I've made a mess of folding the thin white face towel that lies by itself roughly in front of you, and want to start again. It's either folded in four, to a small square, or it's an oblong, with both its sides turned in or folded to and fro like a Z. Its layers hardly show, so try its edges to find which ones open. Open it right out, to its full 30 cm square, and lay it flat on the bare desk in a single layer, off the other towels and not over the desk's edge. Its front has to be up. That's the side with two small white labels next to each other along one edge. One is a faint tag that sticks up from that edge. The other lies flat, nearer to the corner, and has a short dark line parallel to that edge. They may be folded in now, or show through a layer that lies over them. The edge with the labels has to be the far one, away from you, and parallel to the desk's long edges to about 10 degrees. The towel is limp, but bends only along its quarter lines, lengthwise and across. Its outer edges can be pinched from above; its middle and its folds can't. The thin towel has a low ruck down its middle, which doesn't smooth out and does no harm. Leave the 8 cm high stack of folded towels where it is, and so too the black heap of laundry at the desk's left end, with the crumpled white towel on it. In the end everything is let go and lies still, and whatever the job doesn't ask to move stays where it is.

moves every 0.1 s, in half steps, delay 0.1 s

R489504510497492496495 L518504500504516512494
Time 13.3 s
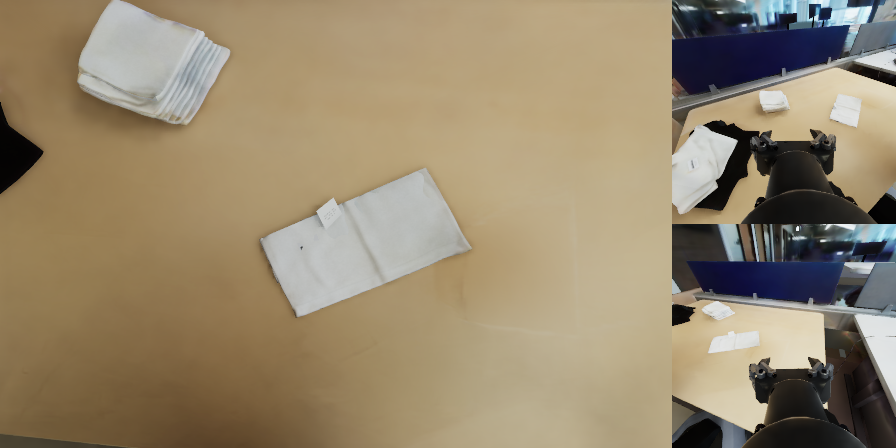C572 R604658257485558580598500518090e574629120 L385658300544559567584500445090e361625160

R478508517497484494495 L536508497507534523494
R466514529495476491491e549444518 L560514496510550533490e464446535
R460520534494472489493e560434524 L570518497513558539493e460448546
R453524539492468487490 L582522495514564541490
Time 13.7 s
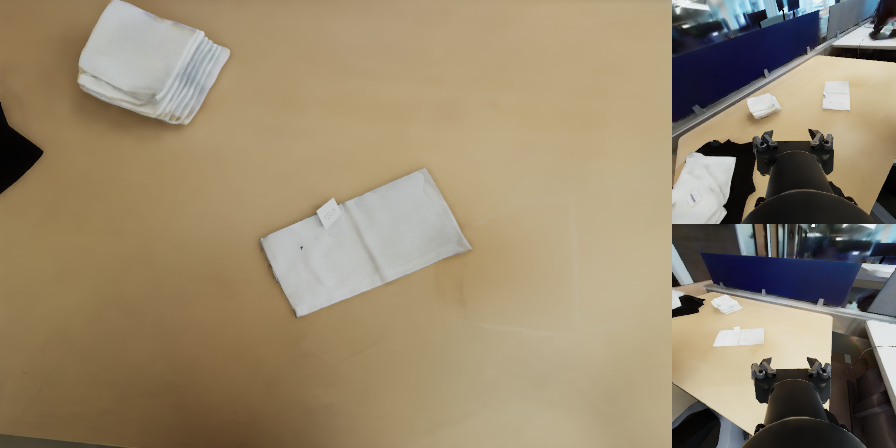C572 R599660261479561577595495531083e580624123 L393660300550564559564519426082e357619165

R453526543492468487493 L587522498517566540493
R446528548494464487490 L595524499521566538490
R444530548494464487493e572462567 L600528497523564535493
R440534550494464485491e571462577 L606532496525564535490
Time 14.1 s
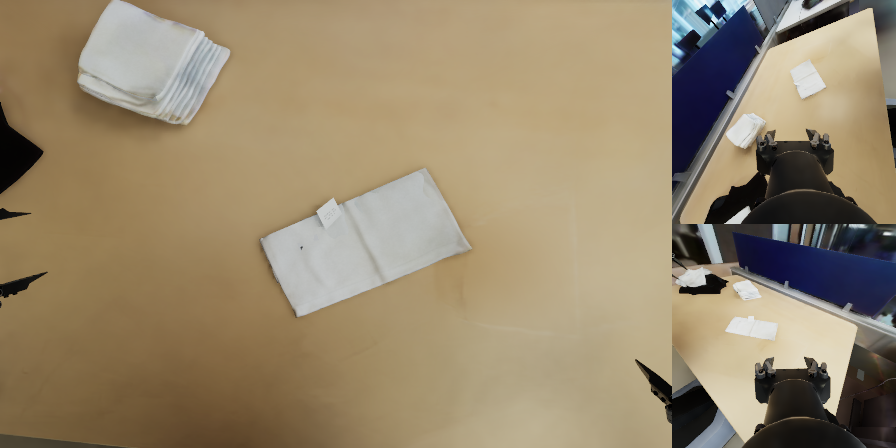C572 R589664271467566567584487553071e594617133 L411665300553572544515543411071e349613179

R438538553494462483494 L612536495525566535493
R435544555494460485491 L618540492526568531490
R433548557494460485493 L622544490526568529493
R435552555494460485490 L619550484526568529490
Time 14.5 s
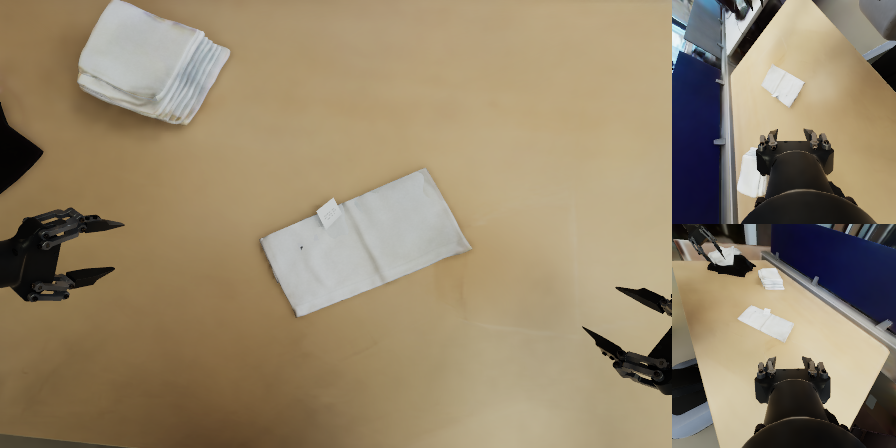C572 R576672282459573554564480575061e608610153 L432672301553578535463558427060e343610199

R433552555494458485493 L621552482526570527493
R438556551494458485490 L616556476526568525490
R440556548494460485493 L610556477526568525493
R447556543492462487490 L601556472526570525490
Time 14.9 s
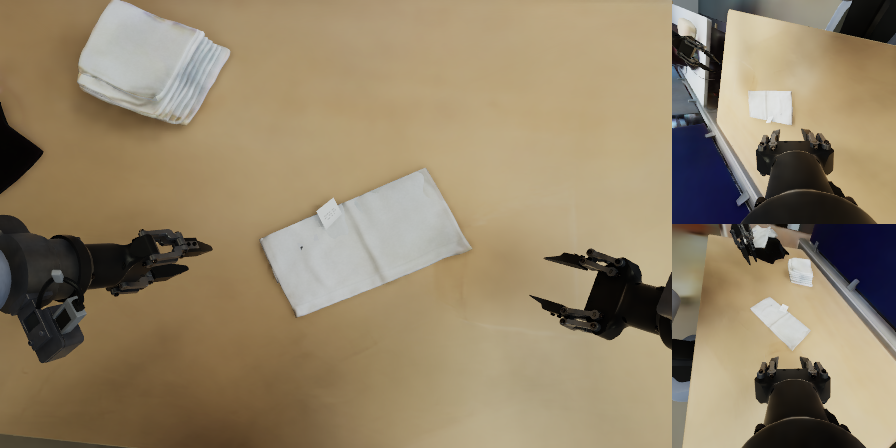C572 R561684295453581536532477592048e617605183 L458684298550583525421556475048e345606232

R449554539492462487494 L592554476526570525493
R456554536492464489491 L582552477526570525490
R458552532492466489493 L576550480525568523493
R468550529492468489495 L566548481525568521500
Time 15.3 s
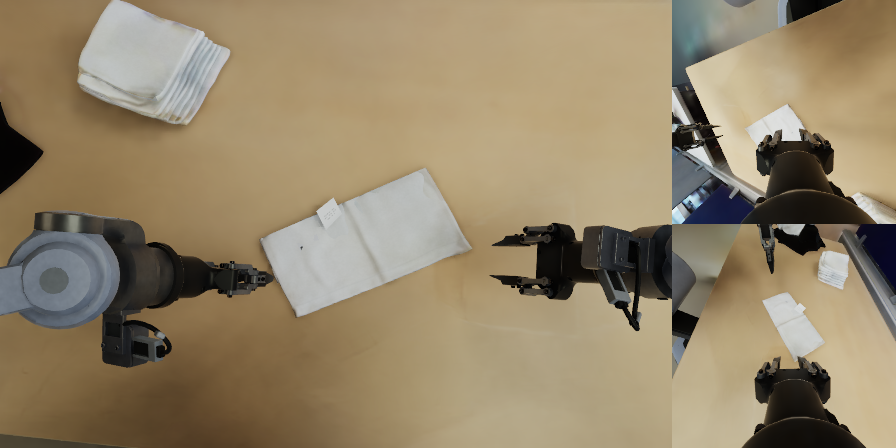C572 R550694303453586520504480598038e617604208 L476694295546587518413539530037e356605259

R469546524493466491500 L560546480525570521500
R475542524491468491500 L552542483525568521500
R477540521491470493500 L546538484525568519500
R482532519493474493500 L535532489520560515500e569474559
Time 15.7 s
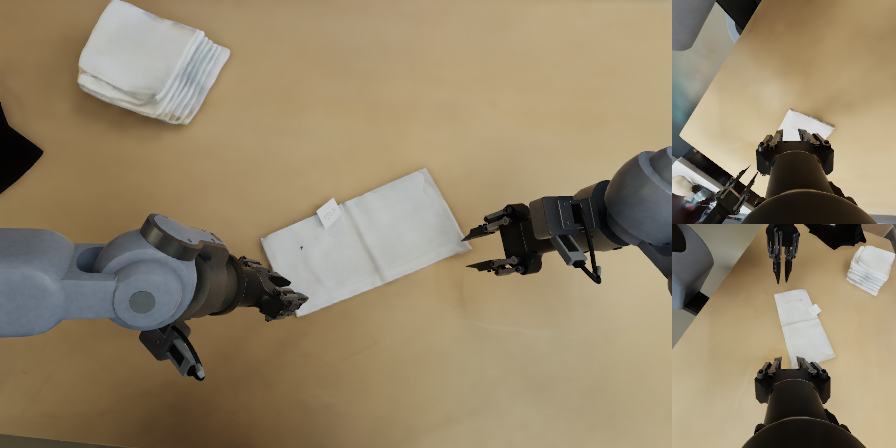C572 R544701306454589505482485597037e612604225 L486701292541590514432520571037e368605275

R490528513491476493500 L527528492516552514500e565460552
R491520511494482497500 L514518500514540512500
R497518508496488497500 L510514499510530511500
R502512502498494498500 L504508499505516505500e528472516
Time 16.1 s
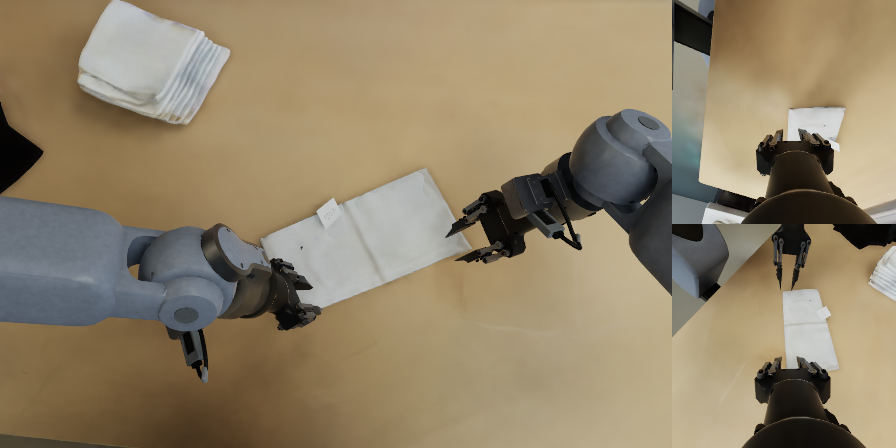C572 R541705309457590494466490594037e606605237 L491706290537592511460505591037e379600284

R500504500 Le515476508
L497500504
hold
hold
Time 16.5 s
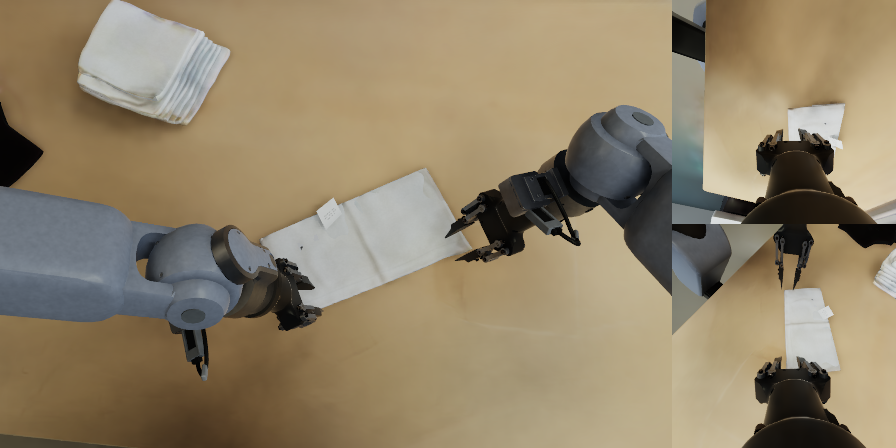C572 R541706309458590493465491593037e605606238 L491707290536593510464504593037e382597286

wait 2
R500518502 L500516500
R499532504 L500530502
R496540503 L498540498e526492515
R496538503 L498540498e530486516
R498528500e490500515 L494530501
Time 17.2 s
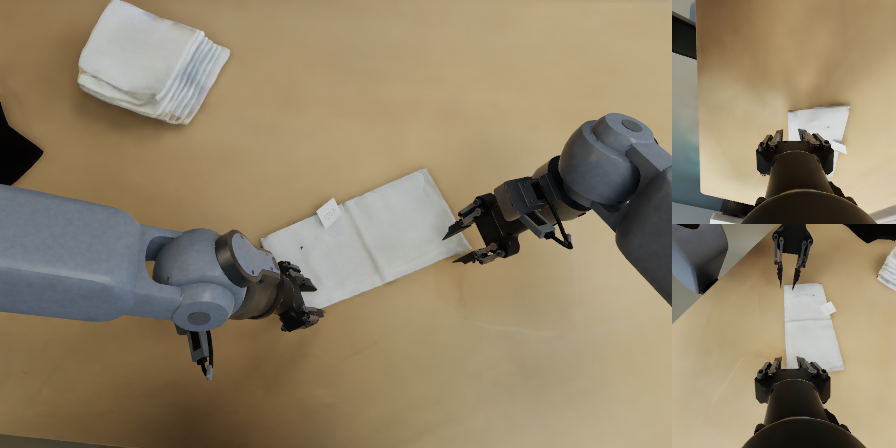C572 R541713310458590493465491593037e604607240 L492713290536593510464504593037e385597288

R500518500e490494513 L496522501
R500506502500500498464 L500512498500500500464
R498500502500500500464 L498506498500500500463e508492503
R496498503500500500475 L497504494498500500475e508490503
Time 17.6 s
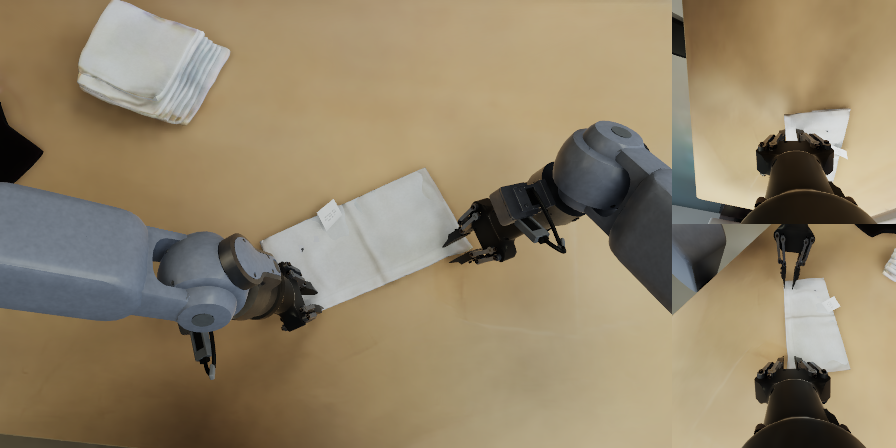C572 R541716310458591493465491593017e603607242 L491715291536593511464503593017e387597289

R498498502500500500492 L498500498498500500492
R498498502500500500492 L500500498500500500492
R498498502500500500492 L500502500500498500492
hold
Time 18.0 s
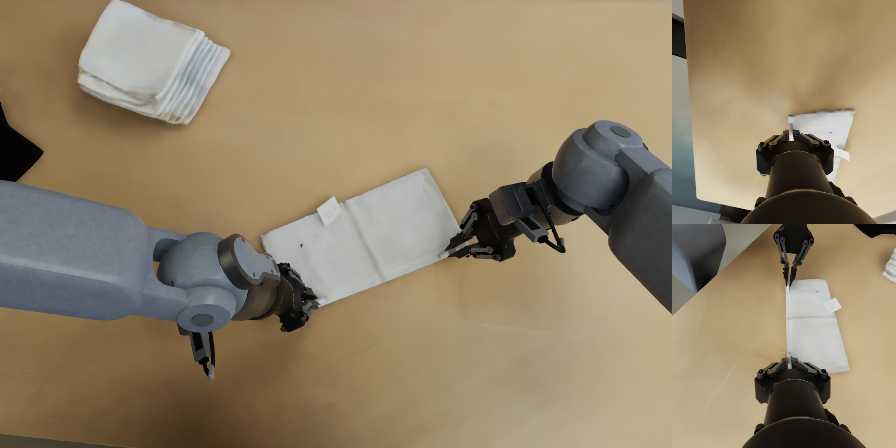C572 R541715310458590492465491593009e603607242 L491716291536593511464503593009e388596289

hold
hold
hold
R497470508504500501492 L497470506
R494440517511500505492 L494440515
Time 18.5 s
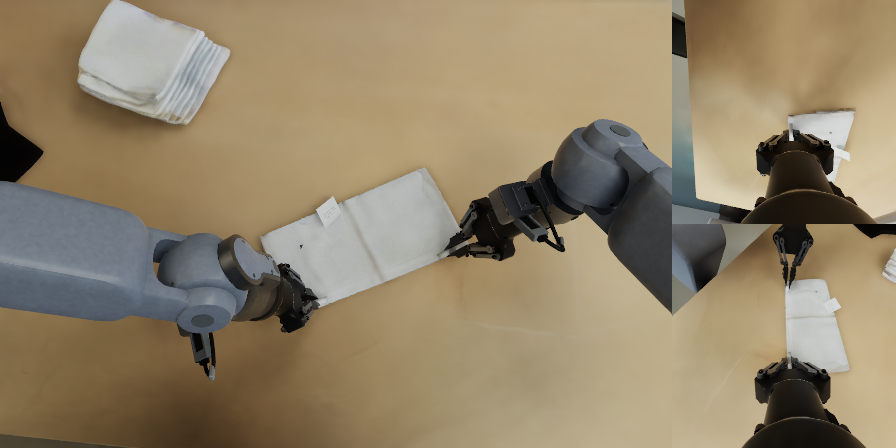C572 R541714310458590493464491593009e604606240 L491715290536593510464504593009e386593288

R490406534523500509492 L491406536499500494492
R486392542532500512492 L486390544495500493492e459414453
R484396547521500507492 L481394555502500498492e480404458
R482410543508500501492 L478408561509500505492
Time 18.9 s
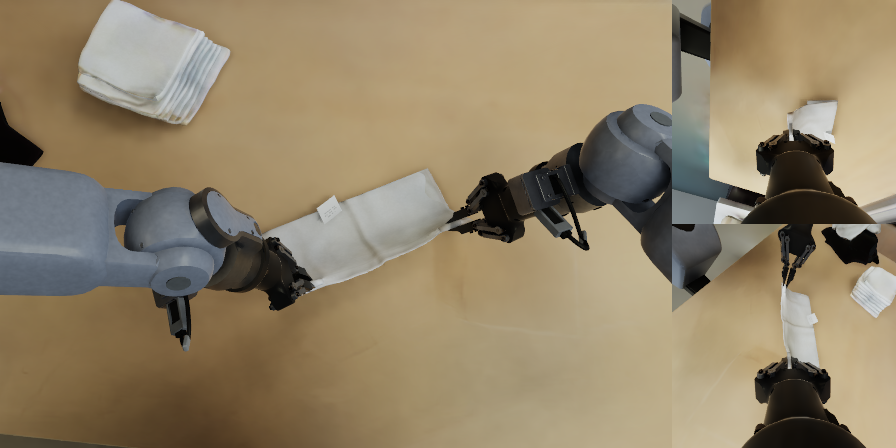C572 R538694317452588507466475591009e607601236 L489695297539592508465507593009e381582282

R483432541 L482434547507498505492
R489448536 L487448540506498503492e507440477
R494476519 L493472521e512454484
R497490508 L494490513
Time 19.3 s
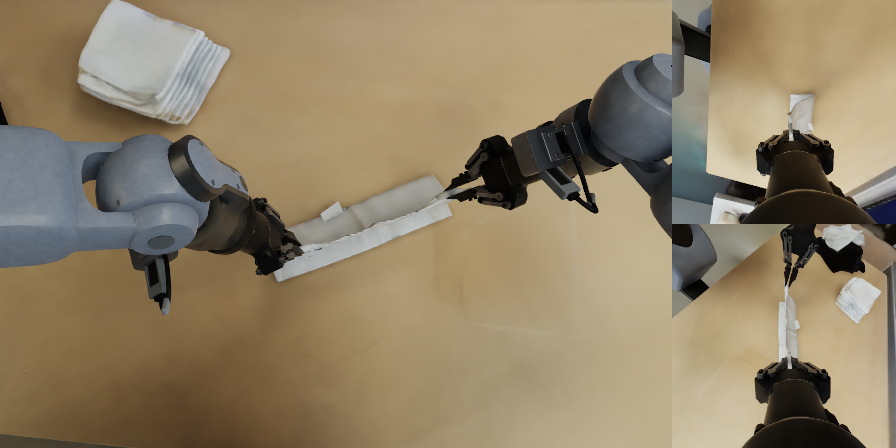C572 R536684324453588508466473590009e605597238 L486684304536593511464503593009e381572278

hold
hold
hold
hold
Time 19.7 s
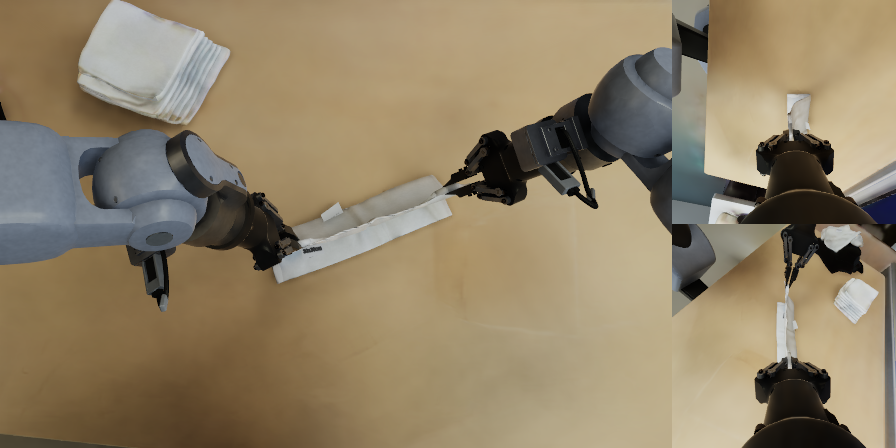C572 R536684324453588508466473590009e605597237 L486684305536593511464503593009e381569277

R507474493500504500492 L504472501500504500492
R512448484500508502492 L506446501500510500492
R522424465502518502492 L512424500504518497492e510440468
R526420442502524502492 L513420492504522497492e515428462
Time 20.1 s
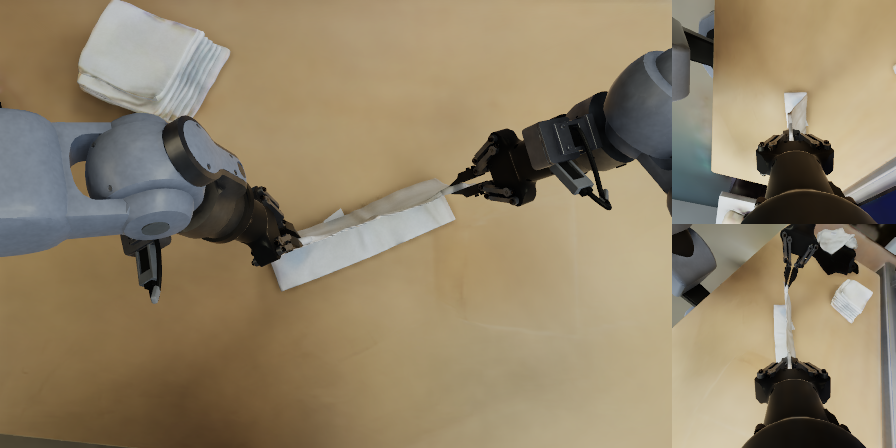C572 R538677321453588510471473592009e608596232 L487678303537593508470504595009e381567275

R524450412501524504492 L511452476504526499492
R520486394499526504492 L511488460504528497492
R508510382494524503492 L504510441498528498492e517472490
R496514381492522503492 L497514434494526499492e520466487
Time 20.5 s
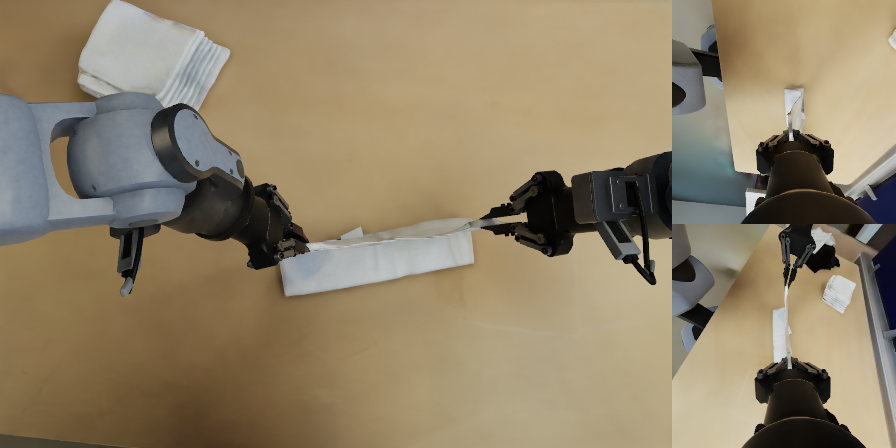C572 R544670301454587520493475596009e616596207 L490670295541591501491503600009e384558271

R485532387490520503492 L488534439492524501492
R480548394486518504492 L486552441488522500492
R478568400484514502492 L484570440484518502492
R480578408484514502492 L486580441484514502492e531522538
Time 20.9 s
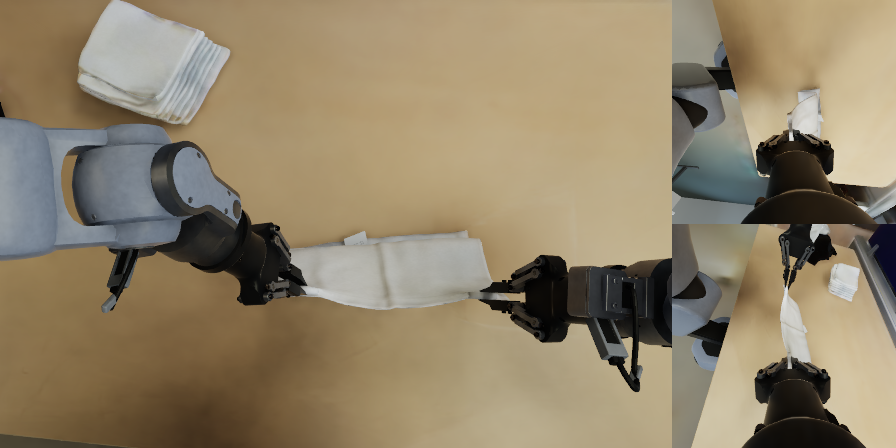C572 R542678281456588519508482598009e618601190 L488679284540591488507510599009e387558273

R480586414482508500492 L487588435486510504492e536528544
R483590418482504498492 L485592431487506506492
R486594427486502498492 L488594429489504506492
R489596431488500500492 L491598433493502505492
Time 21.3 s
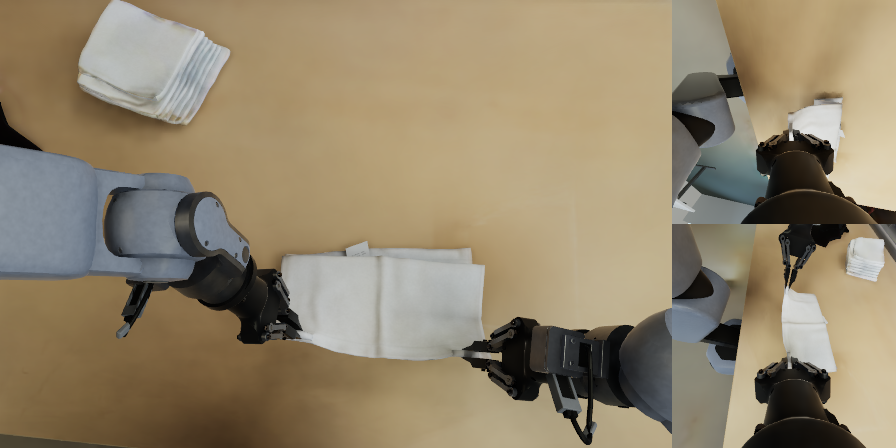C572 R539694267457589513513492599009e618604185 L486694274537591480511517598009e393564280

R490586441490498499492 L492586439
R493574446494500499492 L490576443
R493554461 L492556459
R493542467 L493542465
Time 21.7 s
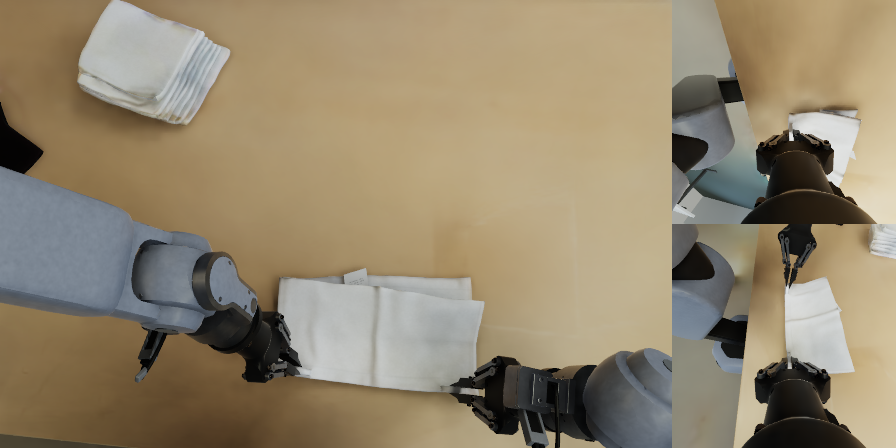C572 R538711256458590509513497599009e618605185 L484712262536591478512519597009e398574288

R498522482 L498522482
R499508490 L497508490
hold
hold
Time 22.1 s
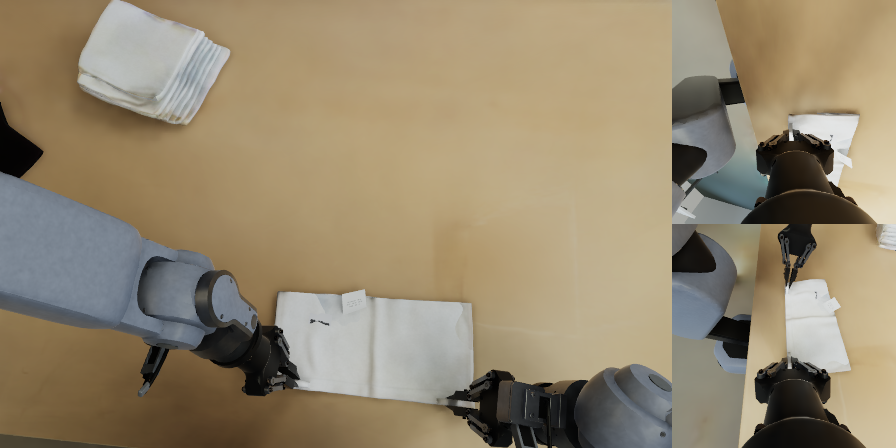C572 R537714254458590508513497599009e618606185 L484714260535591477512520597009e399577290

hold
R501470508 L501470508
R503440520 L502440518
R508408545506500501492 L508410541
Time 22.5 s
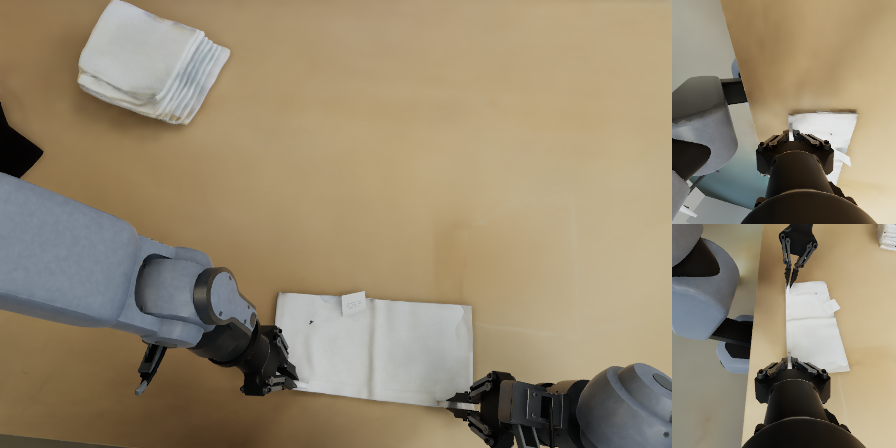C572 R537710254458590507512498599009e618606184 L484711261535591476512521597009e398574288

R510394557510500503492 L509394553
R511388567514500502492 L513386567506500497492
R509386569517500504492 L514386575508498497492
R511382563521500503492 L513382567509498495492
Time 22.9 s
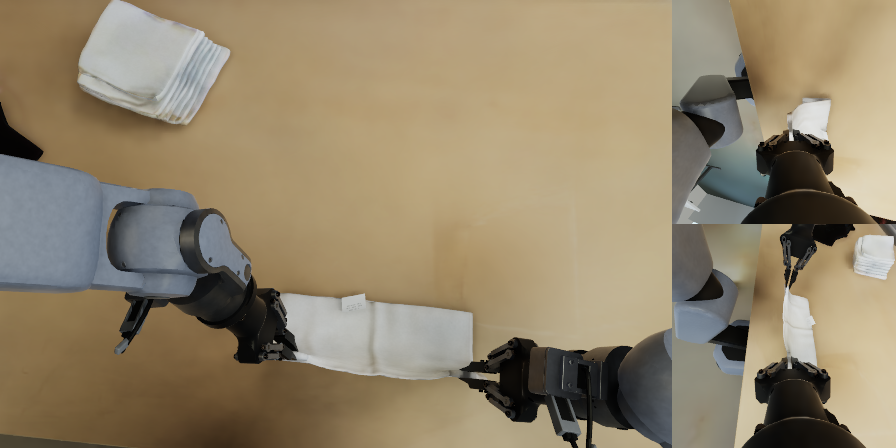C572 R538690264456589512512493599009e618605181 L485690270535591476512520597009e392561278

R509380555523500503492 L514380561511498494492
R507378550523500503492 L513378555512500496492
R506378548525500503492 L513376555514500496492e493438432
R509378551524500501492 L514376557515500494492e499438430
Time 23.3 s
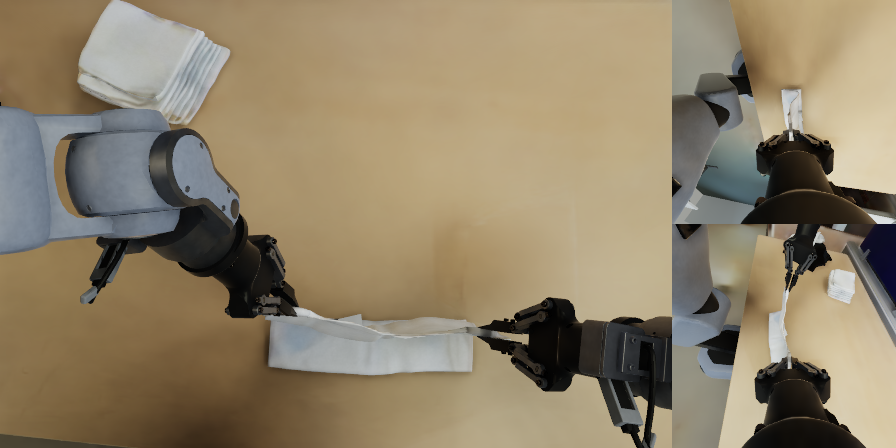C572 R540663276453584526512477596009e617604179 L487664282537591483512514598009e387549265

R509380553522500499492 L510378557518500496492
R510390571520500497492 L512392575520500495492
R511404585520502497492 L516402591522500497492
R516428603514502496492 L519426608520500497492e539468489
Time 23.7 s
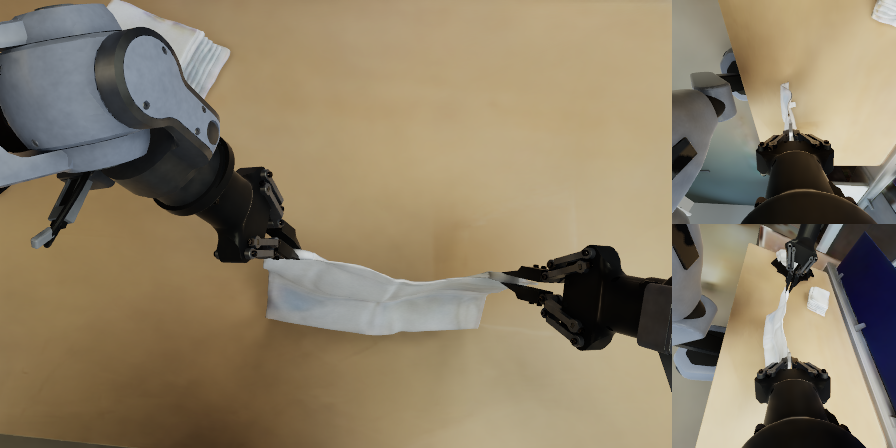C572 R542642289454580538512463592009e617600185 L489643295539592494513501599009e389541256

R517446615507502495492 L520444620520500497492e549474505
R517470623503504494492 L513472629518498500492
R517488627499504494492 L517490629516498498492
R517500627495504495492 L515500629514500498492
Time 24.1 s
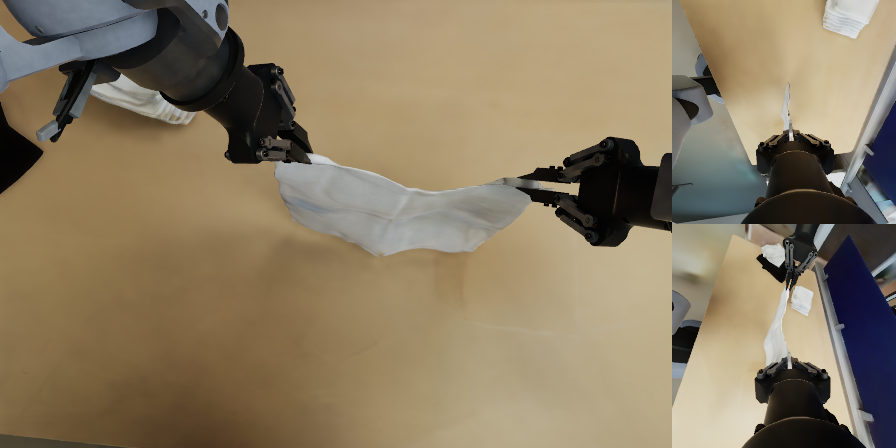C572 R545635310458581541512460591009e616592201 L492635317540592504514489599009e396539258

R519500629493504495492e462446610 L515500629512500498492
R517502625494504497492e456450607 L513500627508498499492
R519500623494504497492 L513502625508498499492
R516502605496504499492 L511504612506498499492
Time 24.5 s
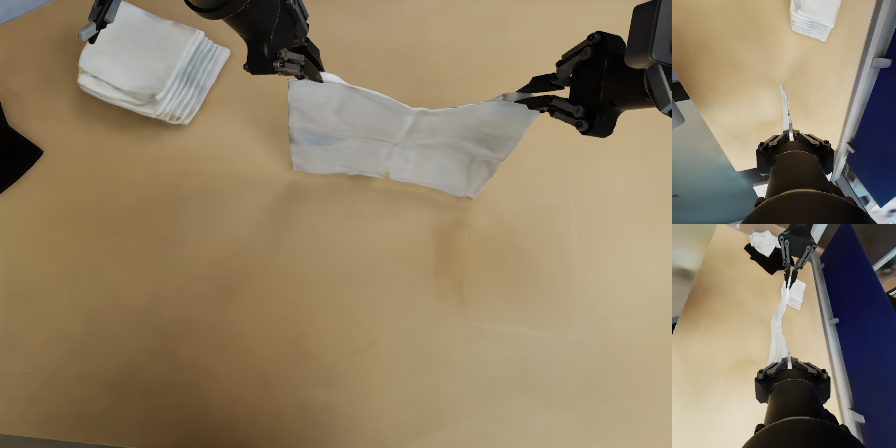C572 R548635338462584538512464592009e608583225 L495636345540591512514481597009e407544270

R512504591 L509504594
R509504565 L507502570
R504504548 L505502552
R503502524e483490521 L503500526
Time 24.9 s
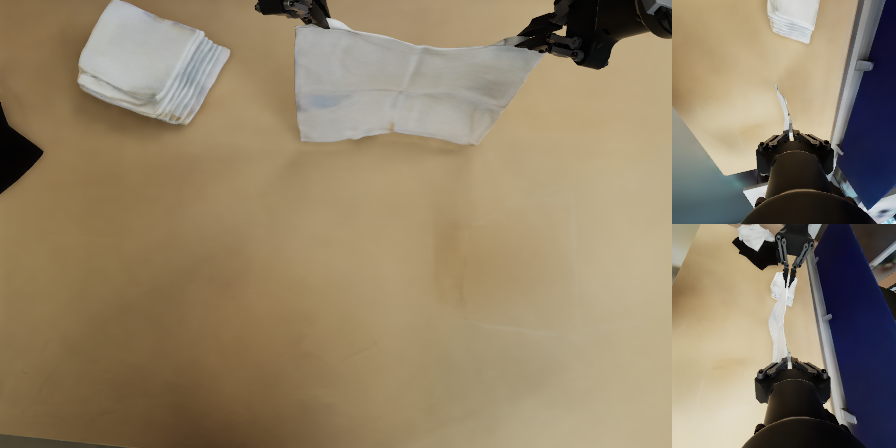C572 R549636351462585538513464592009e602581237 L496637358540591513513481597009e414548277

R499500508e489488510 L501500510
hold
R498496500
R498496500
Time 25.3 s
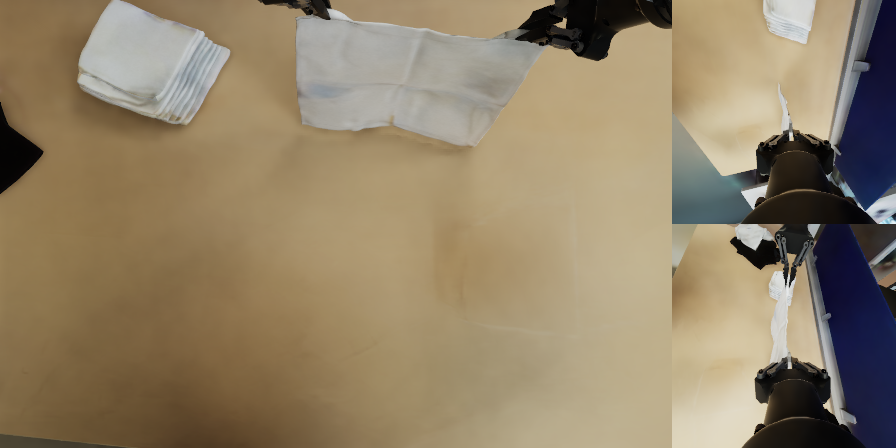C572 R550637353462585538513465593009e600580239 L496637360540591513513480597009e416550278

R496496501
hold
hold
hold
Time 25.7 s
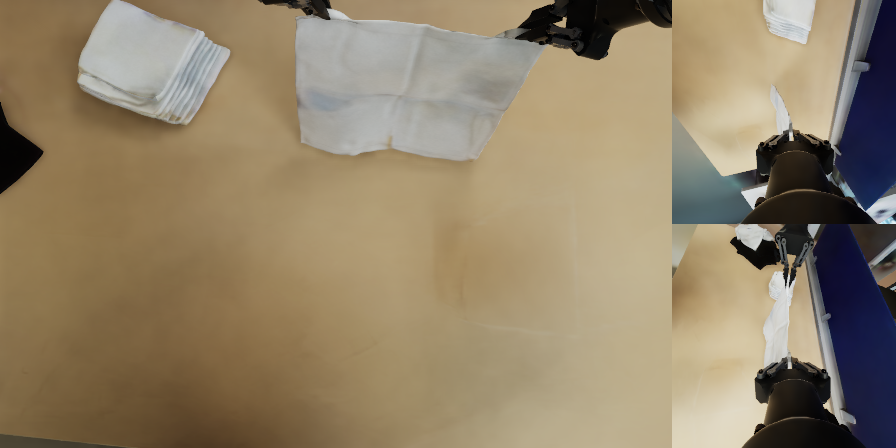C572 R550636353462585538513464593009e600580239 L496637360540591513513480597009e416550278

hold
hold
hold
hold
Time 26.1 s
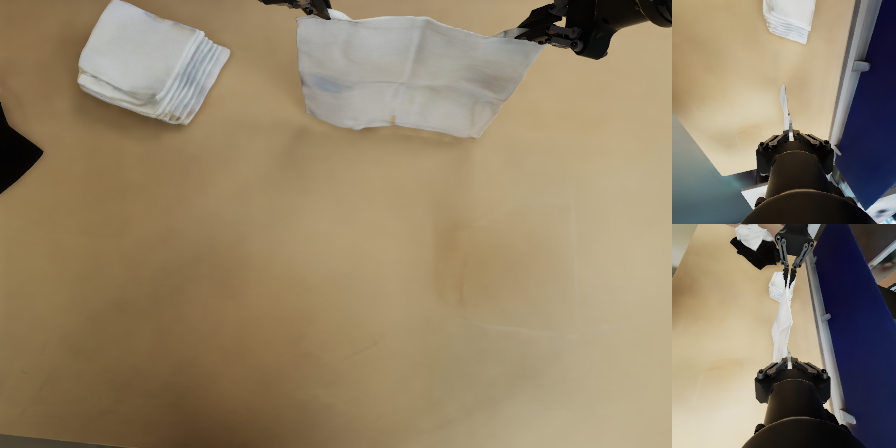C572 R549636353462584538513464593009e600580239 L496637360540591513513480597009e416550278

hold
hold
hold
hold
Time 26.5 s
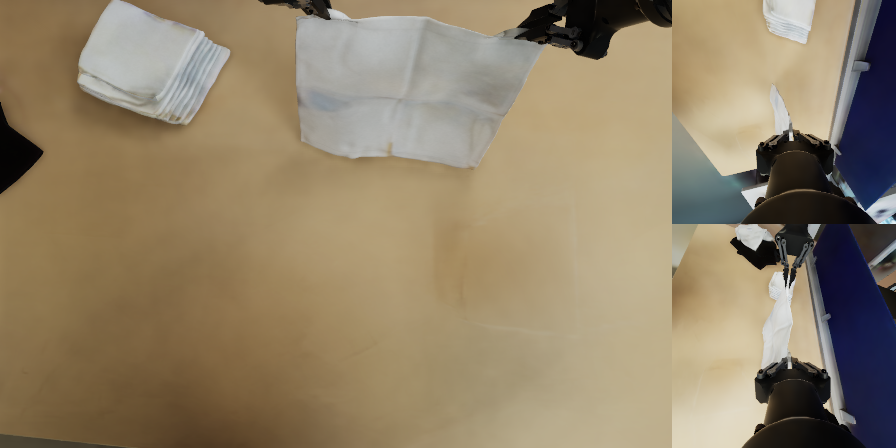C572 R549636353462584538513464593009e600580239 L496637360540591513513480597009e416550278

hold
hold
hold
hold
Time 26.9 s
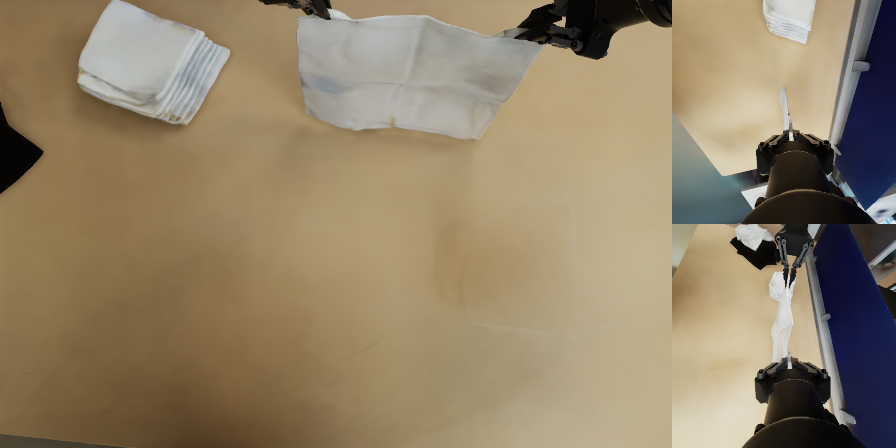C572 R549636353462584538513464593009e600580239 L496637360540591513513480597009e416550278

hold
hold
hold
hold
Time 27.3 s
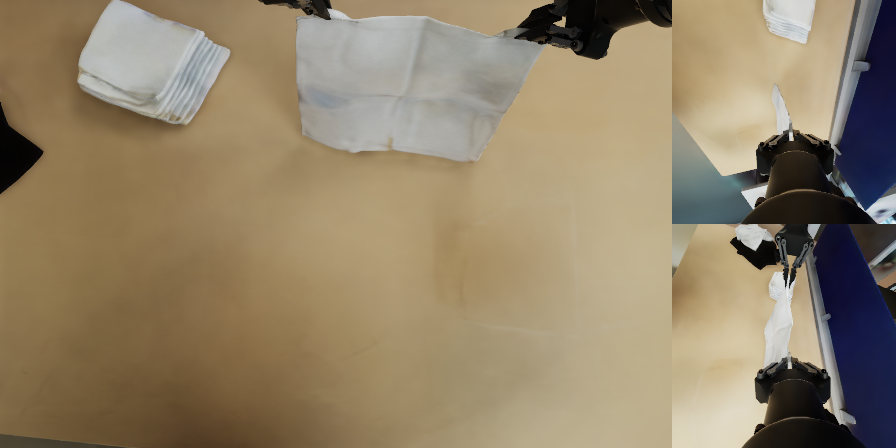C572 R549636353462584538513464593009e600580239 L496637360540591513513480597009e416550278

hold
hold
hold
hold
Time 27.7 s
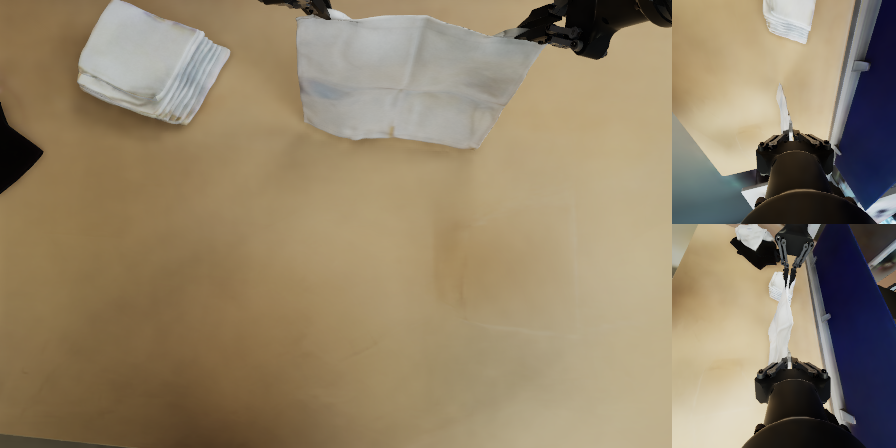C572 R549636353462584538513464593009e600580239 L496637360540591513513480597009e416550278

hold
hold
hold
hold
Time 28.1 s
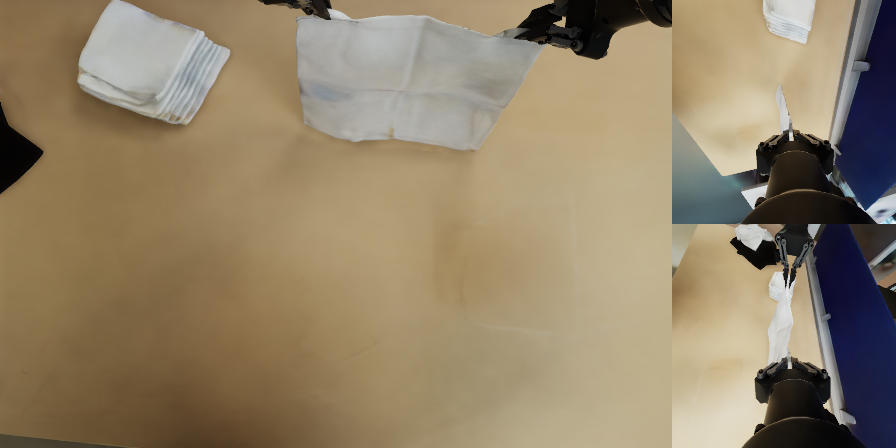C572 R549636353462584538513464593009e600580239 L496637360540591513513480597009e416550278

hold
hold
hold
hold
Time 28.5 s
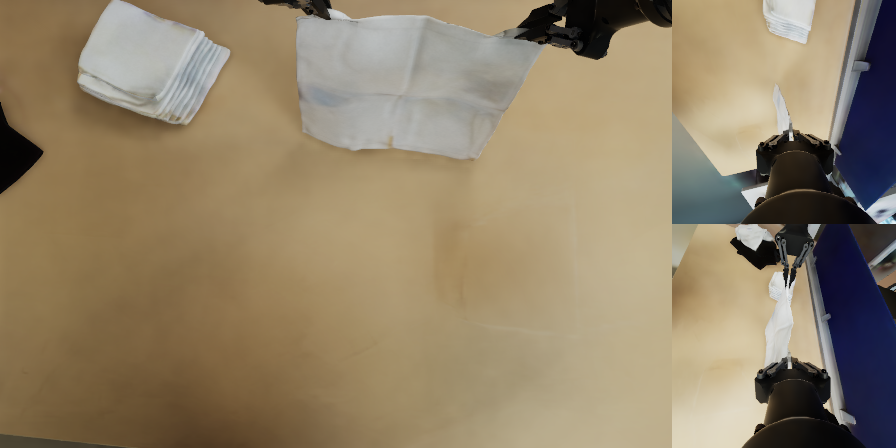C572 R549636353462584538513464593009e601580238 L496637360540591513513480597009e415549278

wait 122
R497510474 L497510474
R493522448 L493520448
R491534418498500500492 L487534415
R487544403 L484544399496502501492
R484550395498496502492 L483552389492502501492
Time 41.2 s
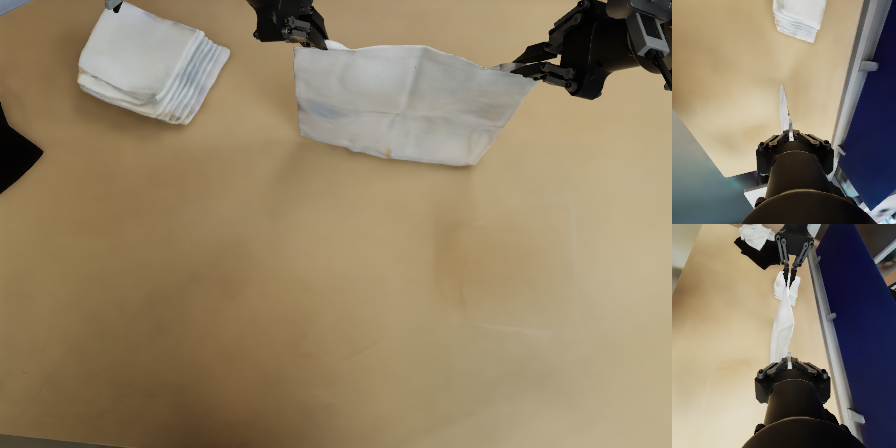C572 R548642339462584538514465592009e607583227 L495643347541590513513480597009e408546273

R482554393497496504492 L483556389490500501492
R482558395495496505492 L483560391490502501492
R482562397495496505492 L484562393488502502492
R484568399491498505492 L484566397486500502492
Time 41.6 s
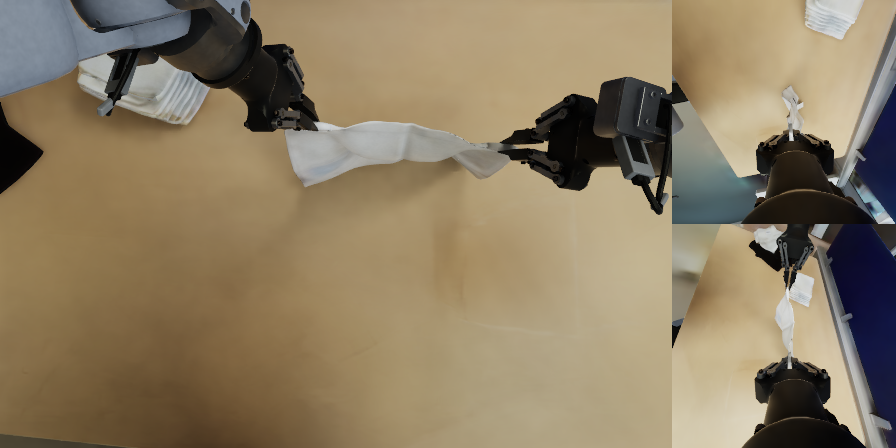C572 R545651322459584536513467593009e614588214 L492652329540591508513485598009e401545269

R485570401488498504492 L485568401484500502492
R485574405488500504492 L485572401484500502492
R485576407486500504492 L483576405482500502492
R485578407484500502492 L483580403482502502492
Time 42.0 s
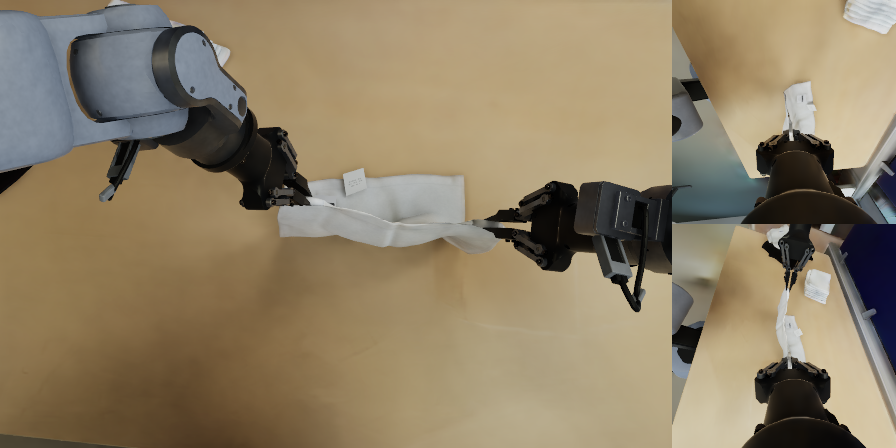C572 R543665303456585529514474596009e617595202 L490666310539592499513495599009e396548269

R486578411486500500492 L484580407484500502492
R486580411486500500492 L485582407484500504492
R486582413486500500492 L486584409486500504492
R487586419488500498492 L487588415488502504492
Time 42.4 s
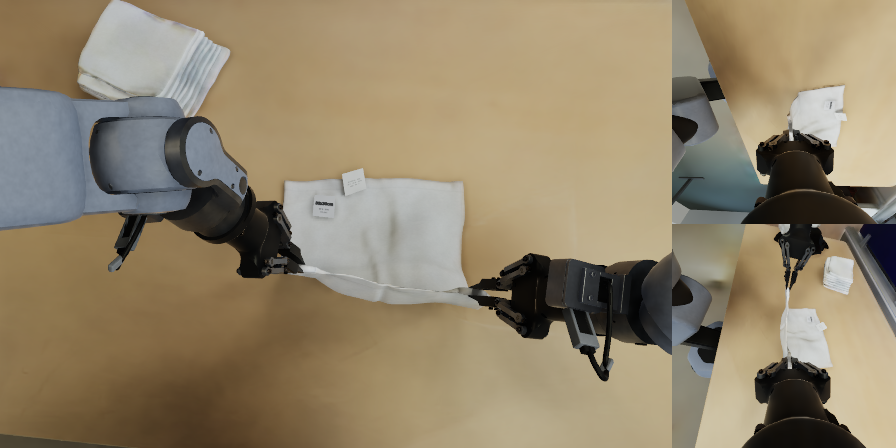C572 R540681285456587521514483598009e618599194 L487682293538592490513505599009e396553274

R488592423490500497492 L487592415488502504492
R488594429492500497492 L488594425492500503492
R489594433492500499492 L489596431492500503492
R490582441494500501492 L488584439494502503492
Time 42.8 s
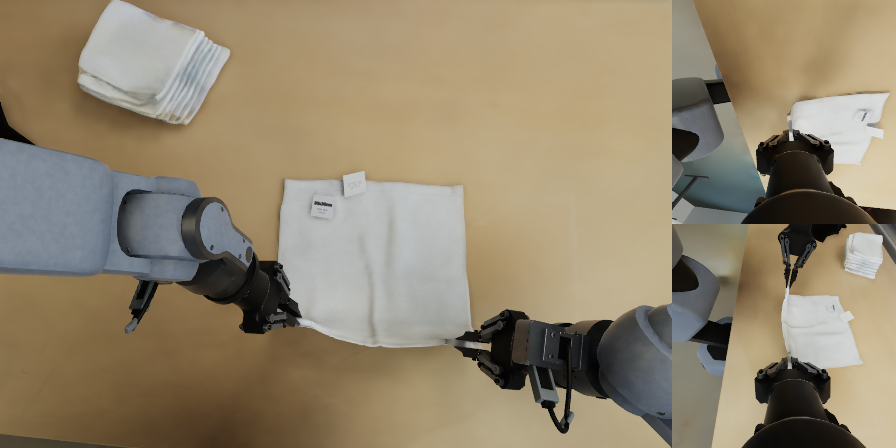C572 R538699272459590516514488598009e618603191 L485700279536592486513510599009e399561282

R493572448 L489572447
R495552460 L492552459
R496538468 L493538467
R498518484 L498518484
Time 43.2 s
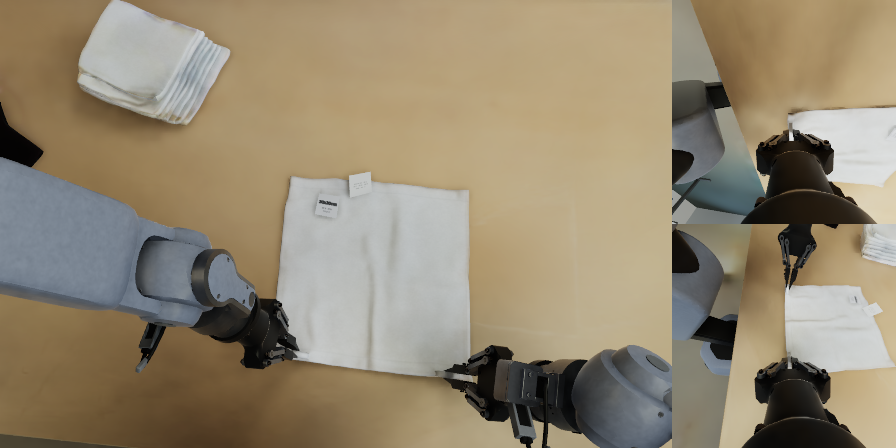C572 R537713263458590515514490599009e618604190 L484713270535592484513512598009e403570288

R499508492 L499506490
L499502496
hold
hold
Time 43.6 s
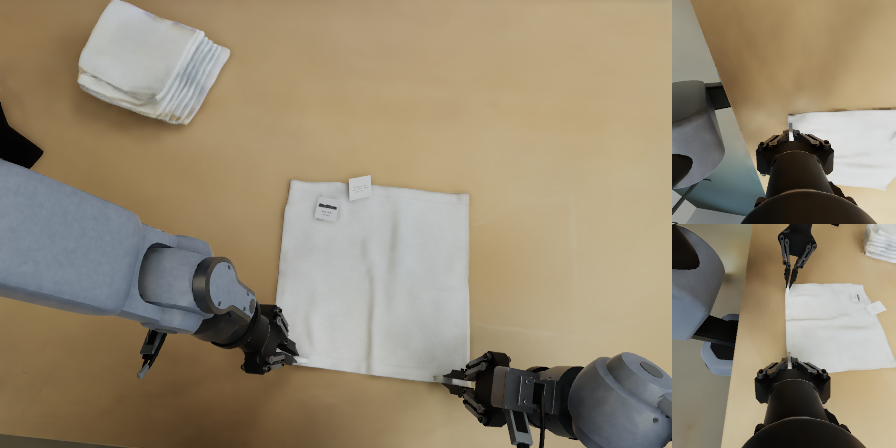C572 R536714262458590515514490599009e618605190 L484714269535592484513512598009e404572289

hold
hold
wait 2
R502500500498500498528 L500500500498500500528
R502500500498500498528 L500500500498500500528
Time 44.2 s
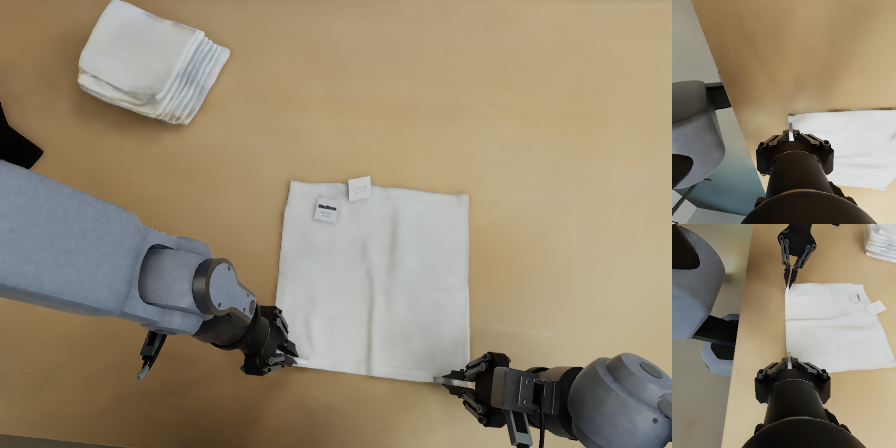C572 R537714261459590514514491599013e618605190 L483714268535592483514513598013e404572289

R500498502500500500523 L500500502500500500522
R501498504500500500507 L500500502500500500507
hold
hold
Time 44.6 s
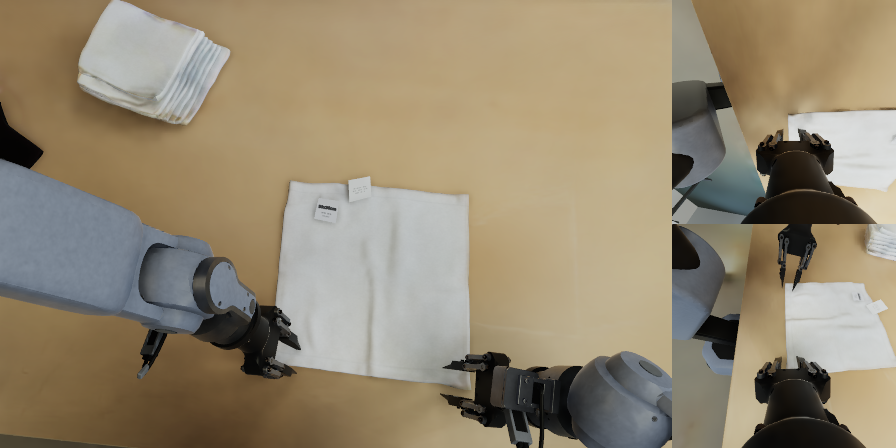C572 R537714262459590514514491599036e618605190 L483714269535592483514513598035e403571289

hold
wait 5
R506464497 L494464501
R512430496502502500500 L488428502500498500500
R542402498508506499500 L457400512504484497500
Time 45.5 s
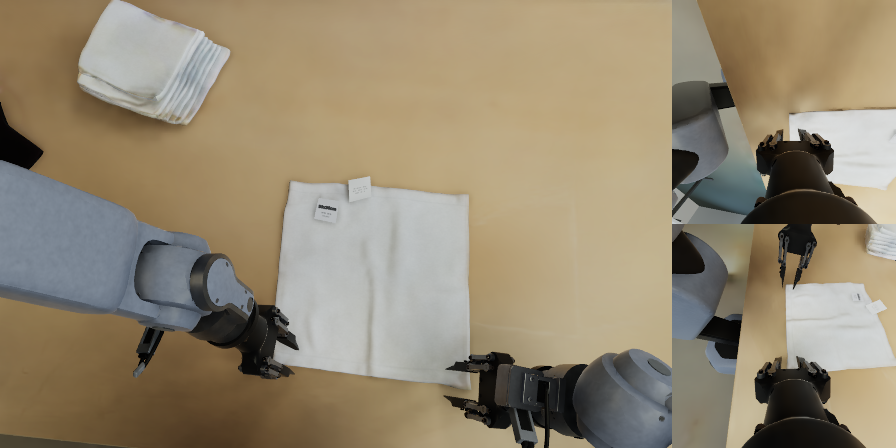C572 R538709261459590513514492599036e618605185 L483710268535592482513514598035e400568285

R571394488512510498500 L425392516504474499500
R601406488514514500500 L395408516504472499500
R615424483514514500500 L384424524506472497500
R625444485514516498500 L380442522503470496500
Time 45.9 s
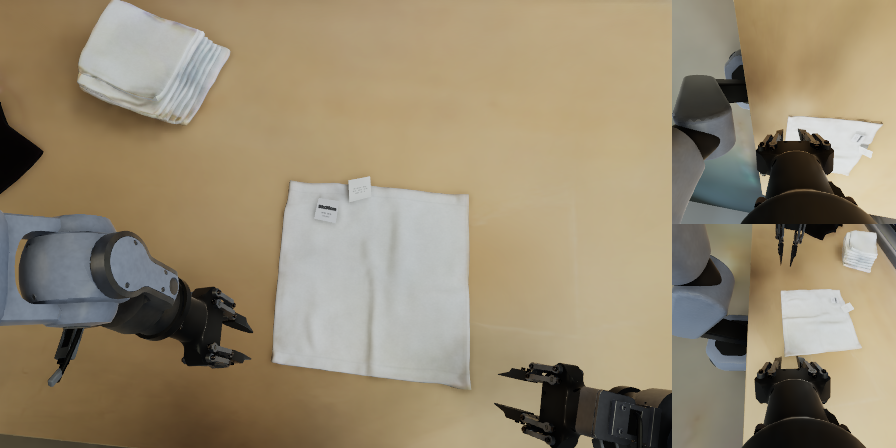C572 R554690257460589521520486597036e611611159 L466691272537592491498511599035e378556263

R621454484512516498500 L386450523503470496500
R597460487512514498500 L408458518501470496500
R578462492512514500500e465498450 L430460518503470496500
R540478495506508501500e482486474 L465476509502482498500
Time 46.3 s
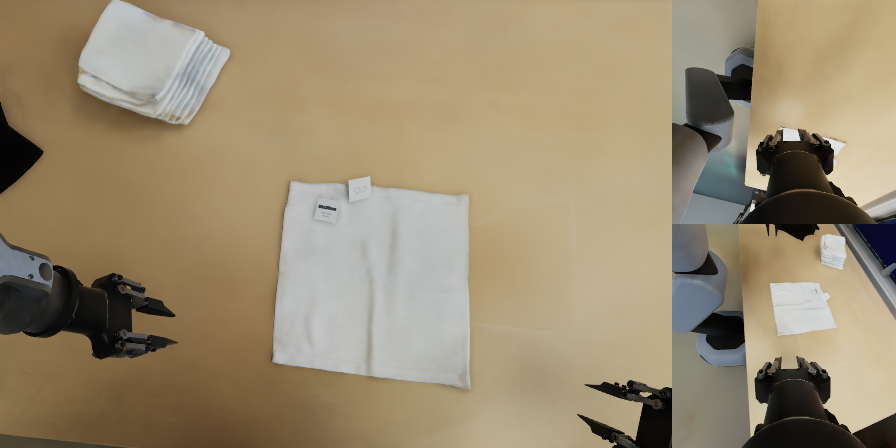C572 R575681254463587532529478593036e601618141 L445681276541591500478510597035e362554234

R518496496 L488492502
hold
hold
hold
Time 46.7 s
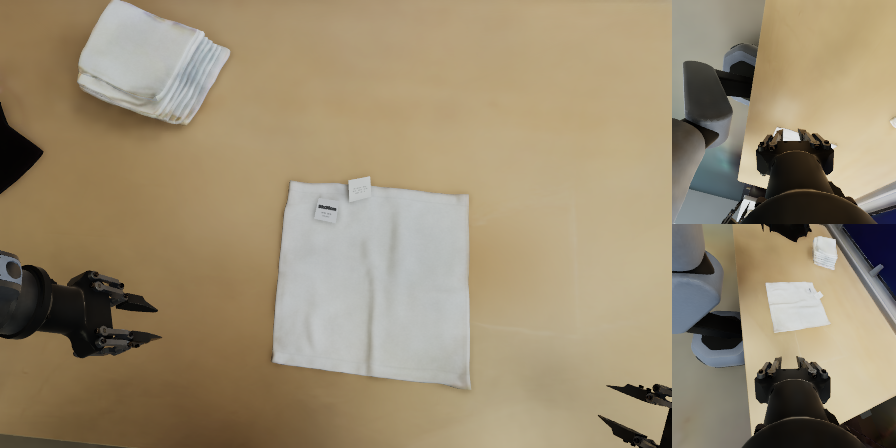C572 R579679254464586535531476592036e599617139 L442679277541591503472510596035e362552227

hold
hold
hold
hold
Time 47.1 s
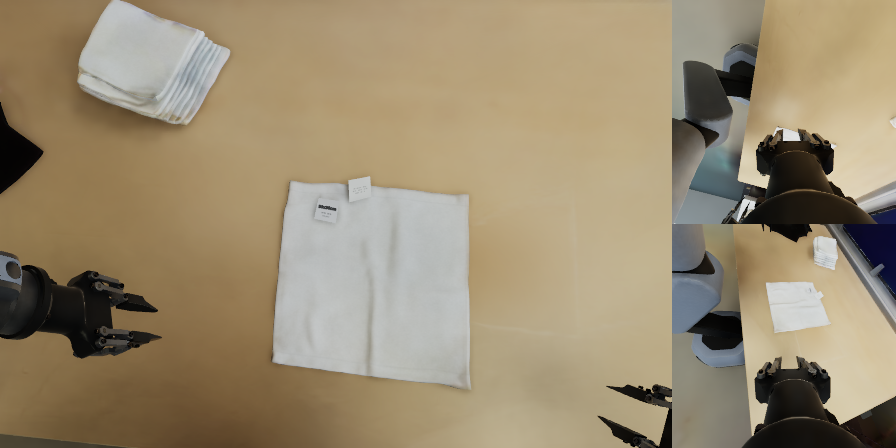C572 R578679254464587535531476592036e599616139 L442679277541591503473510596035e362552227

hold
hold
hold
hold
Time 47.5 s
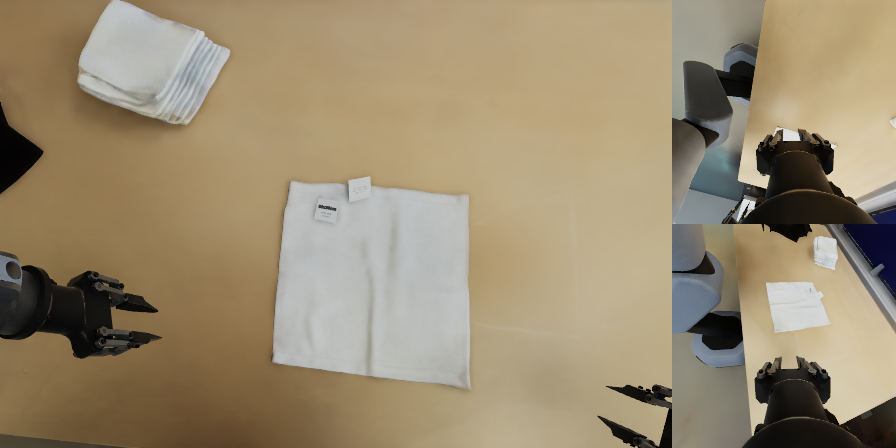C572 R578679254464587535531476592036e599616139 L442679277541591503473510596035e362552227

hold
hold
hold
hold
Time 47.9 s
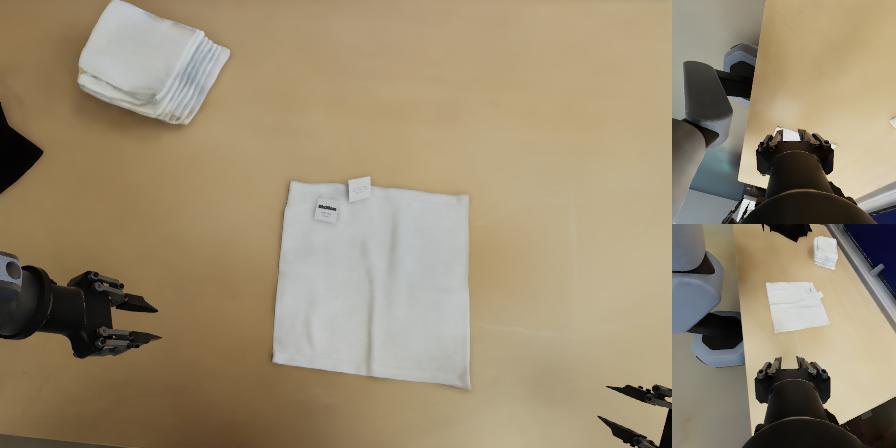C572 R578679254464587535531476592036e599616139 L442679277541591503473510596035e362552227

done
